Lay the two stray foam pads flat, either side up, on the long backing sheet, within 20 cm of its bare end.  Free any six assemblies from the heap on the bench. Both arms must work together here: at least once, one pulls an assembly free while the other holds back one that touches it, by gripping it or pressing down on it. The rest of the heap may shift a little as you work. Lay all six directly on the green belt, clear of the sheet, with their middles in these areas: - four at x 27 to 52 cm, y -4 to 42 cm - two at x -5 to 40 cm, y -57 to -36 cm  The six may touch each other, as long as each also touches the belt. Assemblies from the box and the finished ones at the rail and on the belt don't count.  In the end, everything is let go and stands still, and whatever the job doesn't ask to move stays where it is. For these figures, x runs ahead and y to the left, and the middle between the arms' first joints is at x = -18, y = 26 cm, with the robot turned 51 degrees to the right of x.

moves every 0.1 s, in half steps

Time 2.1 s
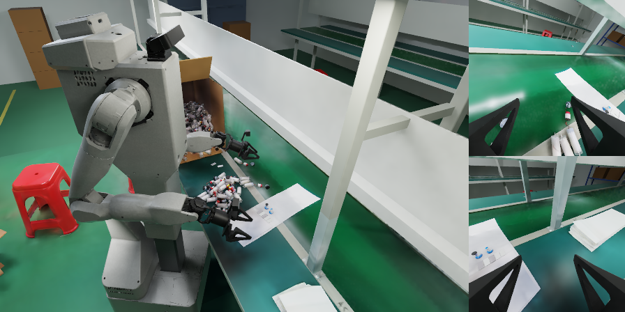C534 R517708429593536488488498401089e359696453 L532708555592537491502473404089e374697548

R497500509498492501500 L502458470486502483500
R495502518497484502500 L500422442472506468500
R491500533493470504500 L493380428463506455500e470486506
R487502542491462508500 L484370436462504451500e467488522
R483504550489454509500 L472356458473500446500
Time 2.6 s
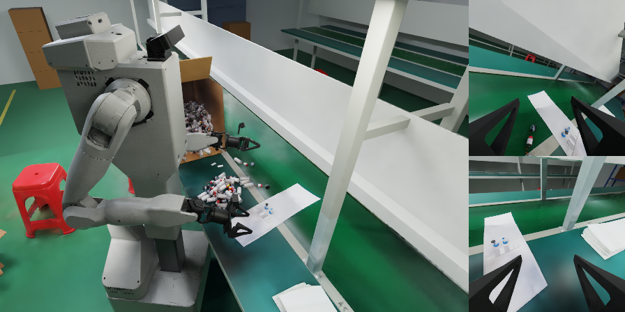C534 R516707435592538504506496400089e358695444 L532685541598504482486452413089e371695547

R488502532492468506500 L482418491489496469500
R486502533491466504500 L478412488487494470500e486496533
R490502528493474504500 L487446487491498479500e494504564
R486504540492464506500 L472410490498496468500
R491500523492476503500 L480444506504494481500
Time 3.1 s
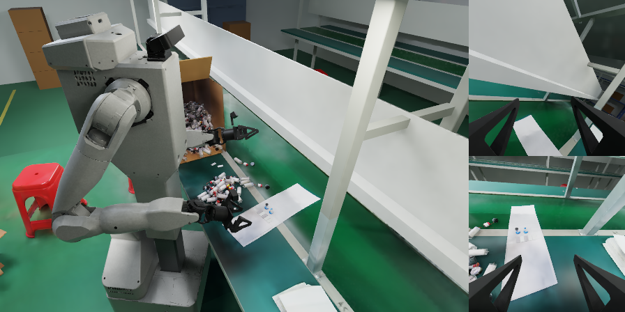C534 R513708446585544530537492408089e359692425 L526659539595472487475452416089e368695555

R491500537492466506500 L472416504501488473500e498500537
R495498525492474503500 L481444496499494481500e504504553
R492498542491460504500 L471422496513490472500
R489498545489454505500 L463398503523482466500
R492498539491462504500 L473426503513486477500e506502520
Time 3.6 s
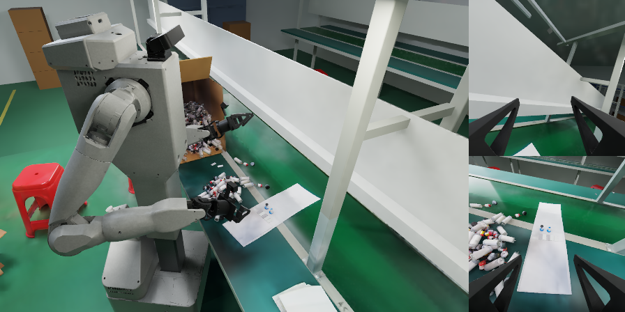C534 R509707459569549554565490425089e366689408 L518639539587451494474465410089e368695560

R497496528488462503500 L472428494518486481500e508504526
R491500547490452507500 L467420493535478477500
R486500562488442508500 L456402488548470468500
R507492524490466499500 L474438493526482481500
R507492522490470499500 L478448493528480484500e514506514
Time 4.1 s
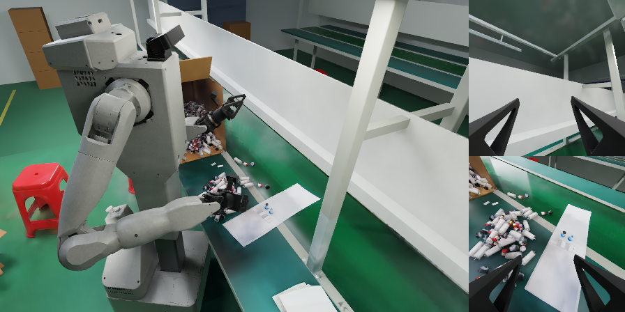C534 R506707471543556571588490454089e382685392 L510621537577436494488495401089e369696561

R497502521492474503500 L488470496521484491500e513506527
R492502534493468504500 L477452487535478484500
R505496518493476500500 L486472493524484489500
R502496528493470500500 L479460490533478485500
R499498524494472502500 L485472496521484491500
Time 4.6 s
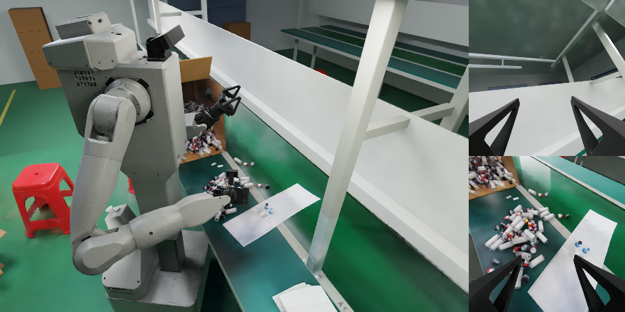C534 R503708480521560577597493479089e395685388 L505612534570430489505521402089e372697564

R500498529492468503500 L476460492529476483500
R504496521493474500500 L485476496518484488500e511504512
R504496528493470500500 L479466490529476483500e516506516
R504496524494474502500 L486476493518484488500
R501498533492468503500 L476470489522482483500
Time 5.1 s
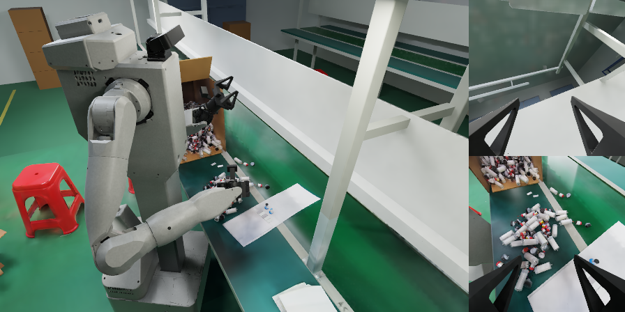C534 R500708488498564576600497505089e410685388 L500604533562423485526538411089e374697565

R501494540494462502500 L471466488527476480500
R503494537494466502500 L474472486527478480500
R512492528497476499500 L481478493514486486500
R511494512496488498500 L493492497507494493500
R508500504497494499500
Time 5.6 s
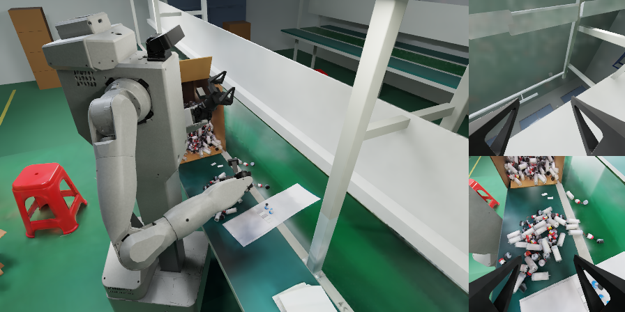C534 R499707495480567572596499527089e424686392 L495599531555419481542546422089e375698566

L503504501
R502504499
hold
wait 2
R496504512498494497500
R493506526496486493500
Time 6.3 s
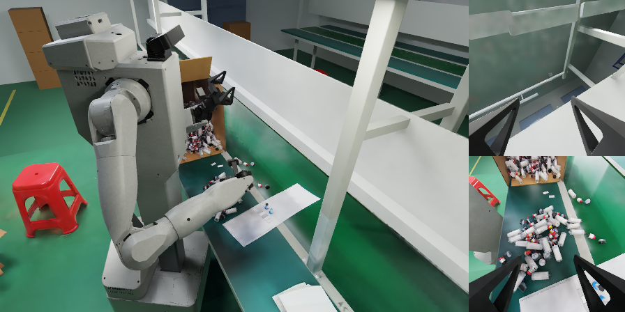C534 R499708496479568570595499530089e426686393 L495599531555418481542546422089e375698566

R487508552492472488491
R488506568491464487491
R488506590488454482485
R488506601487448480491e616490559
R487506610486444478485e628480566
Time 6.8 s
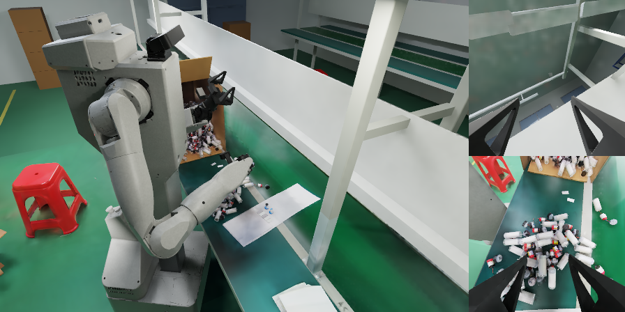C534 R492713514465577553579494561069e442687404 L495599531555418481542546422089e375698566

R488506611484440477491e635472581
R489512618480434473485e642468602
R483510634480428470491e648462625
R479510641480424470486e645452642
R480512643480424470491e640442657
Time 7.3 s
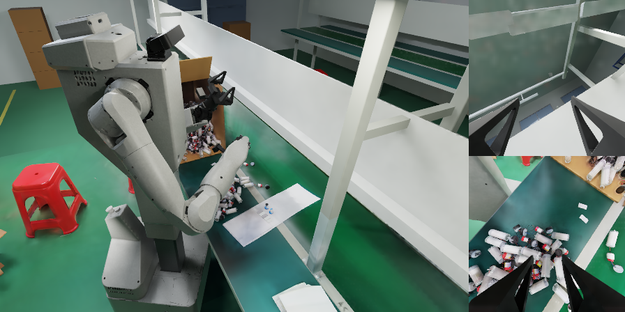C534 R487717535460588527545493589046e466681422 L495599531555418481542546422089e375698566

R482516642481422467489e630434666
R481520645481420464495e619426675
R478526647483416461500e603424684
R475530651487412458500e585424689
R477532645491416458500e563432681
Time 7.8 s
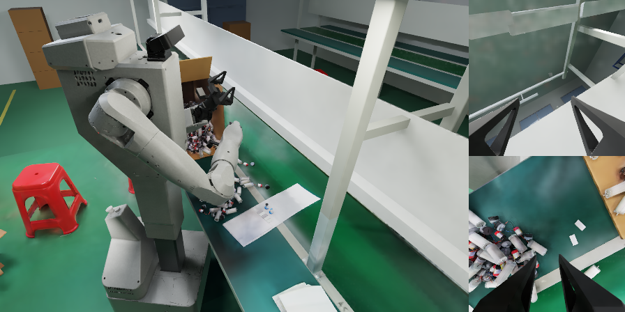C534 R483722556471596504504497600038e482673447 L495599531555418481542546422089e375698566

R478534640494418458500e541442674
R480548611495436467500e518468639
R486560584496454476500e495492604
R490550550498474487500e483508562
R490526521501492497500
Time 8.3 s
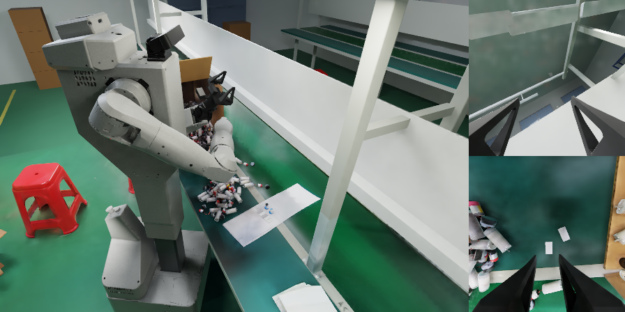C534 R481732573489599494470502596038e485668468 L495599531555418481542546422089e375698566

R498512497
R502504496
hold
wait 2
R500518500
R498536501
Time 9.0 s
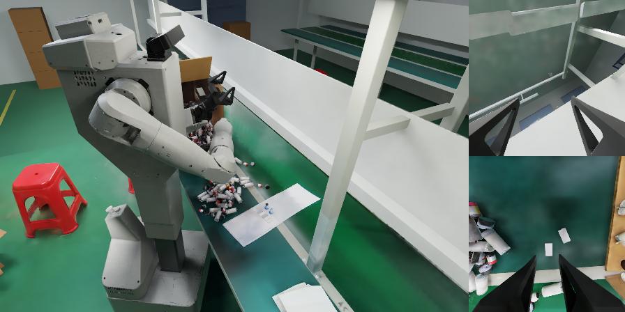C534 R481733573489599495470502595038e484669468 L495599531555418481542546422089e375698566

R497540502
R491538501e464536504
R493524504e463538503
R488518503
R487516499
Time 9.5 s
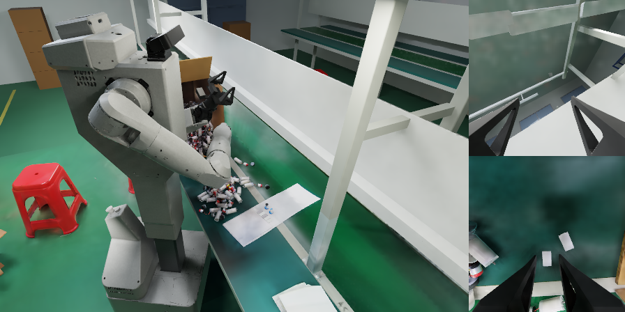C534 R480740574488599495471501596038e478675469 L495599531555418481542546422089e375698566

R497510499
R499508498499500503471e486514500
R502506499500500500471e486512500
R497508502501502502482
R493508500
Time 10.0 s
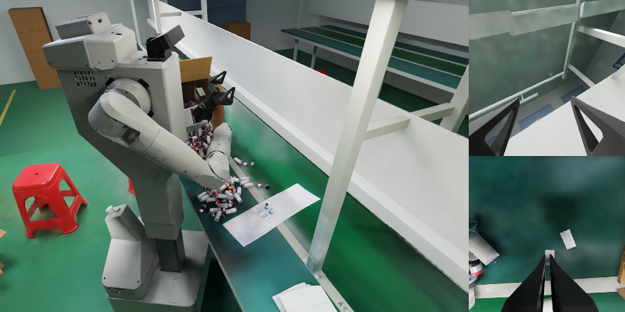C534 R481740574489599495470502596007e477676469 L495599531555418481542546422089e375698566

R494508499
R494506499
R494506499
R494486499
R494464499
R496448498
R506438501
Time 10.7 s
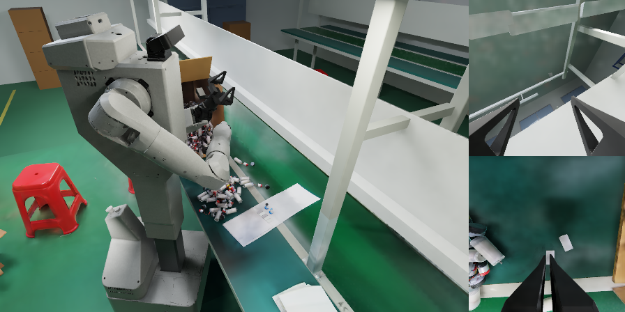C534 R479736573486599494471502596007e477676468 L495599531555418481542546422089e375698566

R512450504
R514468500
R509482499e519480499
R507488500e516482499
R513488501
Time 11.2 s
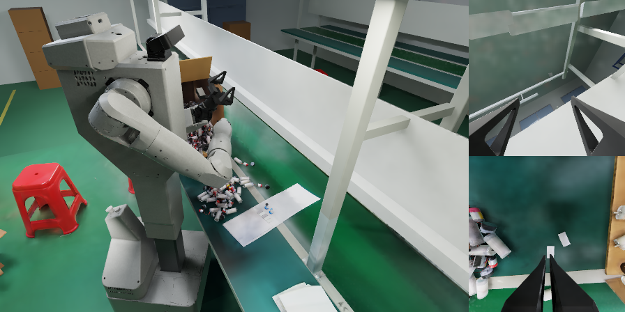C534 R479732573486599494471502596007e480674468 L495599531555418481542546422089e375698566

R512486504
R509488503
R508488502
R508490502
R506494501
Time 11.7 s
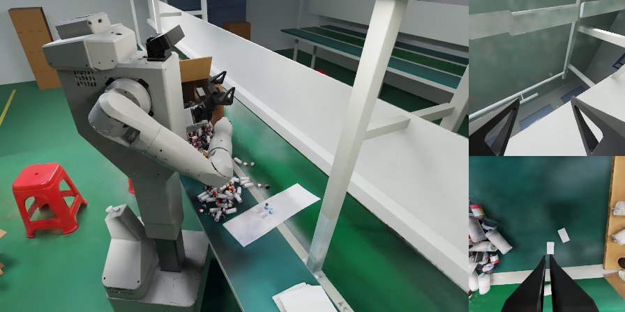C534 R481731573487599494471502596007e481673468 L495599531555418481542546422089e375698566

hold
hold
hold
R498514501500500500514
R495528503500500500514
R491538504500500500522
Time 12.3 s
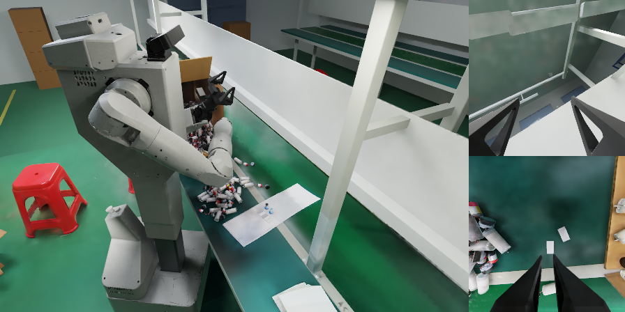C534 R481733573489599495471502596022e480673468 L495599531555418481542546422089e375698566

R488542503500498500514
R489536502499498503511
R492528503499500503505
R495522503
R495518503e478520503
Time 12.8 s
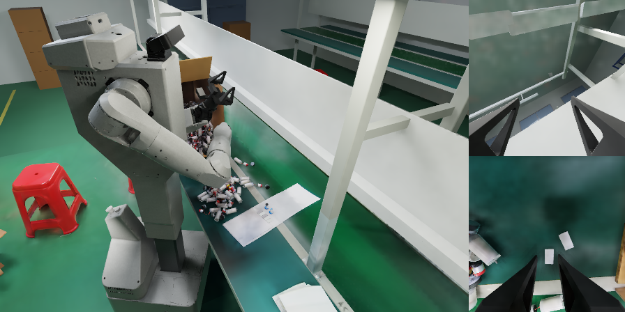C534 R480739574488599494471502596035e479675469 L495599531555418481542546422089e375698566

R494516502e477522501
R488516501
R491512497498500501473
R491510497498500501473
R489510502502500503484
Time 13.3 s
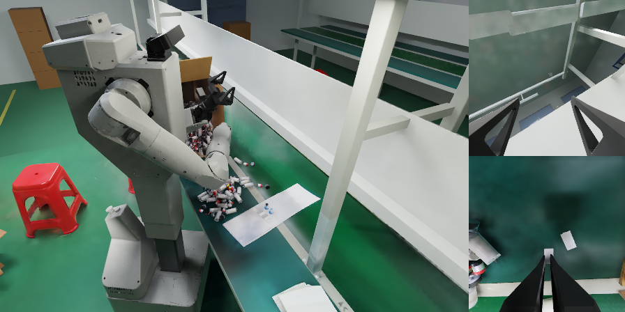C534 R481740574490599494471503596008e476677470 L495599531555418481542546422089e375698566

R488512503
R491510497
R492510498
R492510498
R492510498
R492510498
R492510498
R492510498
R492508498
R492510498
R492510498
R492510498
R492510498
R492508498
R492510498
R492510498
R492510498
R492496498
R492484498
R492482498497500502521
R497484499495500503521
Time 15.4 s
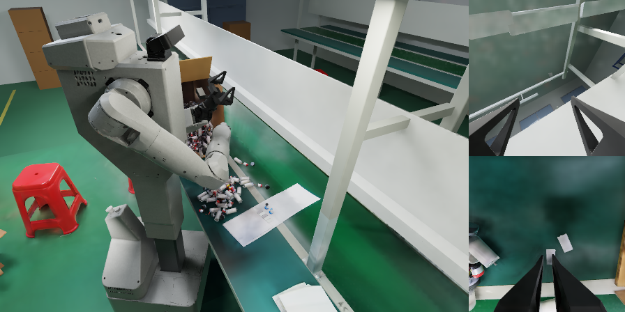C534 R479739574487599493471503596020e476677470 L495599531555418481542546422089e375698566

R499486503497500502518
R502488506498498501508
R503490505
R504494502
R504494499
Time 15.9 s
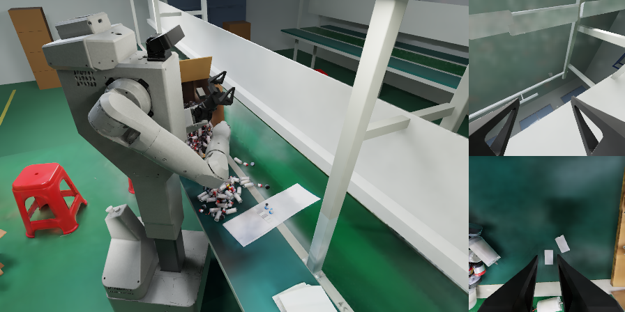C534 R478738574486599492470504595033e476677471 L495599531555418481542546422089e375698566

R504494499
R504494499
R504496499
R503496501
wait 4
R500506500
R498512501
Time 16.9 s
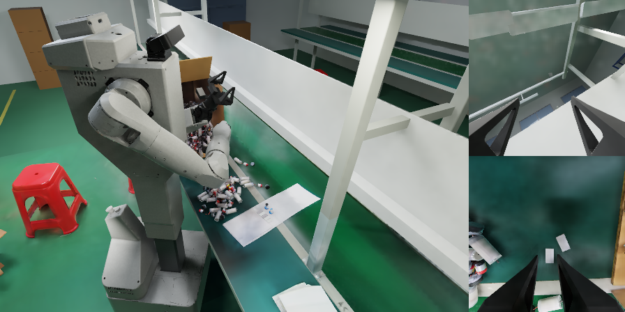C534 R479738574486599492470504595033e476677471 L495599531555418481542546422089e375698566

R494514502
R492516503502498499500
R491514504
R489514502
R491510501501500502485
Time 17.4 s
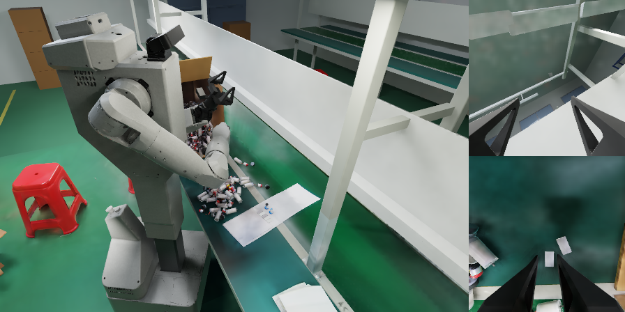C534 R479740574487599492469504595030e476677471 L495599531555418481542546422089e375698566

R494506502501500502485
R496506501501500502490
R495506503
R495506503
R494504502
R494504502501500502494
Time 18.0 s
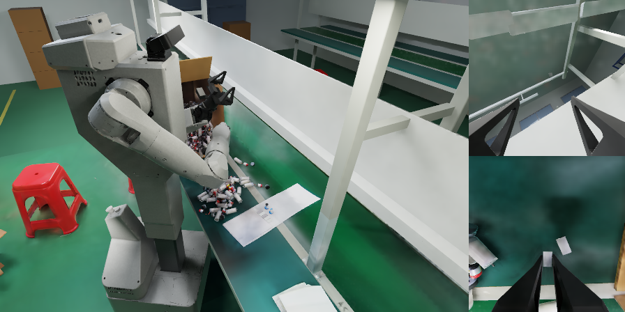C534 R479740574487599492469504595017e476677471 L495599531555418481542546422089e375698566

R495504503500500500494
R495504503501500502495
R495504503
R494504502
R497504502
R497504502
R495504503
R495504503
R495504503
R495504503
R497504502
R497504502
R497504502
R497504502
R497504502
R497504502
R495504503
R495504503
R495484503
R497464502
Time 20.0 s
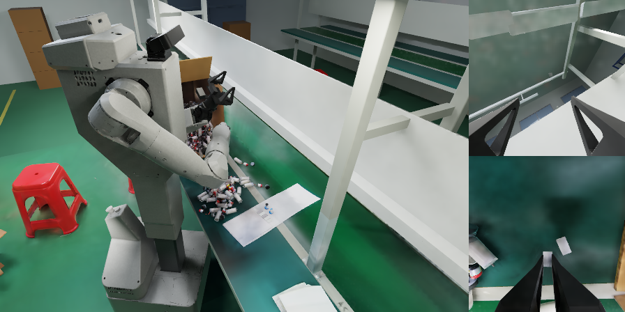C534 R478740575486599492469503595014e476677471 L495599531555418481542546422089e375698566

R497448499
R503438498
R509456496
R513476494e531470496
R509490492e527474497
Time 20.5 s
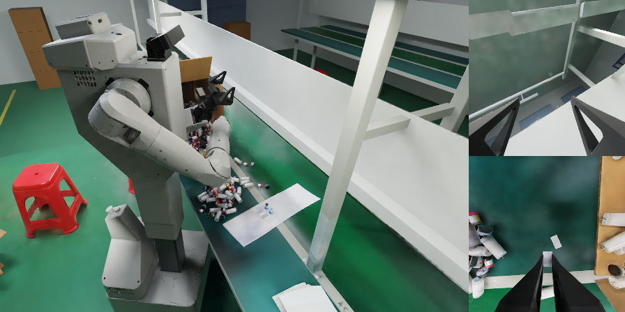C534 R476731575485599493469502595014e478675471 L495599531555418481542546422089e375698566

R513492494
R515490497
R508494497
R507494496
R506496498
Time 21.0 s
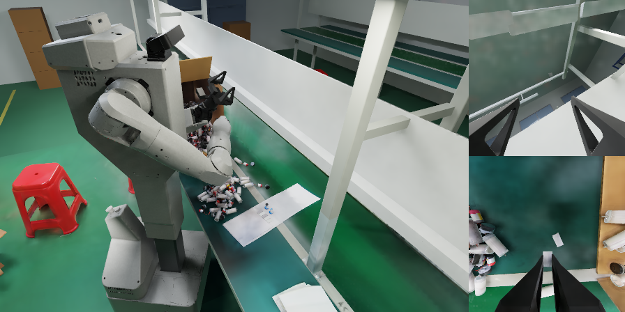C534 R477730575485599493469502595014e480673471 L495599531555418481542546422089e375698566

R505498497
hold
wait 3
R512494492500508500500
R522490483502514499500
R543480464503528501500
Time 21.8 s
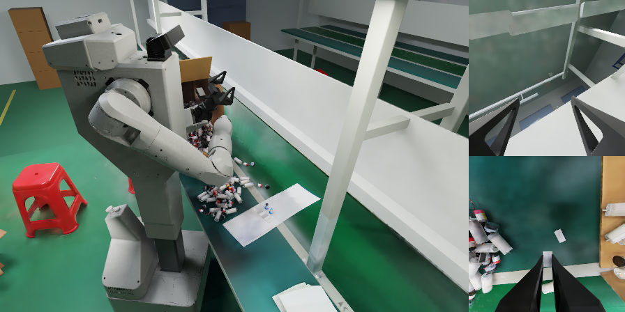C534 R480728573486599494476502597014e481672467 L495599531555418481542546422089e375698566

R558478450504538502500e528482433
R576478433505548504500e533476416
R593476424504554502500
R597484419503560501500
R590496419502560503500
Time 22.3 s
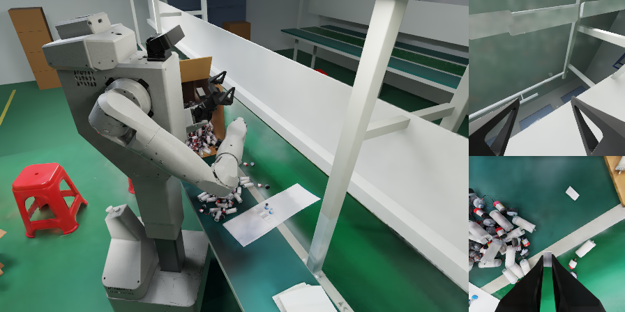C534 R501722558484599505521499598014e486669450 L495599531555418481542546422089e375698566

R582506421502558503500e510482417
R581510422503560505500e508478422
R588504420499558503500
R598498420501560502500
R592504422502560503500
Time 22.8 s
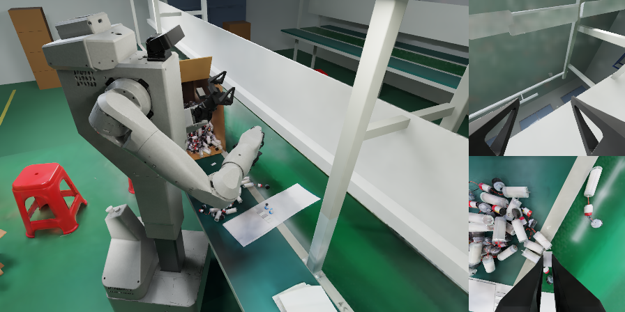C534 R522721541487598515566497575014e486667433 L495599531555418481542546422089e375698566

R585510422502560503500
R583518419501560504500
R583522419502560506500e481506457
R587524418503560505500
R592524415503560505500
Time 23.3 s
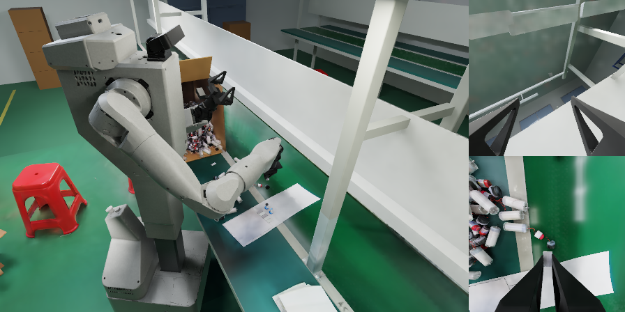C534 R545722522494597523595498531014e482668424 L495599531555418481542546422089e375698566

R593528412503560505500
R589534414503560508500
R586536419502556506500
R583534423503554505500
R564534441503542505500e486522522
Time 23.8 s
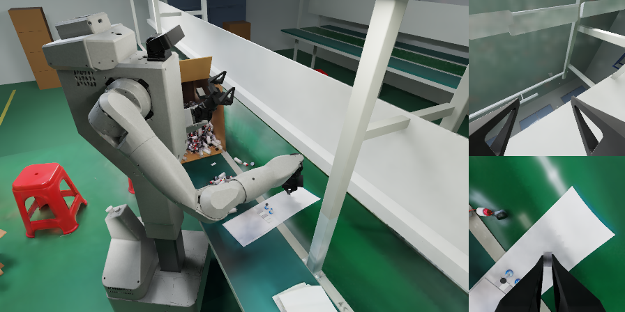C534 R569727501504596527598501482014e479670423 L495599531555418481542546422089e375698566

R546536457503534505500e487522528
R517546486502518503500
R495554503502504503500
R491540508
R494524509
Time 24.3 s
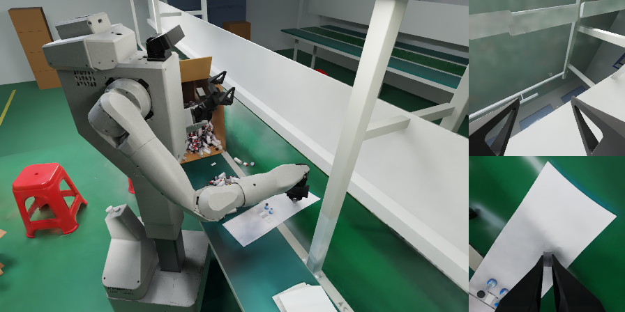C534 R573735497505596527596503471014e477674427 L495599531555418481542546422089e375698566

R498510504500500500520
R498504504500500500520
R498504501500500500514
R499504503
R499504503
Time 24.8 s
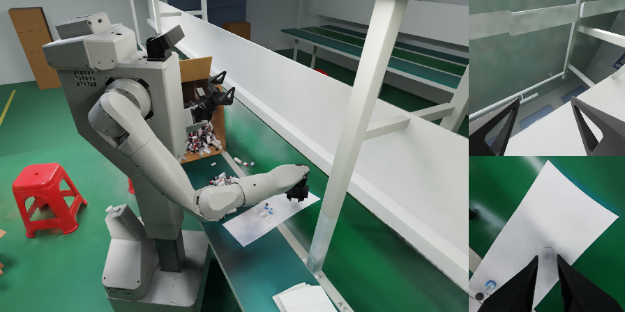C534 R573736497505596527596503471033e477674427 L495599531555418481542546422089e375698566

hold
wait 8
R498476501
R497452499
R485424510500496500500
R477404520501490497500
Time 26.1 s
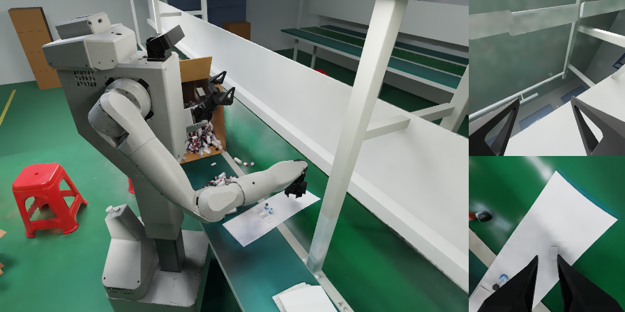C534 R570731499503596527596505472033e477673425 L495599531555418481542546422089e375698566

R444426547501478494505
R415460571501470494505
R388492584499466498507e473526503
R380504590500466500505e471534514
R382500593502466499506
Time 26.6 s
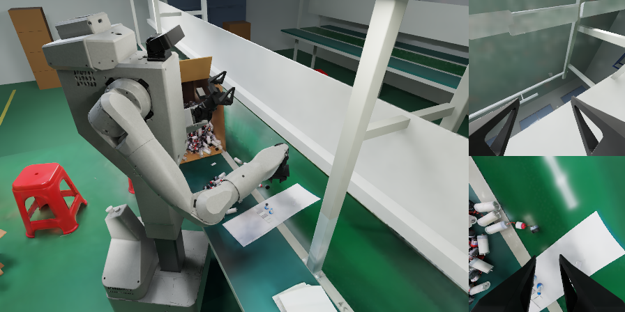C534 R548721516500596527600501497040e475675423 L495599531555418481542546422089e375698566

R383492595503464501500
R391486592502464499506
R394484590502466496505
R392488591499466496505e493518540
R391490592499466498500e494518549
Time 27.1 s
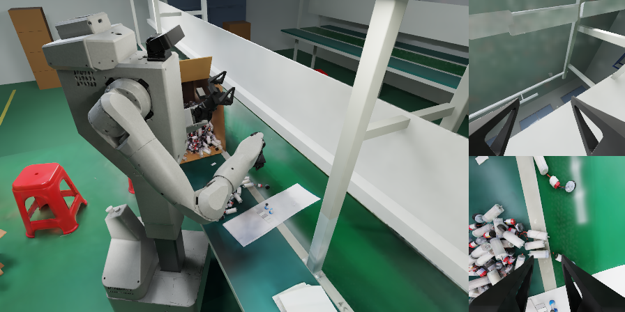C534 R521720538493596526596500527047e473678430 L495599531555418481542546422089e375698566

R388498596499466498500
R383502595497466499500
R389502593495468496500
R393500593495470496500
R395502594495470496500
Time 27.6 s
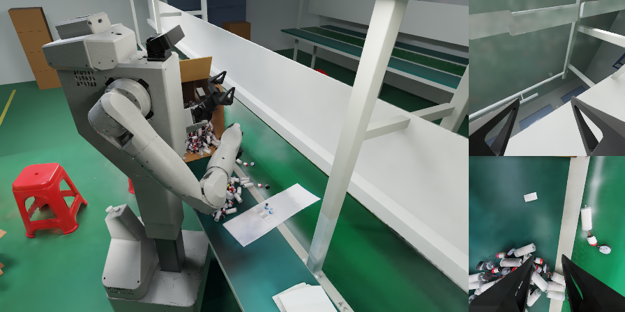C534 R493723560488597519585500552048e474681445 L495599531555418481542546422089e375698566

R396504593492472496500
R400506591492472496500
R405508588492474496500
R442524558495482496500
R475540531498492497500
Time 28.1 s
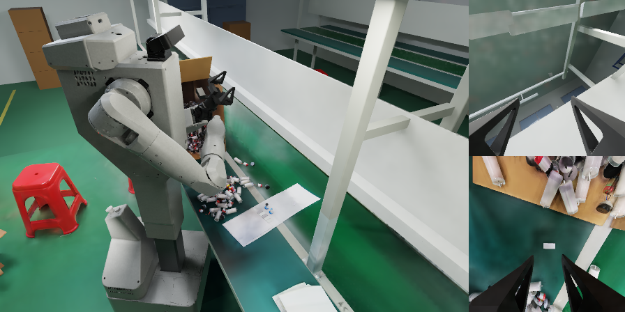C534 R470727579487598512572501569048e473680465 L495599531555418481542546422089e375698566

R501536504
R503530493e476520499
R501512494e482514498
R496504498
R496502498
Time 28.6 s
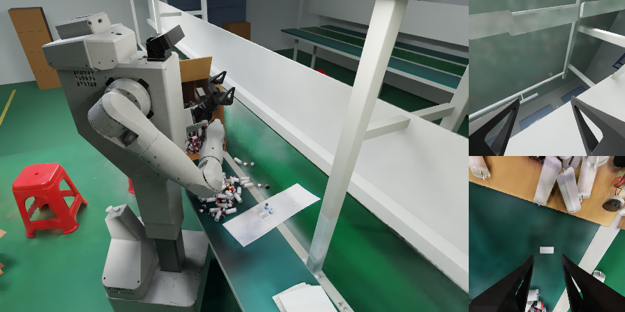C534 R471732579488599511573501568048e470683465 L495599531555418481542546422089e375698566

hold
hold
R501516497
R499534496
R496542498
R495544496
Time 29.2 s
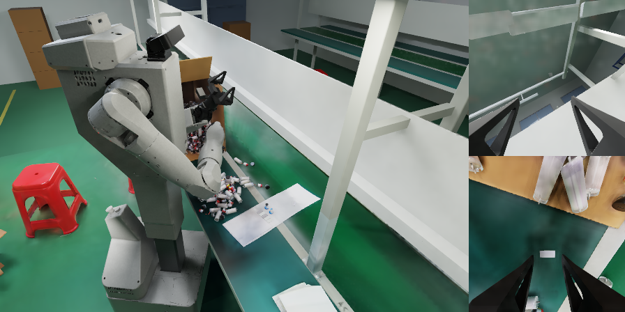C534 R471737579488599511573501569048e468685465 L495599531555418481542546422089e375698566

R496530498e469522501
R499518498e471520503
R496514501
R492514498
R497508499498500501485
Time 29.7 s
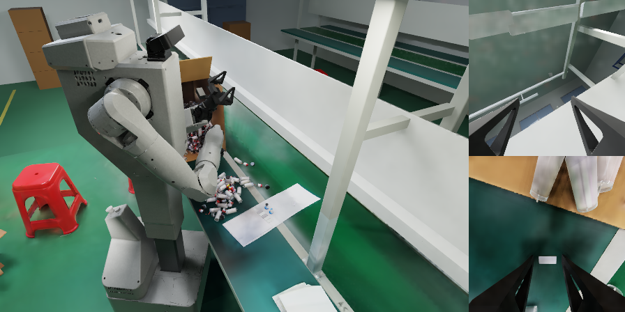C534 R471740579488599511573501569045e464688466 L495599531555418481542546422089e375698566

R499506498500500500485
R501506502500500500490
R501506502
R501504502
R502506499
R502506499500500500494
R503504501500500500494
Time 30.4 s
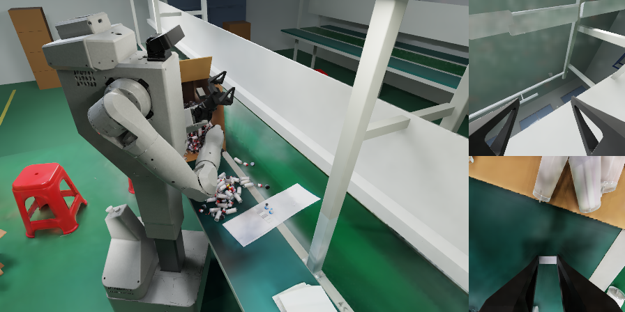C534 R470740579486598510572503569030e464688466 L495599531555418481542546422089e375698566

R501504502502500499495
R504504502
R504504502
R503504501
R503484501
R504462502
R503446501
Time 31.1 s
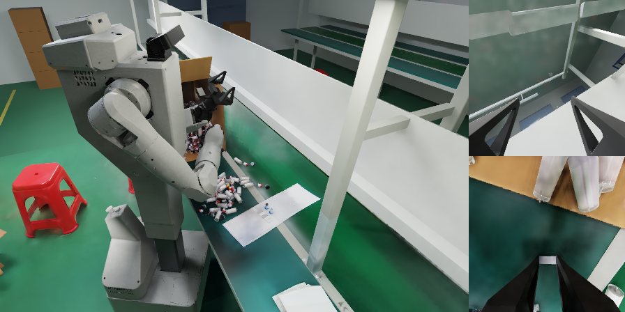C534 R470738578487599511573502569029e464687465 L495599531555418481542546422089e375698566

R503436501
R506452501
R506470501
R502486499
R500492500
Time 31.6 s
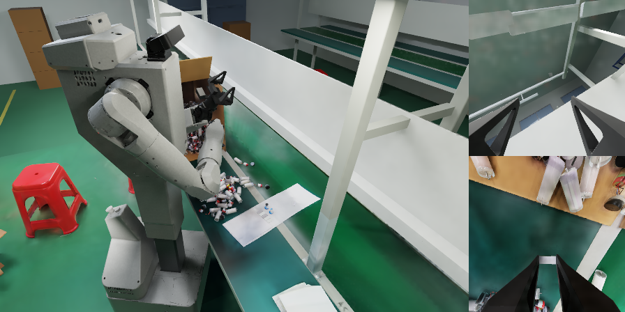C534 R471731578488599511573501569029e467685465 L495599531555418481542546422089e375698566

R500494500
R498492501
R500492500
R500492500
R500494500
R500496500
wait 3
R516492487499504498500
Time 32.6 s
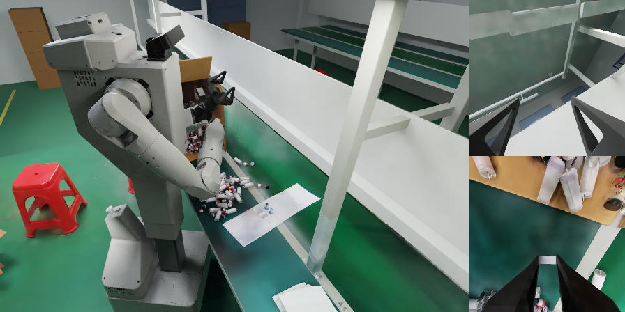C534 R471731578487599511573502568029e468685464 L495599531555418481542546422089e375698566

R534482475499506498500
R566470451499510496500
R593468431500516493500
R609476415498518494500
R613486410498518497500
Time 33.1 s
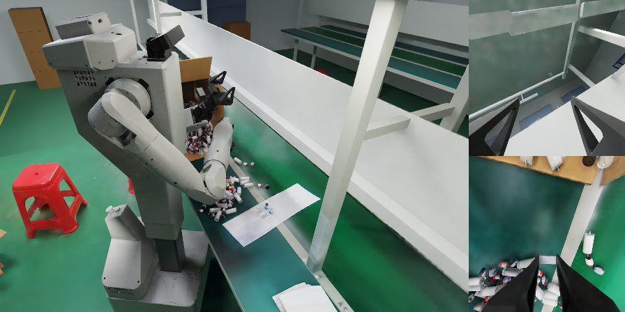C534 R489723566492599512580499560029e474681453 L495599531555418481542546422089e375698566

R612498409496518498500e532470426
R611504407494518499500e530468430
R615506406495520496500
R621504407497522495500
R615510406496524498500
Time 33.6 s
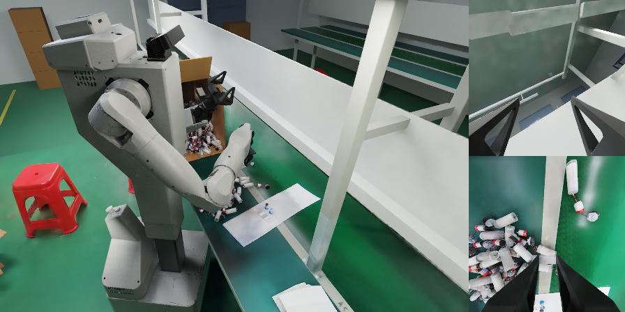C534 R515722545495599511589499546029e479675439 L495599531555418481542546422089e375698566

R612514409498526501500
R613516410501532502500
R612518409503536501500e499490462
R608526409504542502500e493498468
R605532409505546504500
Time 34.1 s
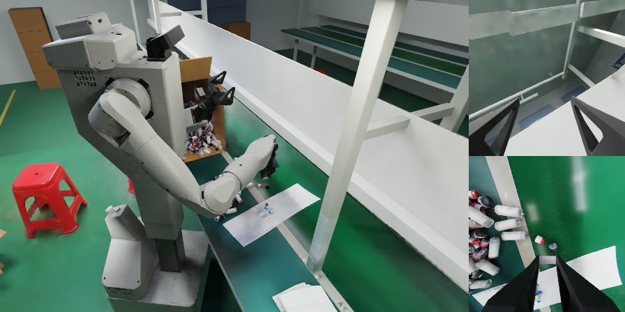C534 R543724525498599515598499518029e479673430 L495599531555418481542546422089e375698566

R609530411507548503500
R598538413508548504500
R577544427506542506500
R559546441506534506500
R527548472503518505500e482524527
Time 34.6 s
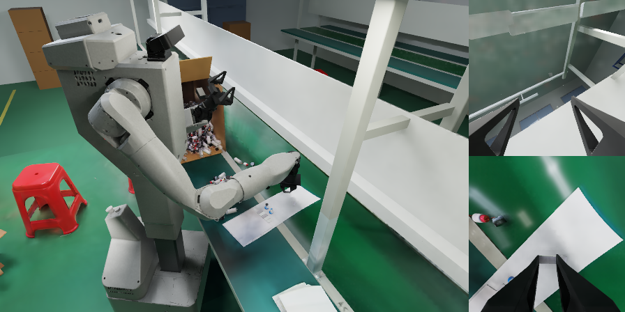C534 R567731505503598520598500482029e477675430 L495599531555418481542546422089e375698566

R502550496502506503500e479528533
R488544511
R483532514
R495514503500500500514
R503504498500500500514
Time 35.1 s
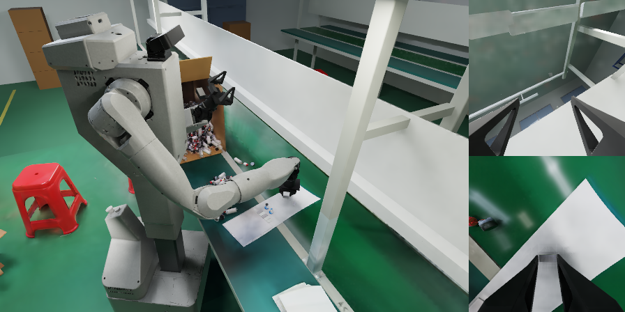C534 R565737507502598521598502482036e475679435 L495599531555418481542546422089e375698566

R502504499500500500510
R501504497
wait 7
R500476500
R501452502
R485424503500492500500
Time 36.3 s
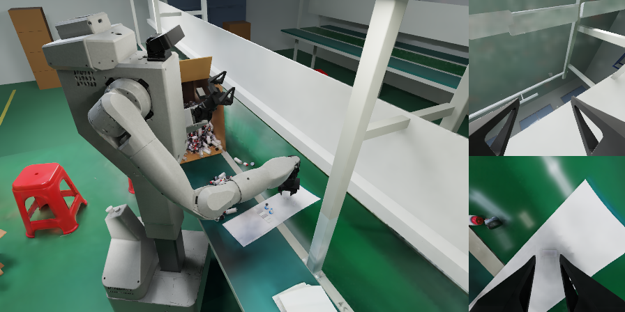C534 R564733507501598522598503482041e475678433 L495599531555418481542546422089e375698566

R476402507501486497500
R435424517499466496495e495490453
R400458526498450494495e481502453
R366486536501440497493
R351498539501438502500
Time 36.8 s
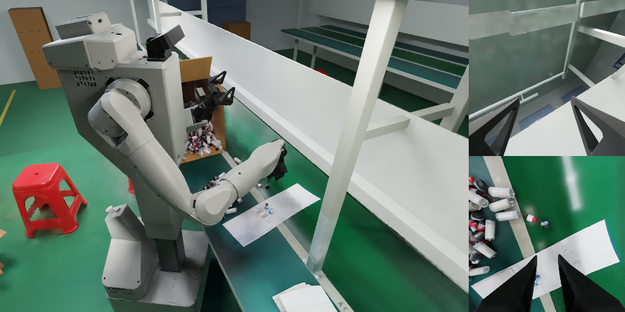C534 R543719514497598521598499520035e474675423 L495599531555418481542546422089e375698566

R357492535501440502495
R366484534501442502500e501484461
R366482536503442501500e509476467
R372480535503440501500
R391478532504448499500
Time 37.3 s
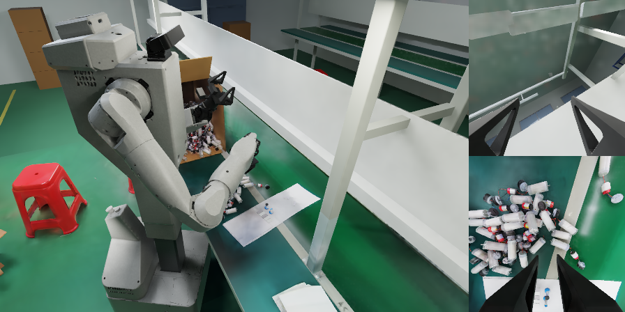C534 R509716524485597519575499566031e472674416 L495599531555418481542546422089e375698566

R396484531503452501500e521476496
R428516519501470502500e520476494
R472534509502484499500
R507528500
R504524495
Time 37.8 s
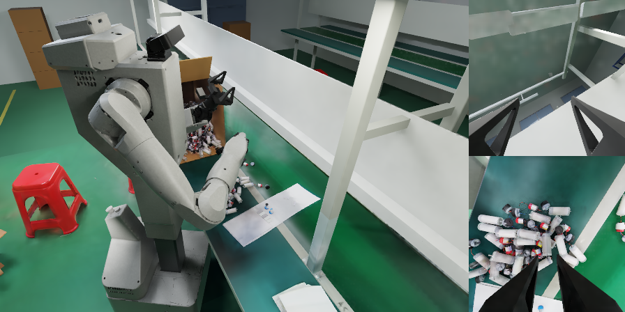C534 R497719528481597517561498579031e474672416 L495599531555418481542546422089e375698566

R498512497e511486495
R496506498e514486496
R501500494
R512494497
R505500497
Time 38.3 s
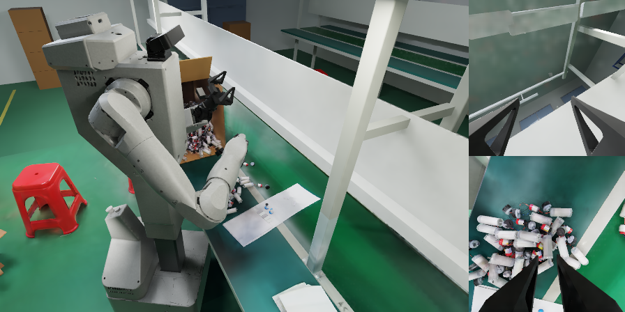C534 R496721528480596517561499580031e476671415 L495599531555418481542546422089e375698566

hold
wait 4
R500514500498498501500
R501530502498494501500
R501538502
R501538504e503498505
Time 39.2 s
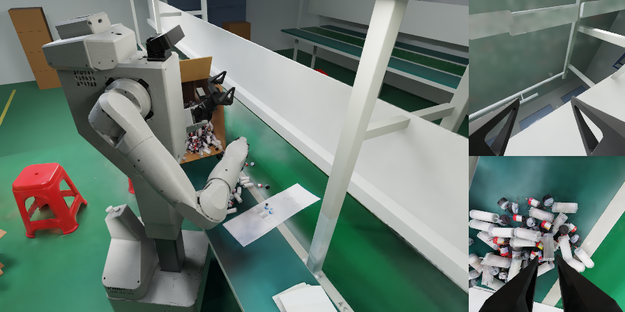C534 R497726527480597515559500581031e475671416 L495599531555418481542546422089e375698566

R496532505e505496504
R495528503
R503512505
R502508506
R498504504502498499481
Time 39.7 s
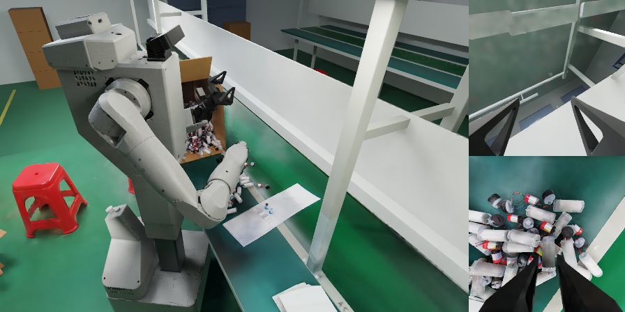C534 R497731527480597515559500581027e476671416 L495599531555418481542546422089e375698566

R499502506502498499481
R498500504500498500489
R497502502501500502492
R495500503501498502493
R495502503501498502493
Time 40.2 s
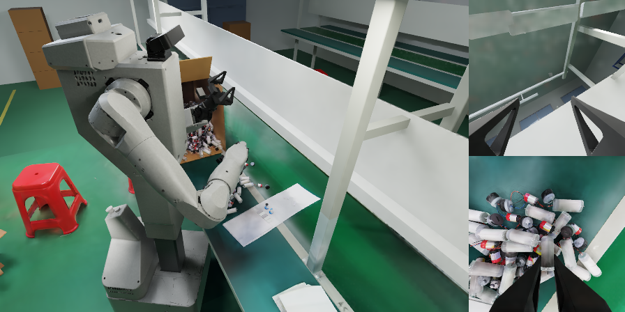C534 R497731527480597515559499581020e476671416 L495599531555418481542546422089e375698566

R498484504
R498468504
R499446503
R502430503
R506436501e531462492
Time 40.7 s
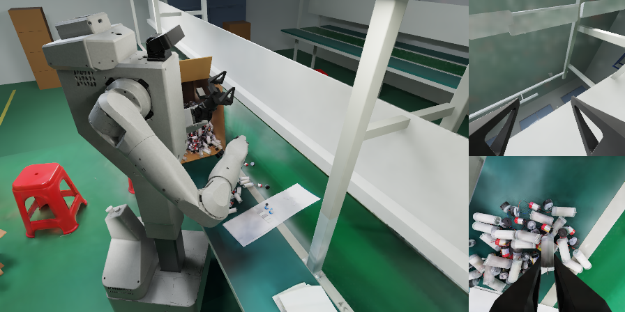C534 R496724528479597516558500581020e477669416 L495599531555418481542546422089e375698566

R506452498e531462492
R507472493
R507482496
R501494497
hold
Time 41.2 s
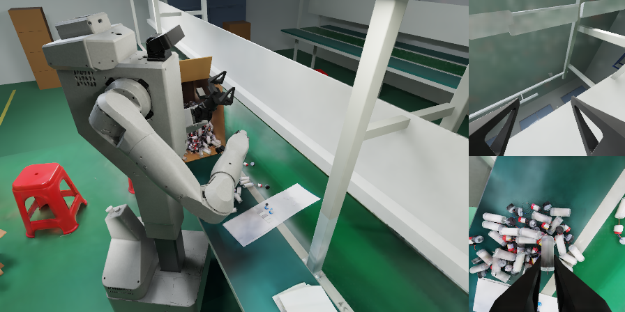C534 R497717528480597516558499581020e481664415 L495599531555418481542546422089e375698566

Re506490498
Re506490498
R503496498
R506496501
hold
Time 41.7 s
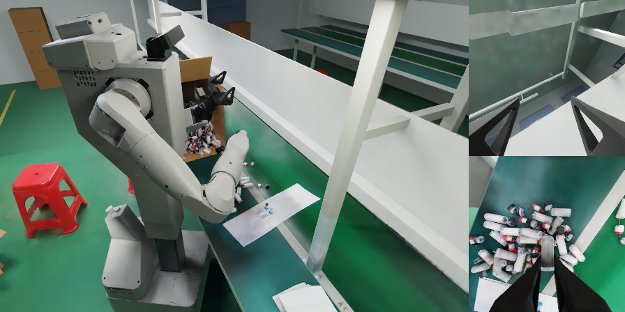C534 R497717528479597515558500581020e482663414 L495599531555418481542546422089e375698566

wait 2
R515500512499508498490
R530500523496516498490
R552500545498526497490
R573498562498532497490
R590500577497540495490e531500583
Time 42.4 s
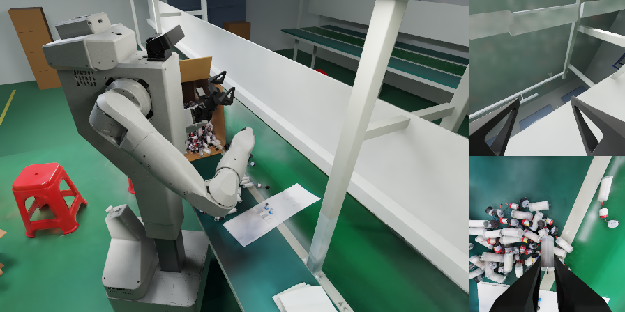C534 R508717536485597517574500567020e485664423 L495599531555418481542546422089e375698566

R595504586494546494490
R599506588497550495490
R599510588499552496490
R586524572500548500490
R569536560502542503490
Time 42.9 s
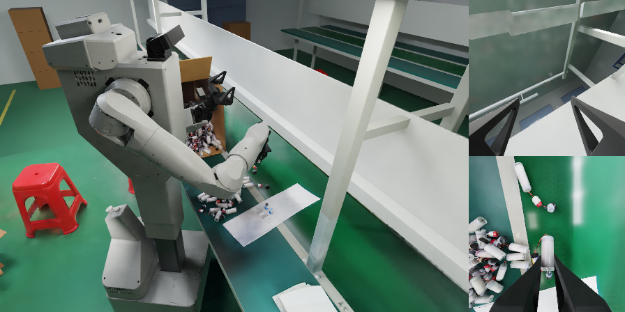C534 R534719553497598519595497530020e489665445 L495599531555418481542546422089e375698566

R537552541503526505490e471540565
R514560524502514503490e467542548
R496562512501506504490
R487556506
R492536503
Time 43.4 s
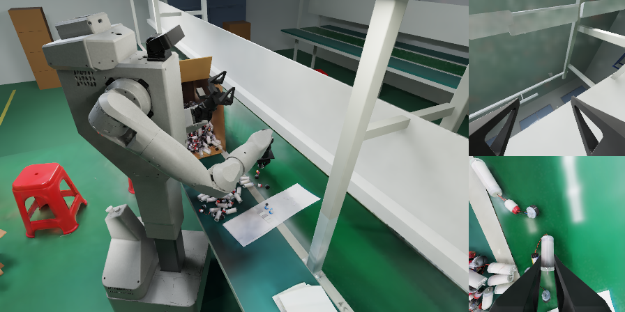C534 R538731557497598520598499519020e484672454 L495599531555418481542546422089e375698566

R495520503
R496508505500498500515
R496504505500498500515
R496500505500500500512
R498502504
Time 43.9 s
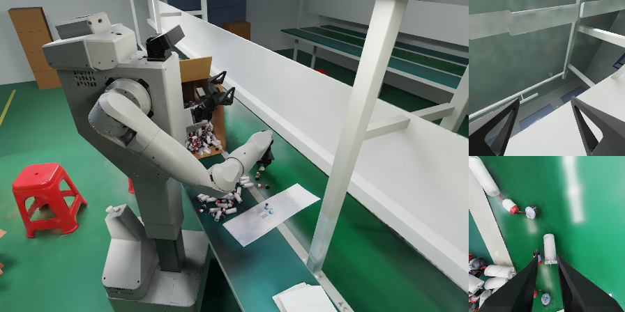C534 R538732557497598520598499519032e483672454 L495599531555418481542546422089e375698566

R498502504
hold
hold
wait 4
R497480499
R497460499
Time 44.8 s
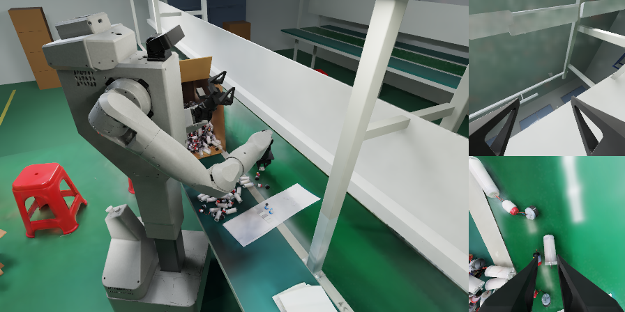C534 R538732557497598520598499519032e483672455 L495599531555418481542546422089e375698566

R493434493500492500500
R489412488501486497500
R476438471499468496500
R460476457498454497500e511484447
R441502448494446499500e501492444
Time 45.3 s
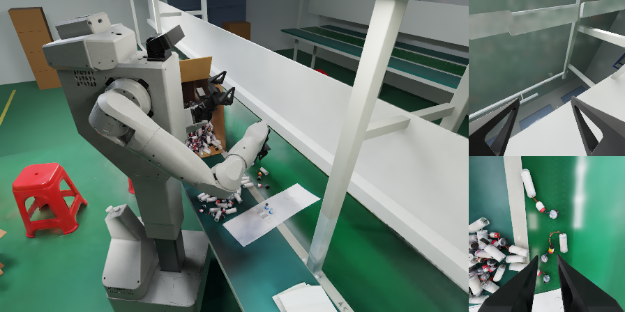C534 R530719554493598518590498544032e488666445 L495599531555418481542546422089e375698566

R430510446494444499500
R432504444496444498500
R436490447498444497500
R440484446497446495500
R437484446497446495500e516460441
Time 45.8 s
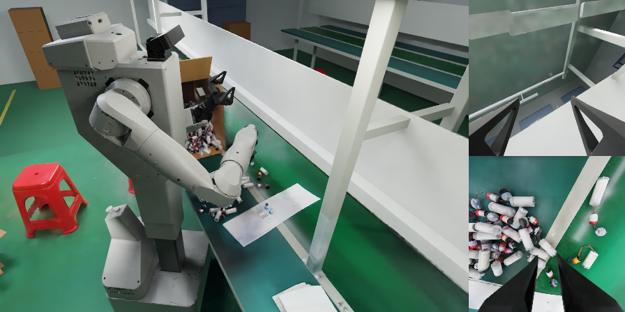C534 R513721543488599511562499579032e488664434 L495599531555418481542546422089e375698566

R443490451498452497500e513464451
R455490458498458497500
R481512474499478496500
R494536484501492497500
R498534494
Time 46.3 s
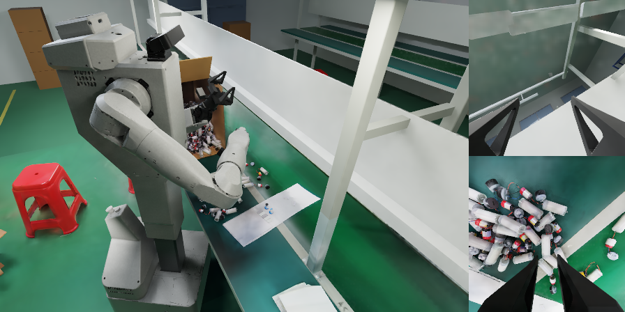C534 R502724536488599507536498593032e489661426 L495599531555418481542546422089e375698566

R498524494
R501506497
Re494508502
R504498499e496508501
hold
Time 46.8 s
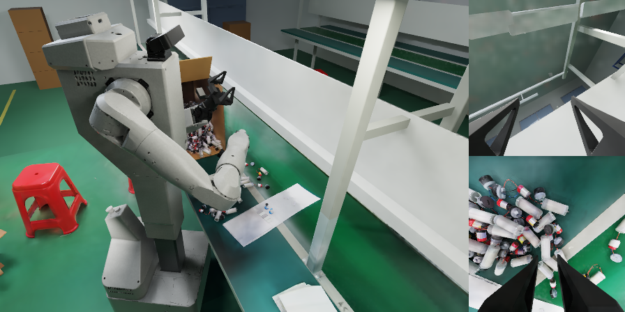C534 R502725536488599507537497593032e487662426 L495599531555418481542546422089e375698566

R497502495
hold
hold
hold
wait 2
R500514500498498501500
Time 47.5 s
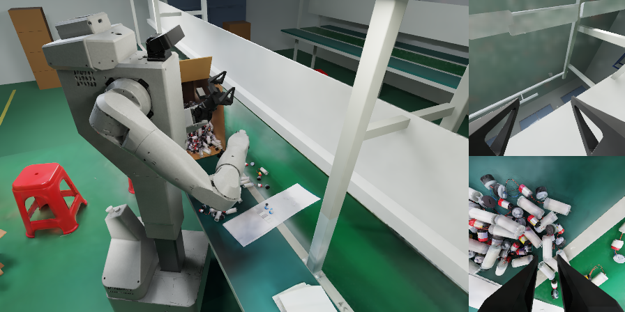C534 R502726535488599507536498593032e487663426 L495599531555418481542546422089e375698566

R502530499
R500538500
R497540502
R494532506e478530507
R499526506e477530508
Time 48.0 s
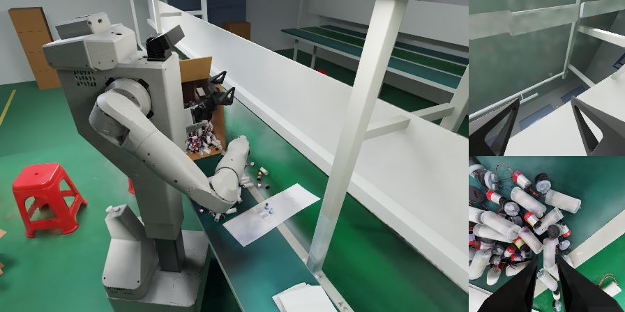C534 R503734535488599506536499593032e485666427 L495599531555418481542546422089e375698566

R494520506
R492516503
R498506504500498500479
R498502504500498500479
R498502504502498499487
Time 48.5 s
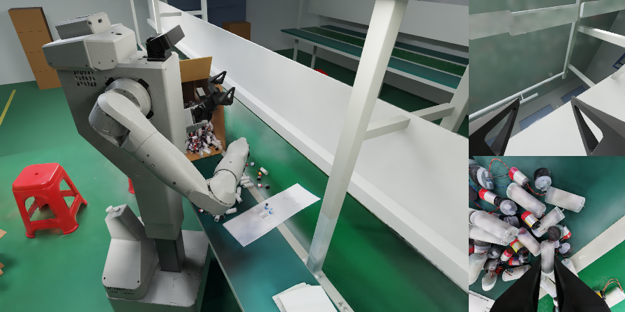C534 R503736535487599505536500593019e483668428 L495599531555418481542546422089e375698566

R498502504502500499493
R499502503500500500493
R499502503500500500493
R498484504
R499464503
R503438501
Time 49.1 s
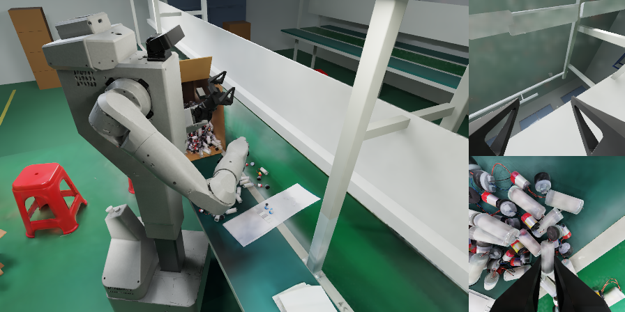C534 R502735535487599505536500593019e483668428 L495599531555418481542546422089e375698566

R504414499e518474491
R512420499
R512438497
R504466495
R504480495e519472492
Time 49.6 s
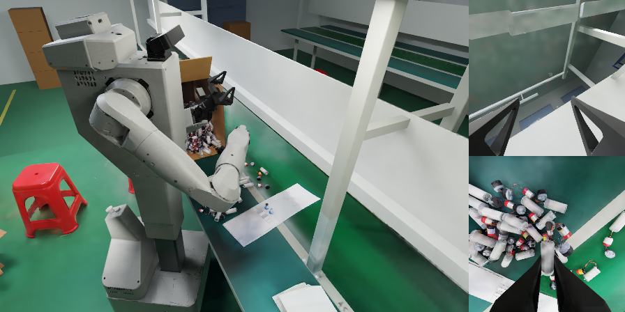C534 R502720536487599506535499594019e486663427 L495599531555418481542546422089e375698566

R502490496e516476494
R509490496
R513490498
R506494498
R502498496
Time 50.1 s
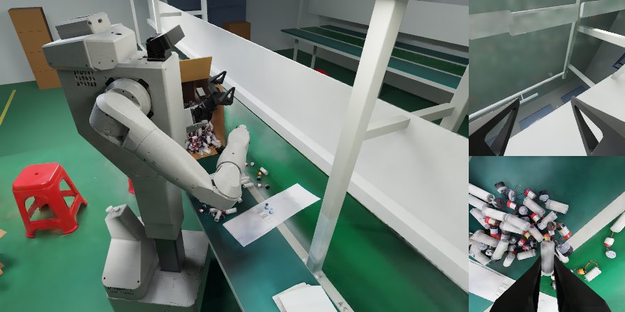C534 R502719535487599505535500594019e488661426 L495599531555418481542546422089e375698566

hold
hold
hold
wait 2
R498500518502506503490
R497502535506510508490
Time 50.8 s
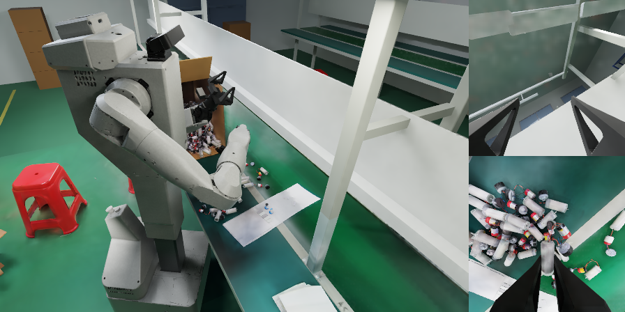C534 R503718536486599506538499593019e488661427 L495599531555418481542546422089e375698566

R495504568511520517490
R489510592513526523490
R492516618515536526490e492534585
R497518636517544525490e484538599
R521516640514552517490
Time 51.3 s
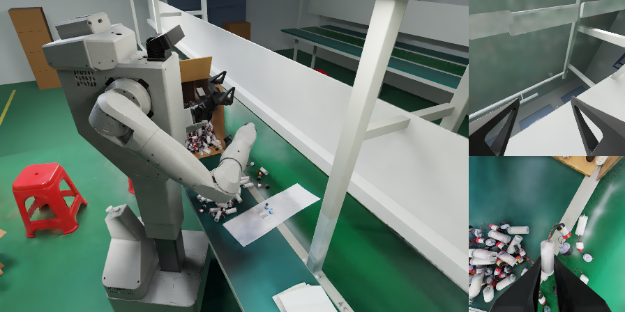C534 R504720557474594522561498579019e487667441 L495599531555418481542546422089e375698566

R530516639511554512490
R529522634508554509490
R532520635508556509490
R526516622507550507490
R520516609507542507490
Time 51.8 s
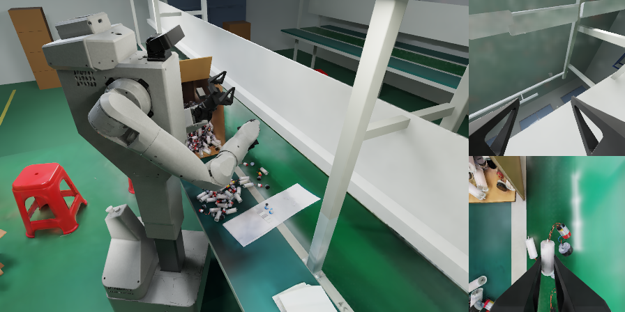C534 R517723587485591540592497540019e479675467 L495599531555418481542546422089e375698566

R507532575506526506490
R499548549503516505490
R493556519501506504490
R494554506
R497532502
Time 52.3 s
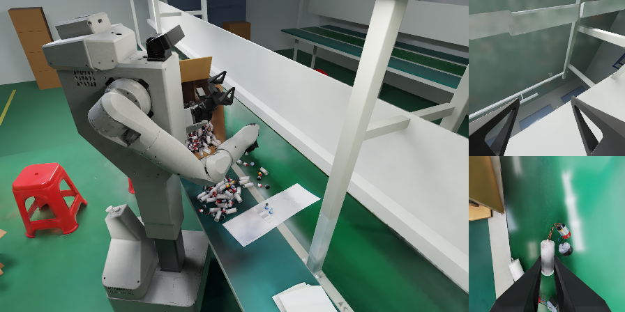C534 R518732597489589544596499527019e473678478 L495599531555418481542546422089e375698566

R495518503
R493506507500500500515
R493502507500500500515
R493500507500500500512
R493502504
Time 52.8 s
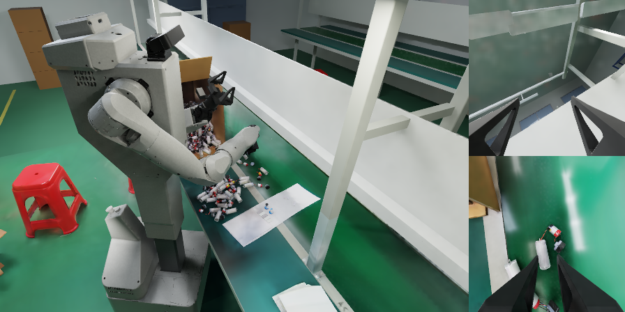C534 R519735597489589543596499527032e472678479 L495599531555418481542546422089e375698566

R495502503
R495502503
R497502502
hold
hold
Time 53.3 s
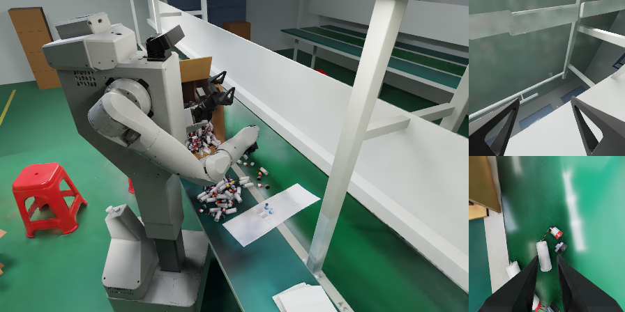C534 R518735597489589543596499527032e472678479 L495599531555418481542546422089e375698566

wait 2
R500478500
R500458500
R496430486502492499500
R495414467501486497500
R487442420497468495500
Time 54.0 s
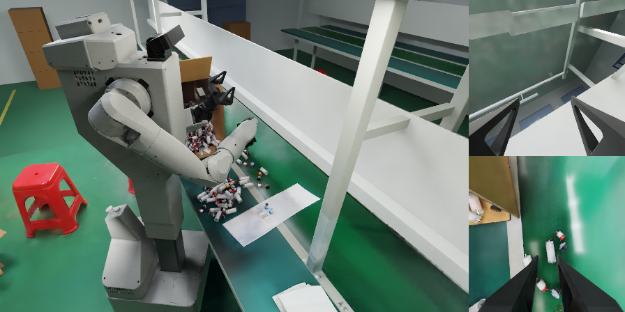C534 R514722595485589543594499535032e476676473 L495599531555418481542546422089e375698566

R478480385493454493500
R469504360491448494500
R471506356491450494500
R470502357493448493500
R467494364494446492500
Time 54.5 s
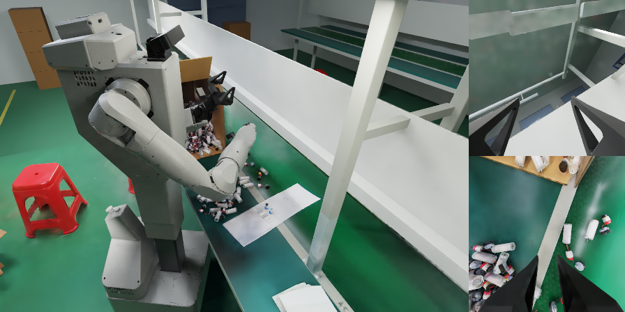C534 R503722565473592528568498573032e483671447 L495599531555418481542546422089e375698566

R466492366494448492500
R465496365494452494500
R466498362494456494500
R466498362496460493500
R461496362497464495500
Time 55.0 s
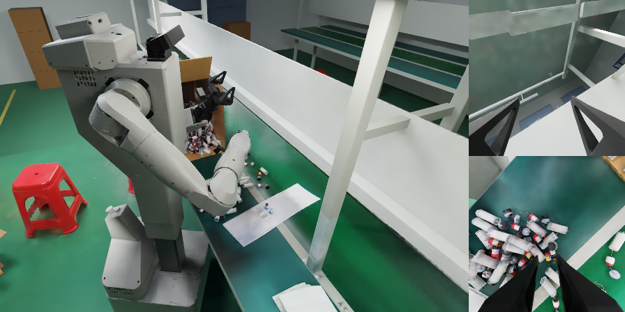C534 R492721534469594513533498594032e483665422 L495599531555418481542546422089e375698566

R461496362497468495500e481460385
R463498361497470495500e471460385
R464496363497472495500
R462496364498474497500
R459498362498472497500
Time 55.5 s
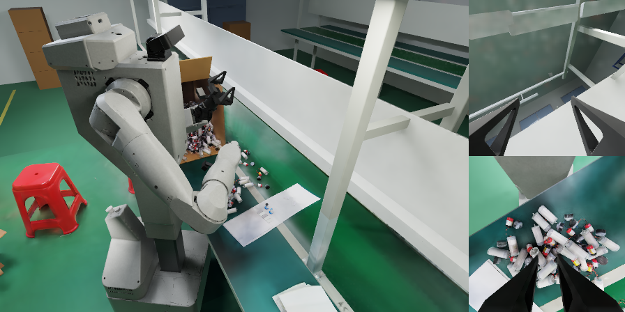C534 R480721504469595504507498600032e475658397 L495599531555418481542546422089e375698566

R462502367498474497500
R464502373498476497500e417480401
R480520415498486497500e430506438
R486544457
R483542489
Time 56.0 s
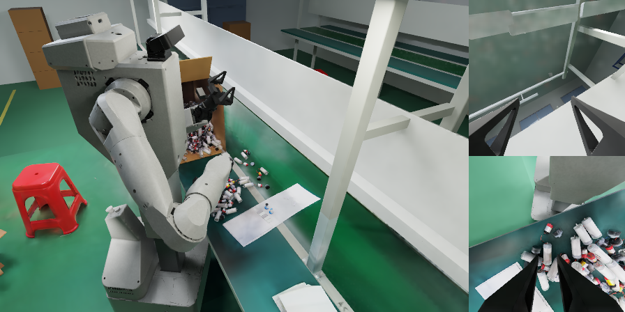C534 R474726484471596499493499600032e462655381 L495599531555418481542546422089e375698566

R493522500
R504504499e489512502
R507500500e491510501
hold
R495506496
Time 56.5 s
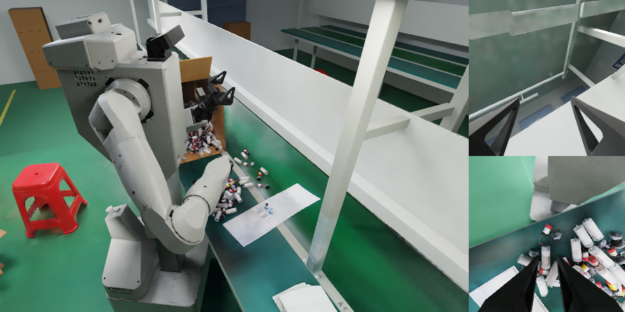C534 R474727485472596500493498600032e460657382 L495599531555418481542546422089e375698566

R499502496
R502500496
hold
hold
R502516499
R502530499
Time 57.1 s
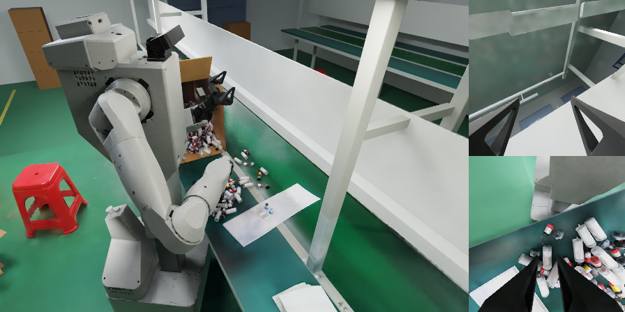C534 R475729484472596499493499600032e460658382 L495599531555418481542546422089e375698566

R500542500
R495546503
R496540505e476532511
R498532504e475532509
R491526501
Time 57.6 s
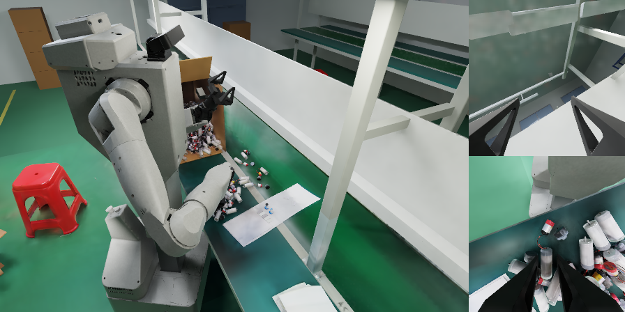C534 R476736485472596500493498600032e457663384 L495599531555418481542546422089e375698566

R489522498
R496512498498500501479
R500502500500500500479
R501498502502500499488
R501500502502500499493
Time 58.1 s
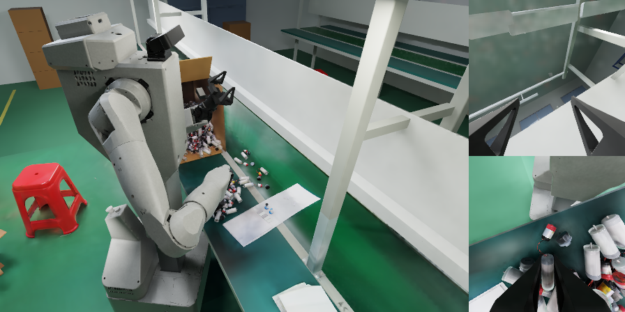C534 R474739484471596499492499600020e456664384 L495599531555418481542546422089e375698566

R501500502500500500493
R501500502500500500493
R501480502
R500462500
R502438499
R504420499
R509428499
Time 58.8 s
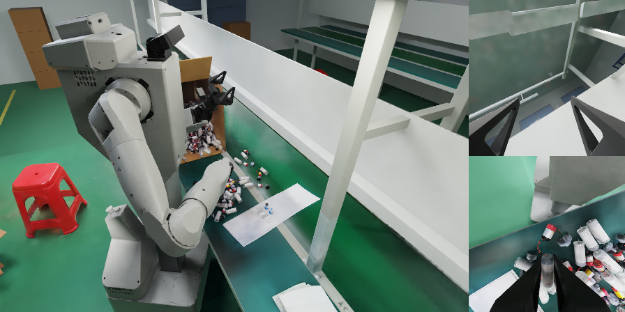C534 R473730484470595499492499600020e457661383 L495599531555418481542546422089e375698566

R508444497
R503468498
R501482497
R502492499e514482496
R502496499e512484497
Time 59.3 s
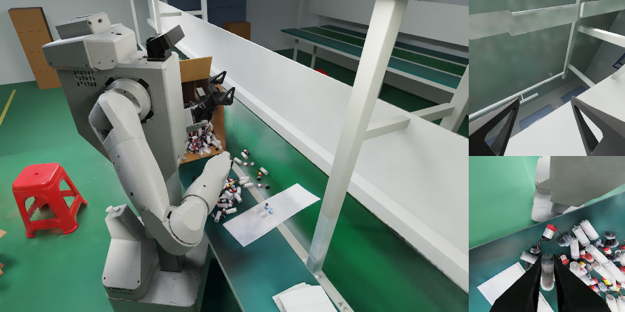C534 R474723484471596498492499600019e460658381 L495599531555418481542546422089e375698566

R506496498
R507496500
hold
hold
R512498511500508500490
R523498521500516500490
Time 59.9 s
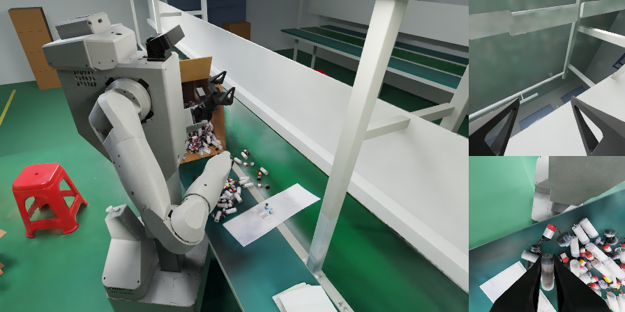C534 R475722485471596499496499600019e461657382 L495599531555418481542546422089e375698566

R544498541501528497490
R558500555501538497490
R572500572502550499490e543512551
R579502582500556500490e549512559
R586500587499558498490
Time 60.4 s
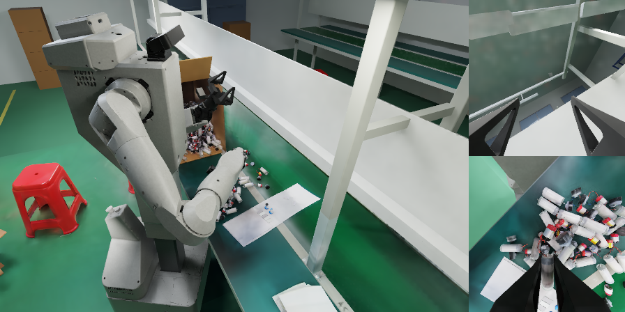C534 R489722497473596509531500595019e468659390 L495599531555418481542546422089e375698566

R593494589499558496490
R587498591503558498490
R583506592506558501490
R580512591508558504490
R581514593511558505490
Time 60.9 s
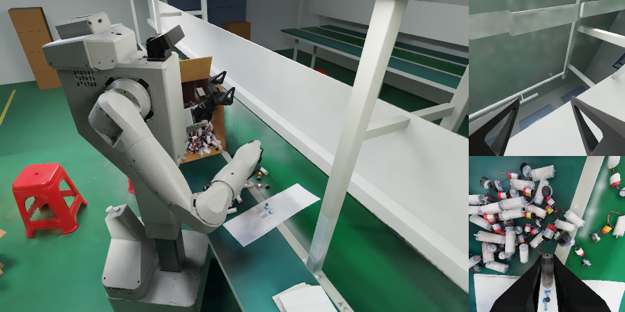C534 R516721519485596524579496562019e475667409 L495599531555418481542546422089e375698566

R580514595516556506490
R579516594519556507490
R575520592520556508490
R574522593520556508490
R573522595520554508490
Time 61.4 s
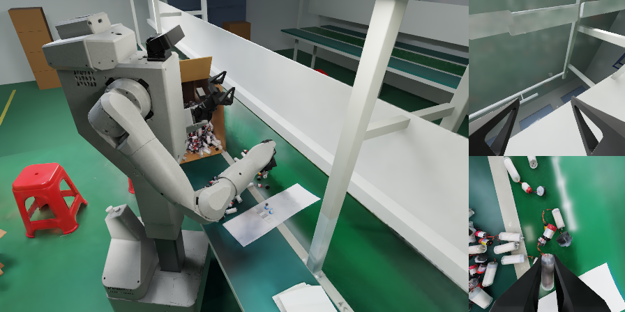C534 R540723539501590544599493513019e474677430 L495599531555418481542546422089e375698566

R571520599520554508490
R563518595518550509490
R555518590518546509490
R535532570514532507490e466528604
R518548553509522506490e469522580
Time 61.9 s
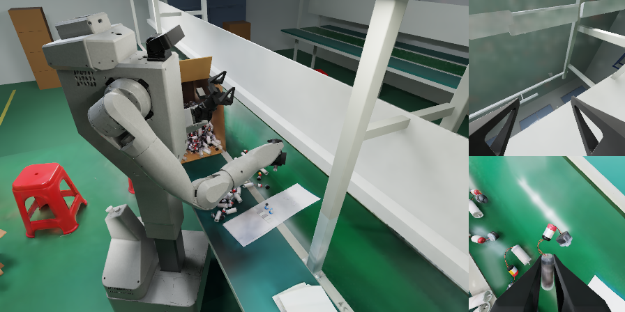C534 R558725556517583553597497475019e469685454 L495599531555418481542546422089e375698566

R498556530505508504490
R492558513
R494538502
R497524499
R496508505501500502515
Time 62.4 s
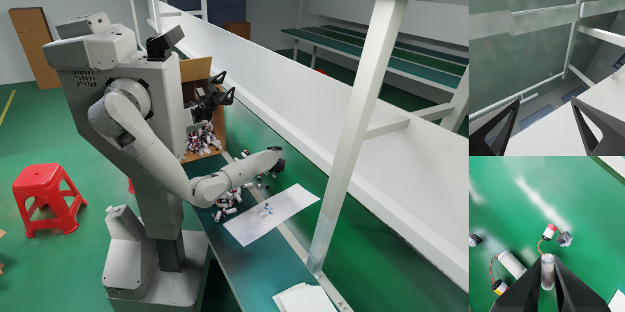C534 R558737557517583552596499471019e466687459 L495599531555418481542546422089e375698566

R496502508501500502515
R497500507500500500512
R496500505
R497500502
hold
R498504501
R498504501
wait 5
R498476501
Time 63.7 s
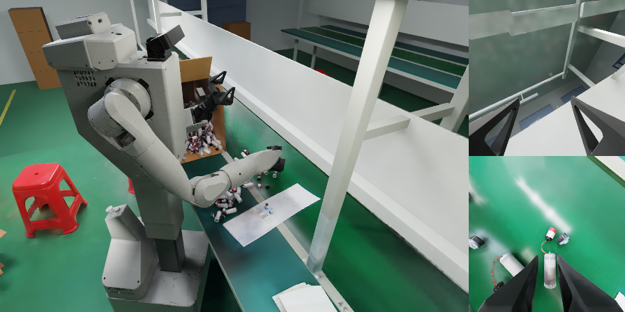C534 R558736559517583553596499471032e466687460 L495599531555418481542546422089e375698566

R498454501
R488428486499492498500
R480414473497484499500
R458440430491468497500
R442472399485454496500
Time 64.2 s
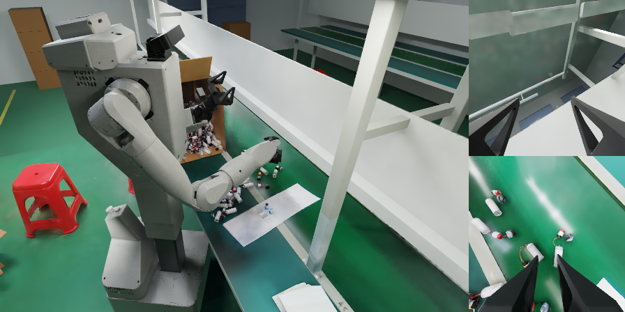C534 R549721555508584553599499487032e469684448 L495599531555418481542546422089e375698566

R418496377481444496500e519466355
R410500365481440496500e512462355
R409492363479440494500e507456359
R406486366481438493500e503452364
R407484367483438492500e496450371
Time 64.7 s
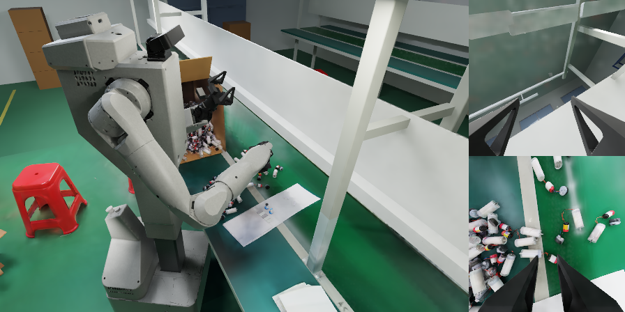C534 R526722531488591540594498534032e471677420 L495599531555418481542546422089e375698566

R407486367483440492500e487450379
R409490371484444491496e477452383
R411492377486448490500
R415492383488452489500
R416490385488452489500
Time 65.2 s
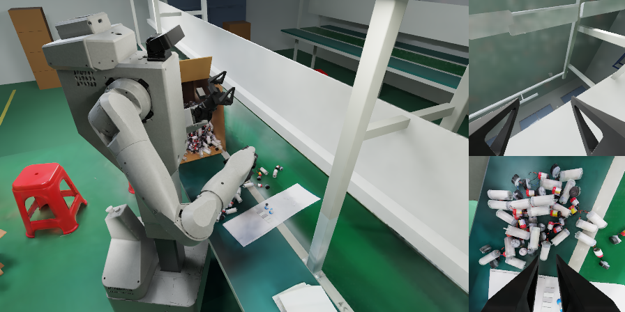C534 R505720506480595524571497570029e466668397 L495599531555418481542546422089e375698566

R422492393489456491500
R427494402489460491500
R460518436493476493500e477466448
R481540464496490498500e488482474
R504534488
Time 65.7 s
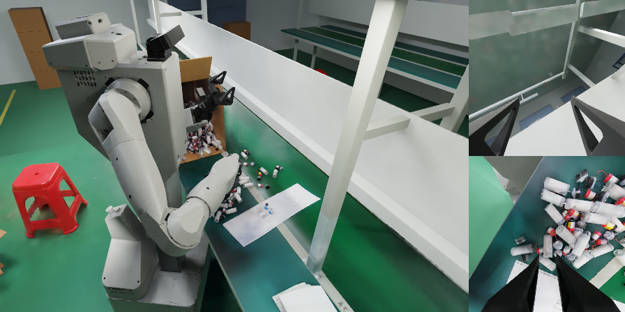C534 R489725488480597512548499588029e458660382 L495599531555418481542546422089e375698566

R508516494
R506504498
hold
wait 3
R505520497
R508538497
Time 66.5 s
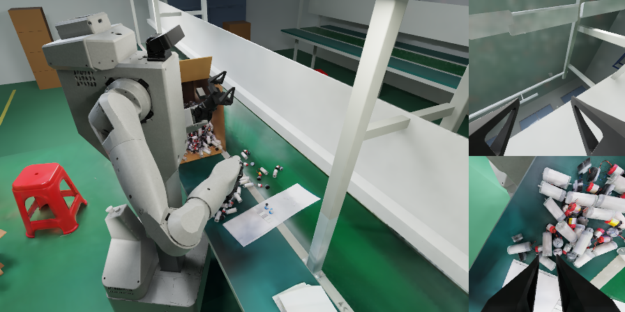C534 R490726488481597512548499588029e458660383 L495599531555418481542546422089e375698566

R503548498
R494546499
R492532503
R496520501
R498508501500498500483
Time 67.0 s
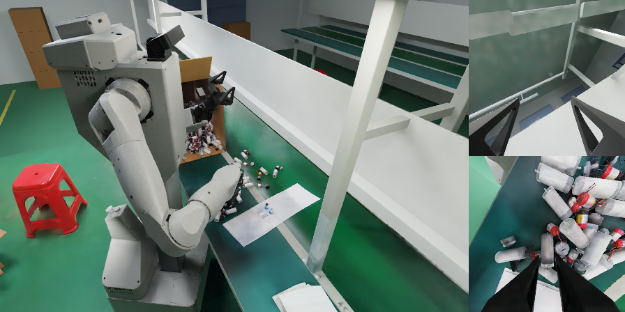C534 R491735488481597512548499588025e457663384 L495599531555418481542546422089e375698566

R500502500500498500483
R498500501500500500491
R498500501500500500493
R497500499500500500494
R497500499500500500494
R502484492500500500504
R503468483
R508444473
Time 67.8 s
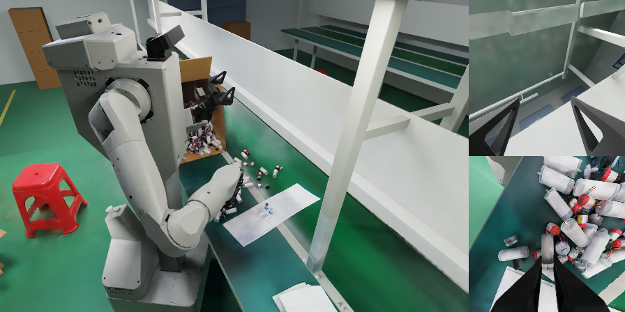C534 R490733487480597512548499588018e457662383 L495599531555418481542546422089e375698566

R515422468
R517424472
R513438477
R506464484
R502480489
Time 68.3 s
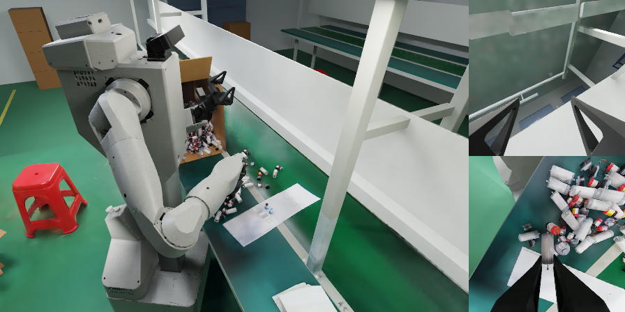C534 R493719482481597512548499588018e457655378 L495599531555418481542546422089e375698566

R500492493
R499494496e506486494
R501496497e507488496
R503494498
R504494499
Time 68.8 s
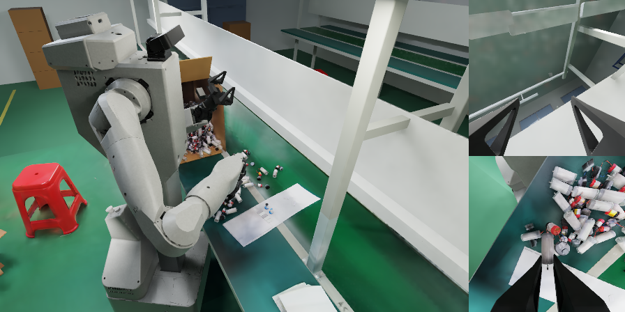C534 R493719481480597511547500588018e458654377 L495599531555418481542546422089e375698566

R502496499
hold
hold
hold
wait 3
R509500521504506502500
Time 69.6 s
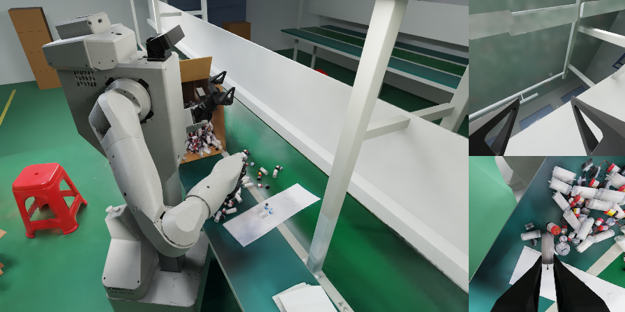C534 R493718481481597512548499588018e459654378 L495599531555418481542546422089e375698566

R518502541506514506500
R530504581509522511500
R540510608513528513500
R541512631517532515500
R542512635516536516500
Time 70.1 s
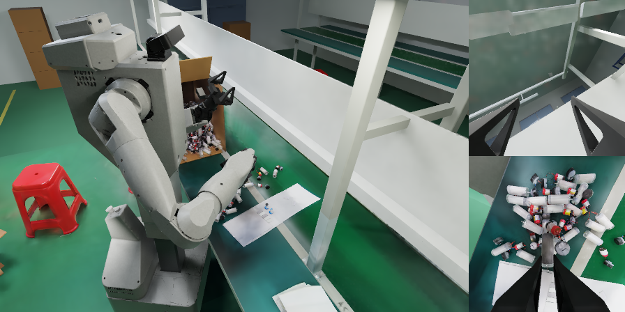C534 R503718502477594526568496573018e466662391 L495599531555418481542546422089e375698566

R543512637516536516500
R544512639516536516500
R544514639514536514500
R543516637513536513500
R541516638511536509500
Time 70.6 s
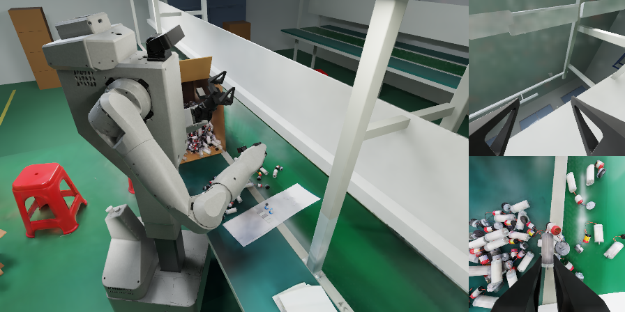C534 R517720533480587545589497546018e472674416 L495599531555418481542546422089e375698566

R543514637508538509500
R544514639506540506500
R544514639505540504500e490542636
R544516641504540502500e484538645
R544518646502542503500e480530655
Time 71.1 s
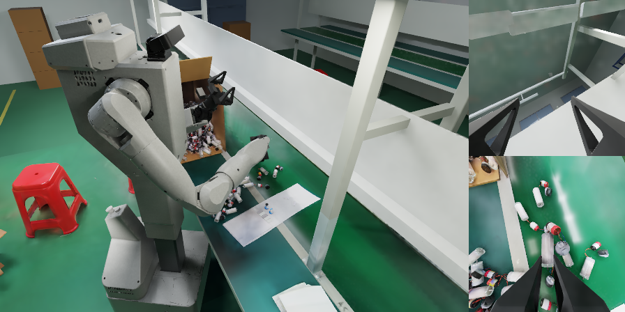C534 R531723561495585552599497513018e472682444 L495599531555418481542546422089e375698566

R546518649502542503500e477520664
R550516654504544502500e475508675
R541530631504536502500e474504652
R526548608502528503500e472500627
R505558569501516504500e476502586
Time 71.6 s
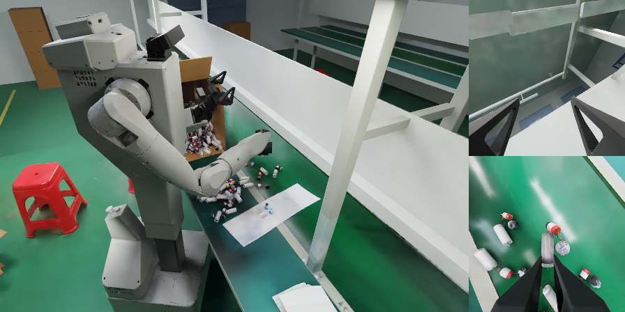C534 R542727583509584553599496488018e469683469 L495599531555418481542546422089e375698566

R489556534501506504500
R487540506
R497524499
R498514501501500502516
R498506501501500502516e505498497
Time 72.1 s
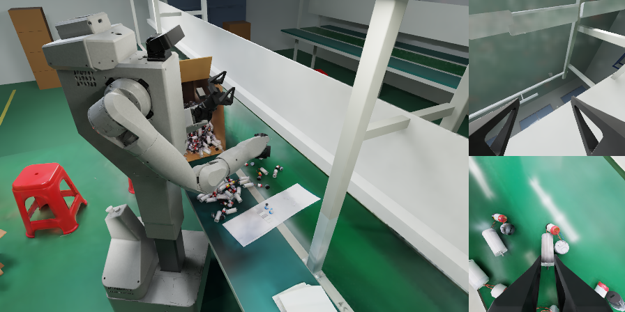C534 R540735587509584553599499485026e466684475 L495599531555418481542546422089e375698566

R497502502501500502512e505498497
hold
hold
hold
hold
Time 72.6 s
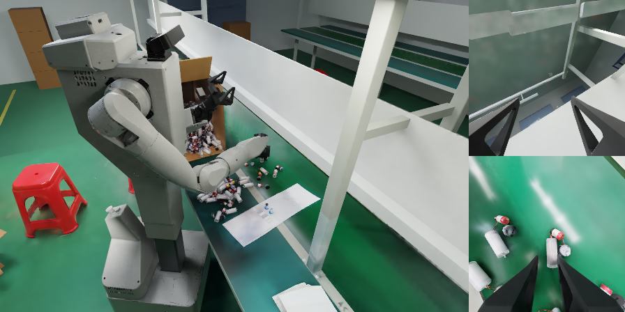C534 R540735588508584554599500485032e467684474 L495599531555418481542546422089e375698566

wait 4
R500480500
R500458500
R495432482499492498500
R488414472498482497500
R477440426494466494500
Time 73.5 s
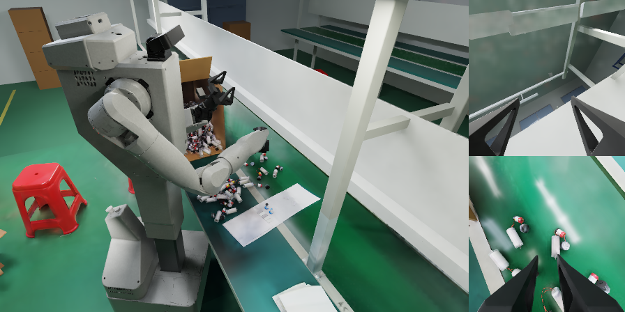C534 R536723584503584553600500495032e471682467 L495599531555418481542546422089e375698566

R472474389489454495500
R462498360487444494500e552460355
R464504344484442494500e547452354
R459494345486438493500e540448361
R460486349487436492500e530446372
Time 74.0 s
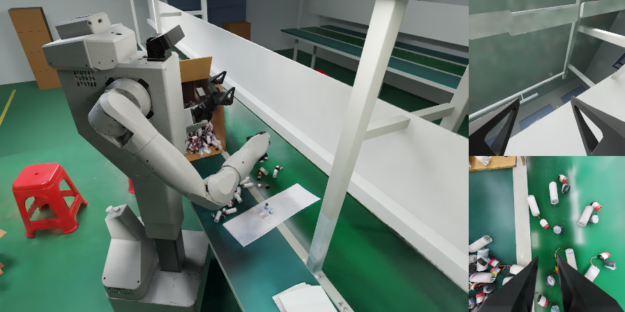C534 R526723559485589543594499534032e480675441 L495599531555418481542546422089e375698566

R461486358489436491500e522448385
R462492367489440491500
R465496379491444489500
R465494389492444488500
R466494398494444487500
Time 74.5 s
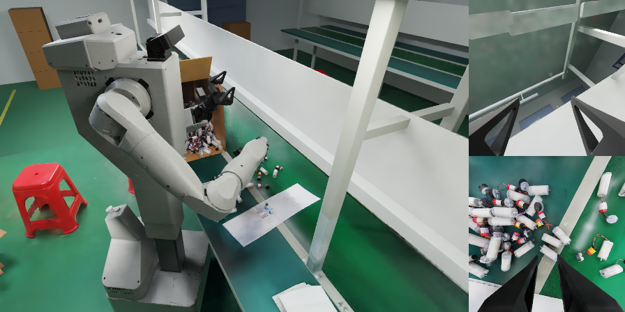C534 R515721527474594523559496581032e483663416 L495599531555418481542546422089e375698566

R466496402496444486500
R467496404496444486500
R467498404496444486500
R467498404496444486500
R467496404496444486500
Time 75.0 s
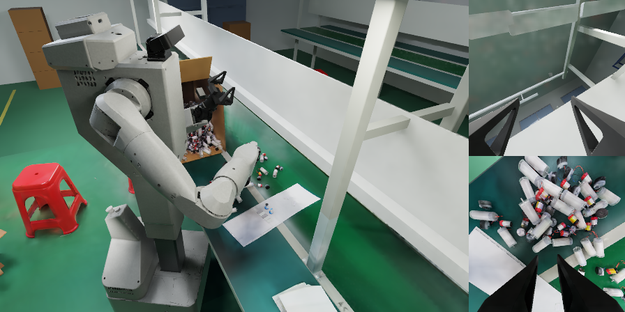C534 R506721504478597508511495599032e480654400 L495599531555418481542546422089e375698566

R467496404497444488500
R467496407497444488500
R471498416497452488500e455488439
R472500430498458489500e453498447
R480526458499476496500
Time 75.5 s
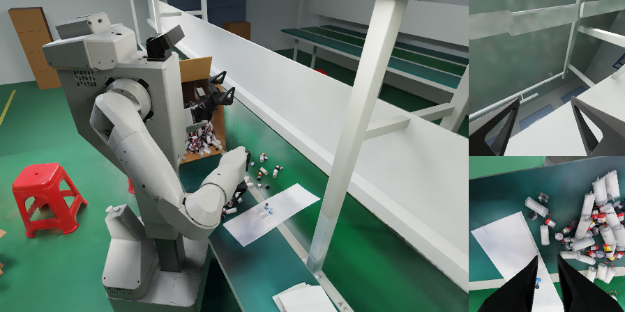C534 R501720486488599498471499596032e472649386 L495599531555418481542546422089e375698566

R479552480498490501500
R486544497
R489526502
R494508506e491518504
R497502507e493514504
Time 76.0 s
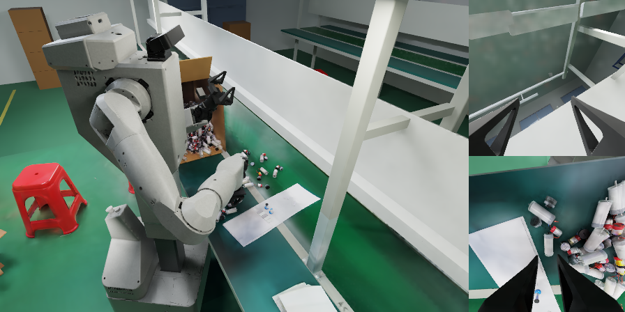C534 R499727483488599497467499594032e468652385 L495599531555418481542546422089e375698566

R492504506
R491506504
R493502504
R495502503
R497502502
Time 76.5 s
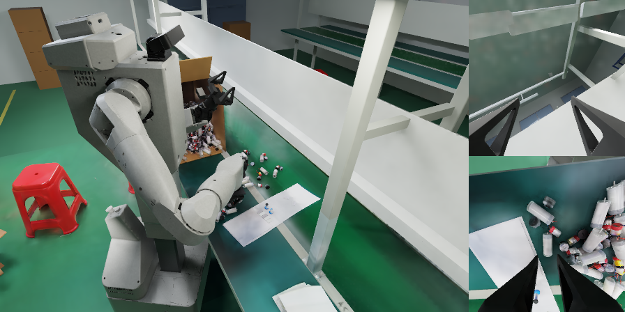C534 R498727483488599497467499594032e468653385 L495599531555418481542546422089e375698566

R497502502
hold
hold
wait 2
R501514497500498500500
R501530497500496500500
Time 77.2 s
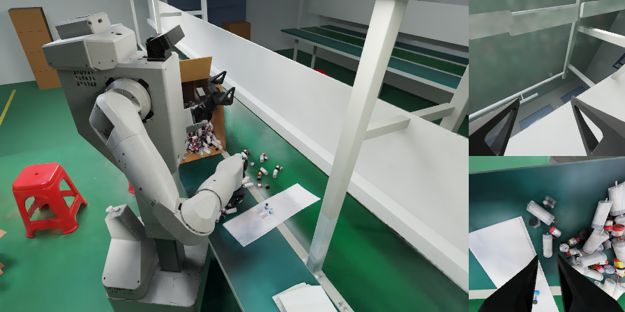C534 R498729483488599496465499594032e468654385 L495599531555418481542546422089e375698566

R501544497
R496548501501498502500
R497540502
R498532501e484526508
R498522501e486522507
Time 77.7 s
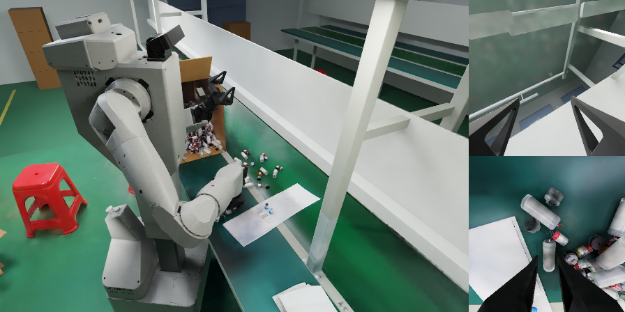C534 R499738483488599496464499593032e466658387 L495599531555418481542546422089e375698566

R497516502
R496508501501500502479
R502502499500500500479
R503500501500500500487
R503500501500500500494
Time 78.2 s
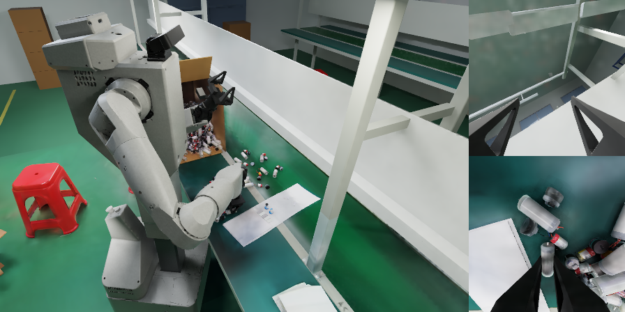C534 R498739483488599496464499593018e465659387 L495599531555418481542546422089e375698566

R501500502500500500494
R503500501500500500494
R507482500500500500504
R510464501
R516438499
R523418499
R522424500
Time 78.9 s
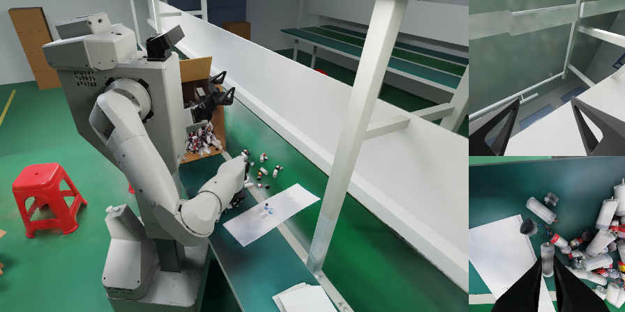C534 R500729483486599496464498593018e467656386 L495599531555418481542546422089e375698566

R519440497
R509464496
R502480496
R502492496e508482494
R499496496e507484496
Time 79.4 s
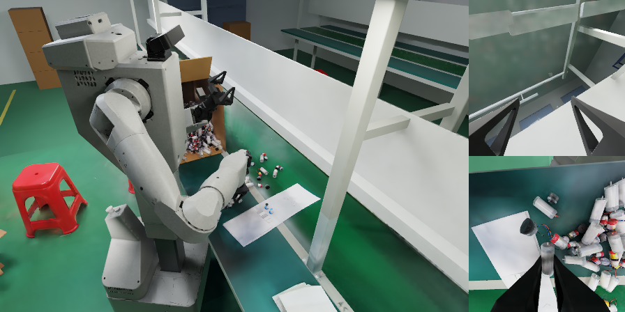C534 R501723483487599496463499593019e470651385 L495599531555418481542546422089e375698566

R503494498
R504494499
R502496499
R502496499500500500490
hold
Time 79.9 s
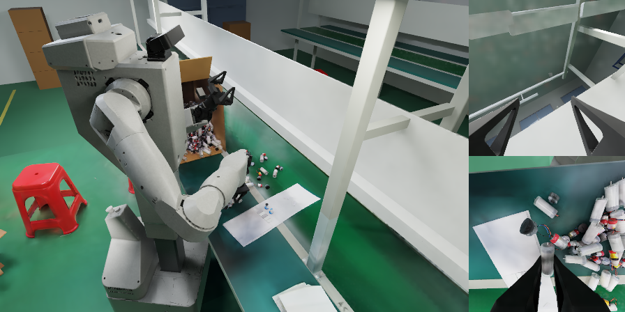C534 R502722483487599496464499593019e471650385 L495599531555418481542546422089e375698566

R500498500500500500504
hold
hold
R500500500500500500490
hold
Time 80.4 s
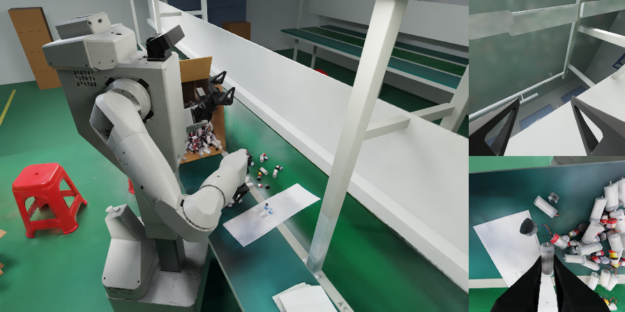C534 R502722483487599496463499593019e471650385 L495599531555418481542546422089e375698566

R507500493500508500504
R516500487500516500500
R532500476499528498500
R541502471499536498490
R556504461499548498490
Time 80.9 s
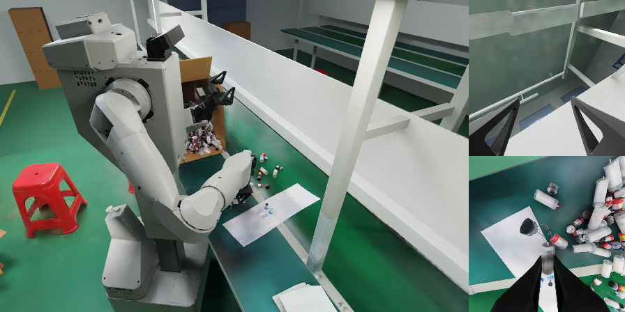C534 R508721479488599499484499599018e469649383 L495599531555418481542546422089e375698566

R563504453499554498504
R565504450499558498500
R564506448499558498500
R562506449499558498500
R562508449499558498500
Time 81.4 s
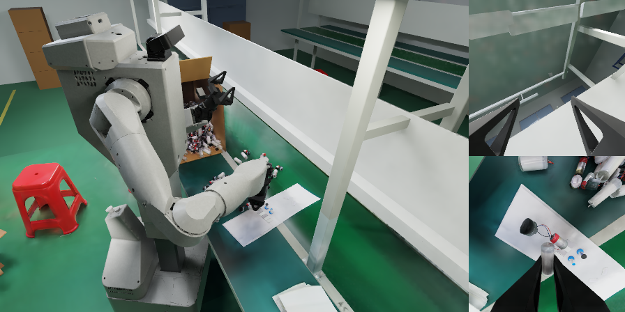C534 R525720468491600504533500594018e467648380 L495599531555418481542546422089e375698566

R563506451499560498500
R563506451500560500500
R563506451500558500500
R565508450499558498500
R564508452497558499500
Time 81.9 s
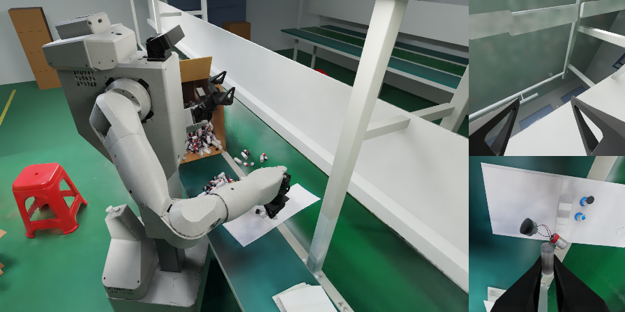C534 R542720455495600507576499565019e466648380 L495599531555418481542546422089e375698566

R564508455497558499500
R568510465497558499500
R570512475499556498500
R572516486498556501500
R574520492498556501500
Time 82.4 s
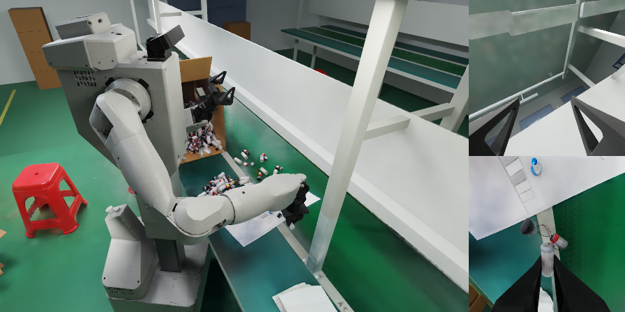C534 R560721446500600506598499518019e470650385 L495599531555418481542546422089e375698566

R577522497496558501500
R578522501496556501500
R579522503497556502500
R582518503498556501500
R574516503497552499500
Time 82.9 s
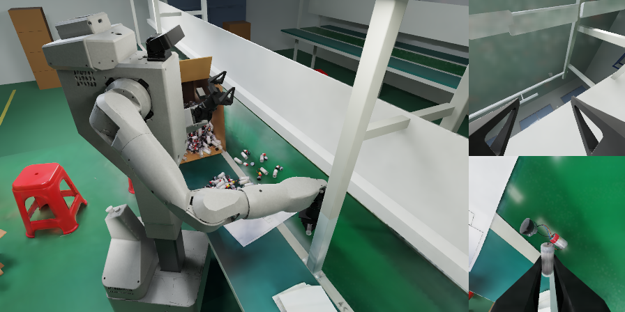C534 R579726443501600502595500468019e480654400 L495599531555418481542546422089e375698566

R567512503497546499500
R545528506498530501500e528520570
R529544507498518501500e516526564
R508556509498508501500
R491564511
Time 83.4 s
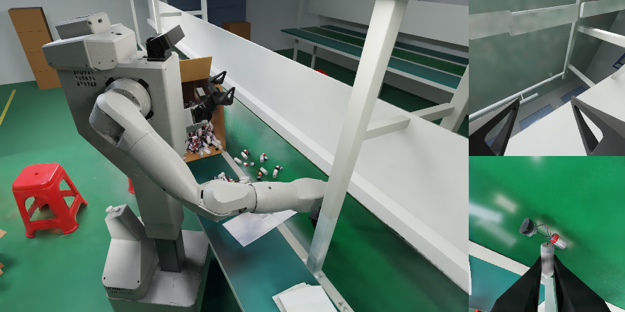C534 R589731442503600500586497449019e486657413 L495599531555418481542546422089e375698566

R488546508
R496526505
R501510504503498501516
R502502506502498499516
R501502504500500500512
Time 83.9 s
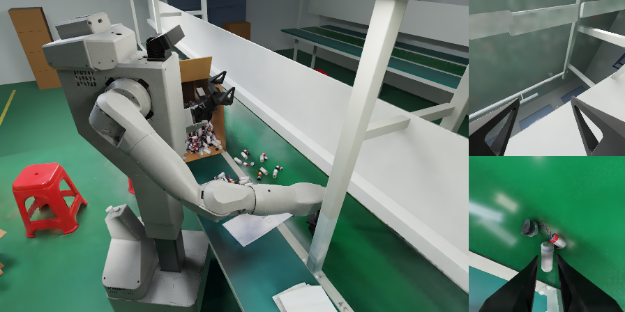C534 R588737443501600500586499449032e485660415 L495599531555418481542546422089e375698566

hold
hold
R499502503
hold
hold
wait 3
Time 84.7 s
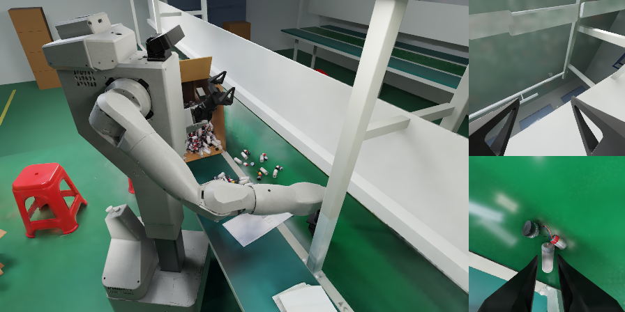C534 R588737444501600500586499449033e485659415 L495599531555418481542546422089e375698566

R498478501 L527522511504486514487
R500454500 L555542521509474525487
R482428512504494499500 L574566535513464534480
R470408520507488496500 L579578546511460538488
R432434543513478494500 L576592557511458545481e497498488
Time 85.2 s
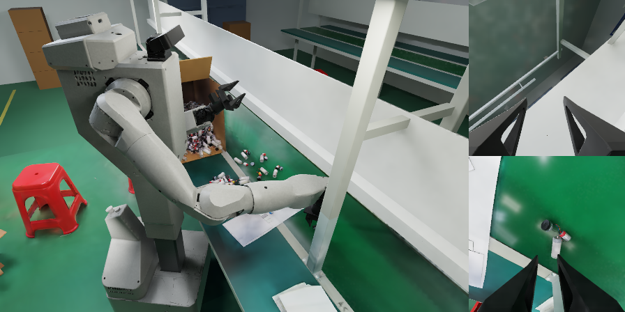C534 R583724449503600504589499454033e482658407 L510611538577436492546563438060e375698561

R402470558517470493500 L573604562509458549488e502500499
R376498573519466497500 L562614564510462551480
R363516576519464499500e414554454 L554622567507464553488
R371510576521464498496e420552467 L540630567502466554481e494498499
R375500579524462496500 L528636563498468554488e499500513
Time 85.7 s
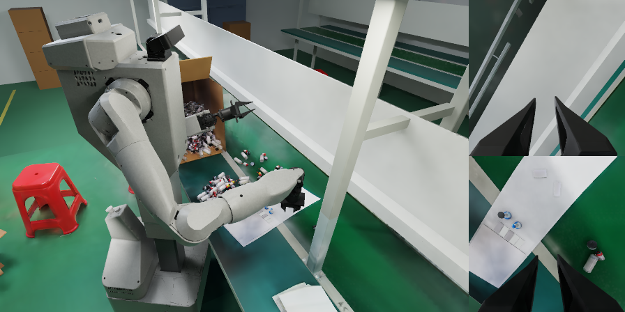C534 R557720468504598522598500482031e466665395 L524641554596477518528584454028e374698558

R368502583524458501500 L513642549499476556480
R375504579526456502500 L506642542496482555488
R379502578528454506500 L493640526492488553480
R378502576529452507500 L487640513488492551488
R376502578529450507500 L478636493486498550500
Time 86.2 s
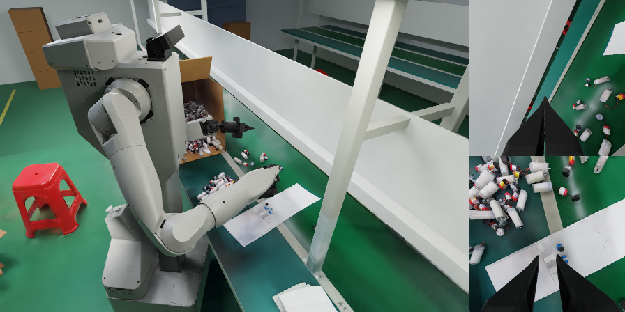C534 R528720488489589543598501522030e455672391 L525675560593524527492586450000e373697559

R377502579529448507500e467534515 L473632482484504549500
R389504571527452508500e473534520 L468622466483510547500
R400506569524458508500 L463618455482516545500e486494486
R434524546515474504500 L458606444483520543500e483492485
R467544522507488503500 L452598436482524541500
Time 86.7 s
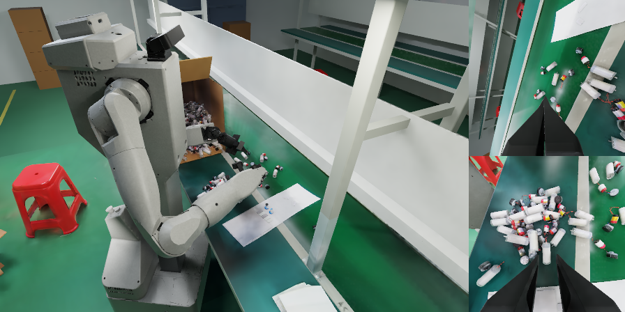C534 R507721503469580552585499552030e450678395 L518702550580559512456570443000e371696558

R487538506 L447584434482526538500
R497526499 L445576431484528534500
R497508499 L443564439487528530500e487494513
L442556442486528529500e489494509
L449542452489524524500
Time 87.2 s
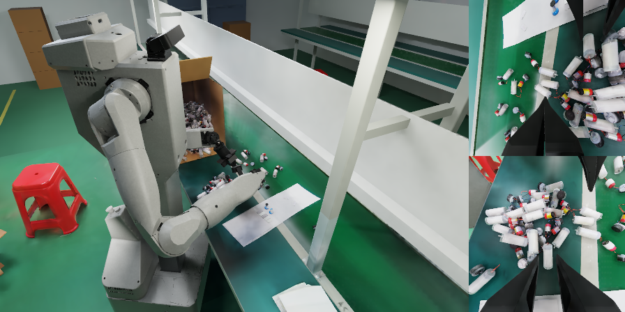C534 R506727503468579552585500553029e449679396 L504720534556581484425542450000e369695562

L455534461492520520500
L467522472494516513500
L477516484497510509500
L487508492499504506500
L492504496
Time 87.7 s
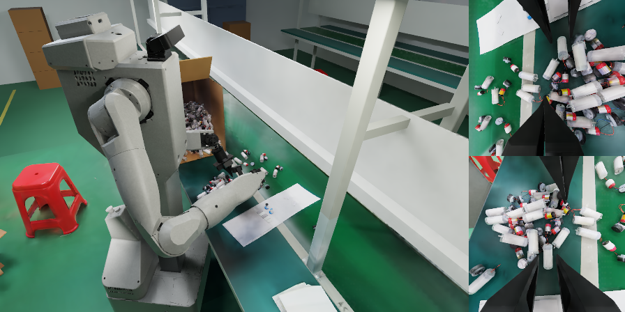C534 R505727503468579552585500553029e449679396 L498724529547585476417534456000e368695565

L496502498
L496502498
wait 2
R501516502500498500500 L494516502
R502530503500496500500 L491532504
R501538504 L486544504
R498540504 L486546504
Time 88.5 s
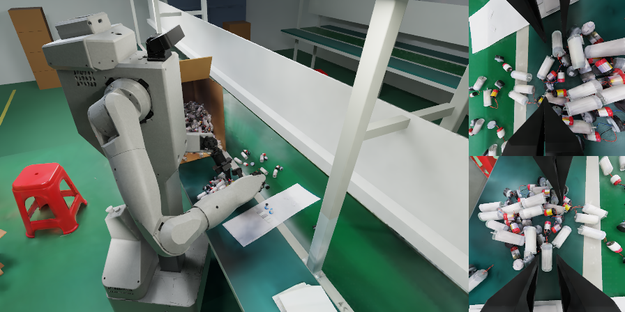C534 R506731504467579552584499555029e449680397 L496729528547585475416533457000e366694565

R498532504 L492538503
R499528503 L497530499
R499518503 L502520496e502500511
R499512503 L504514495e503502512
R497506502500498500482 L502514496
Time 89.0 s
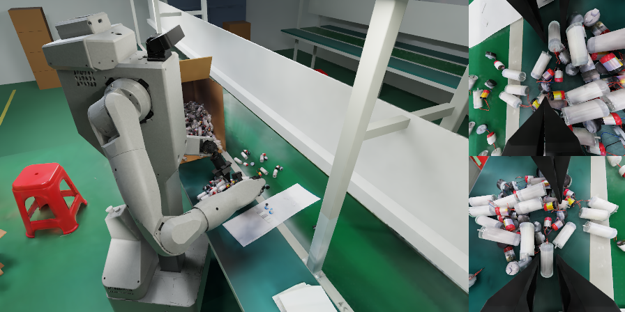C534 R506737504467579552583499555025e448681399 L496734528547585475417534456000e365693565

R499504503500500500482 L501514497
R499502503500500500491 L499514498
R499500503500500500493 L499514498
R499500503500500500493 L499514498
R499500503500500500493 L499514498
L499514498
L499514498
L499514498
L499514498
L499514498
L499514498
L499514498
L499514498
L499514498
R498498504 L499514498
R496496505 L499514498
R503482501 L499514498
R510466493 L499514498
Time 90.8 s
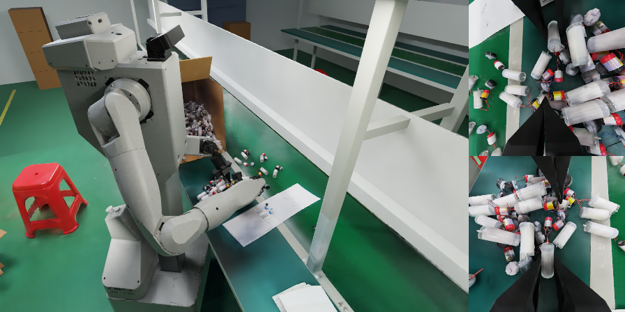C534 R506736504467579551584500555020e449681399 L496734528547585475417534456000e365693565

R515442490 L499514498
R520420487 L499514498
R523426484 L499514498
R521444481 L499514498
R511470483 L499514498
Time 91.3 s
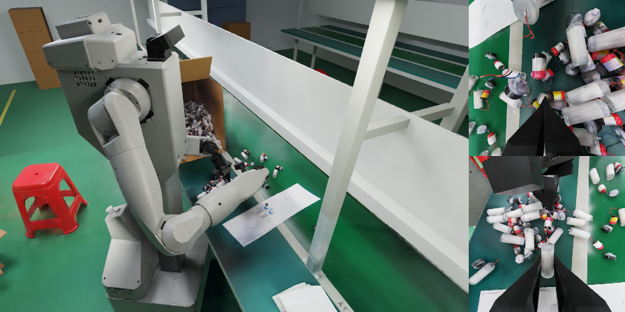C534 R509722503468579552583498555020e452678397 L496734528547585475417534456000e365693565

R504482488 L499514498
R502492489 L499514498
R502494489 L499514498
R502496489 L497514499
R502498489 L499514498
R502496489 L499514498
R502496489 L497514499
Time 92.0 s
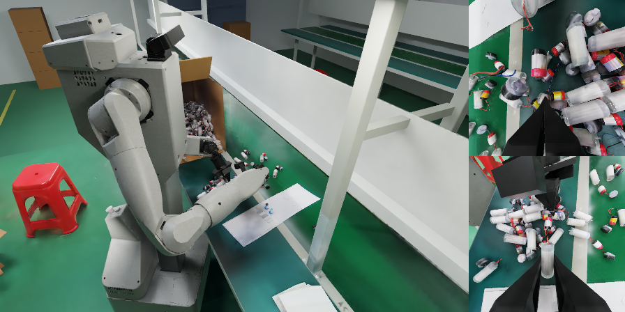C534 R509721503467579552583499555020e452677396 L496734528547585475417534456000e365693565

R503498493 L497514499
R502498496 L497514499
L497514499
L499514498
L499514498
L499514498
L497514499
R517500493500508500490 L497514499
R534500487500516500490 L497514499
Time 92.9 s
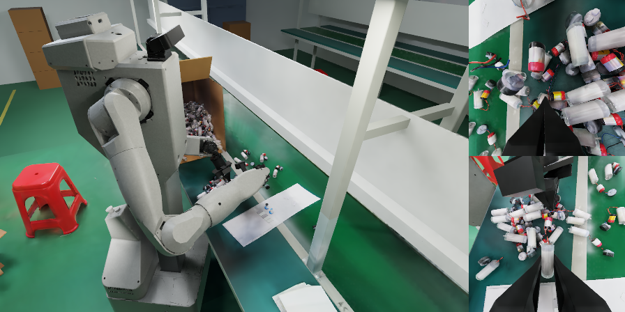C534 R509720502467579552584499554020e452677396 L496734528547585475417534456000e365693565

R562500473498530501490 L497514499
R579504464496538501490 L497514499
R603506453494550502490 L497514499
R617508449494556502490 L499514498
R625506446496558501490 L497514499
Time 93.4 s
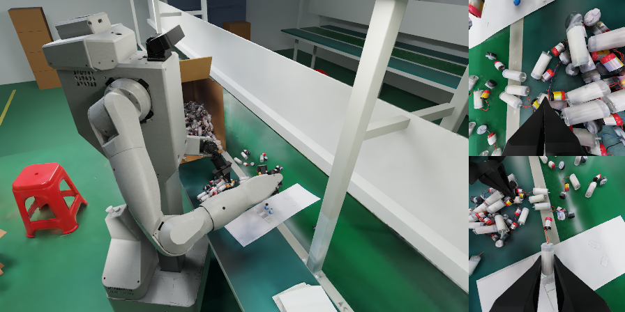C534 R535719491491581558599500516020e453676395 L496734528547585475417534456000e365693565

R623508447496558501490 L497514499
R620506454496558501490 L499496496
R620506456496558501490 L502478492
R620508456497558502490 L504456485497502502514
R622508455497558502490 L509436482496502501513
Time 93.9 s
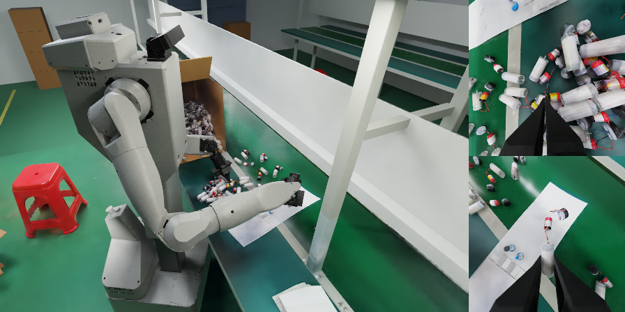C534 R566719476520584551593500464020e458678403 L495730526544586474415530456006e367694565

R623512454497558499490 L517434486494500499536
R623514454501556497490e534520580 L518444483491500501526
R619522455503554498490 L514456486489500502540e523512473
R614534458504554499490 L514460486488500503528e521512467
R601540464504548499490 L513462484489500502537
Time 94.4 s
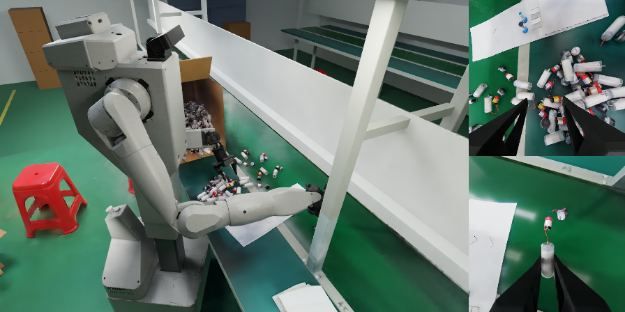C534 R597723460544583535564498423020e467680420 L497719522541585467414524455065e372697563

R595536470506544498490 L514462486492500503523
R569538485506530498490 L512472492494498502519
R545546499503518498490 L511482498497498499508e509504482
R514554510503506501490 L504492499e501500480
R501552509 L503496501
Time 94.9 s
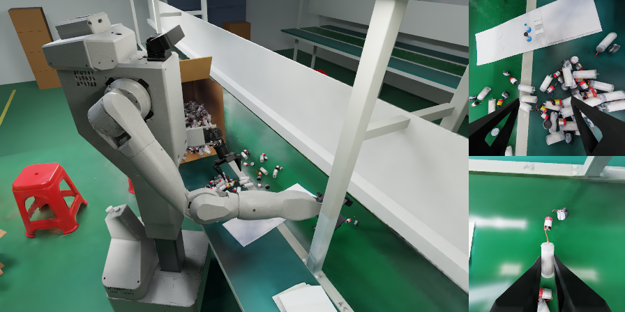C534 R611732455552581527547499412020e474679433 L499715520540584464414522454088e375698560

R496538505 L502496499
R498524504 L501496502
R498512504500500500515 L502498503
R499506506500500500515
R499504506499500498512
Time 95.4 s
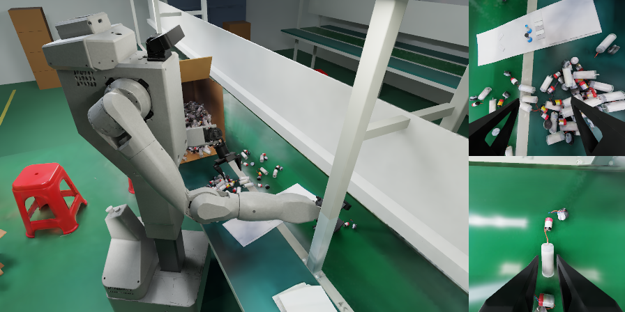C534 R610736455551581528547500412032e474679434 L499715520541584464414522454088e375698559

R499504503
R498504504
R498506504
R499506503
R498504504
hold
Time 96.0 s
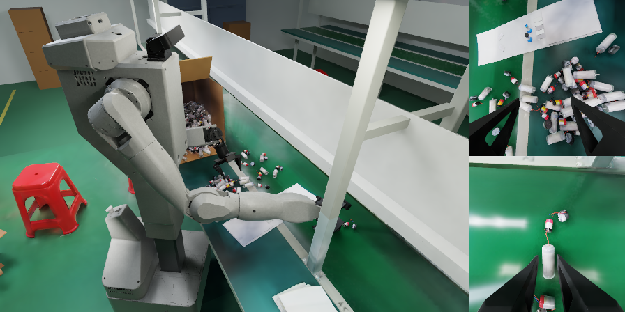C534 R610736455552581527547500412032e474679435 L499715520541584464414522454088e375698559

hold
R498504497
hold
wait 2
R502480499
R502460499
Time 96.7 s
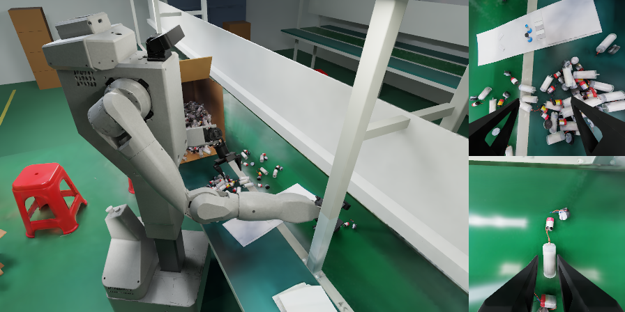C534 R610736456552581527547500412032e473680434 L499715520541584464414522454088e375698559

R488434508501496497515
R473420511504494495515
R448434520506492491535
R427464524507490488528
R429492523506490491530
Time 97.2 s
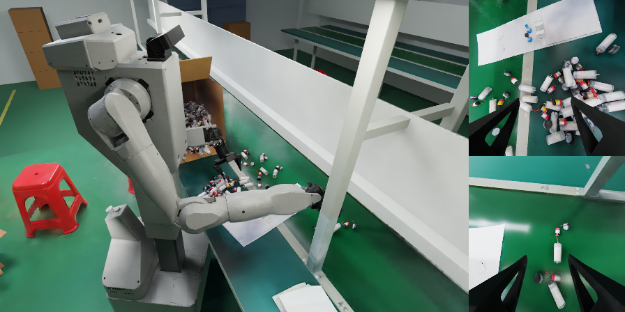C534 R602718461557575533552498415074e465685428 L499715520541584464414522454088e375698559

R440502521505492497516
R465500509503496498512
R483492504503498498505
R497490502
R498496501
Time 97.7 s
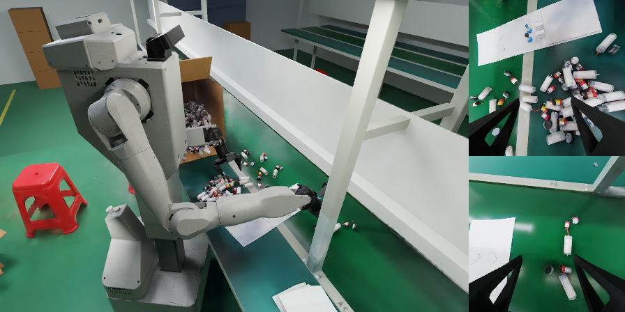C534 R595719462557574536554500416088e457689426 L499715520541584464414522454088e375698559

hold
hold
hold
hold
hold
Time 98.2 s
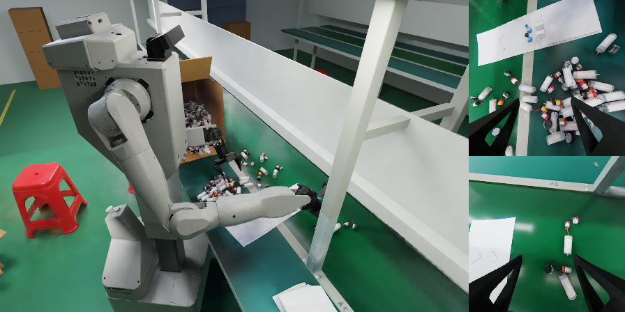C534 R595719462556574536554500416088e457689425 L499715520541584464414522454088e375698559

hold
hold
hold
hold
hold
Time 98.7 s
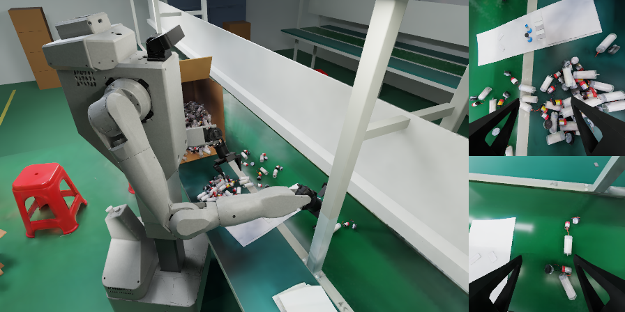C534 R595719462556574536554500416088e457689425 L499715520541584464414522454088e375698559

hold
hold
hold
hold
hold
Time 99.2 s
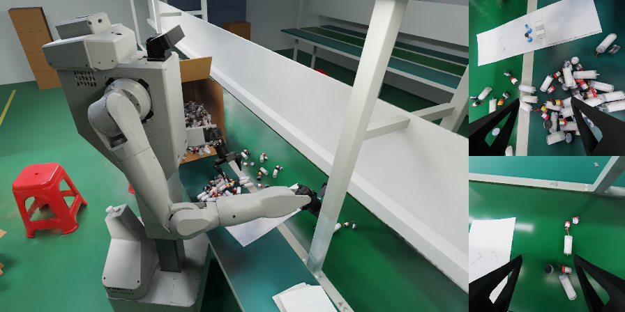C534 R595719462556574536554500416088e457689425 L499715520541584464414522454088e375698559

done
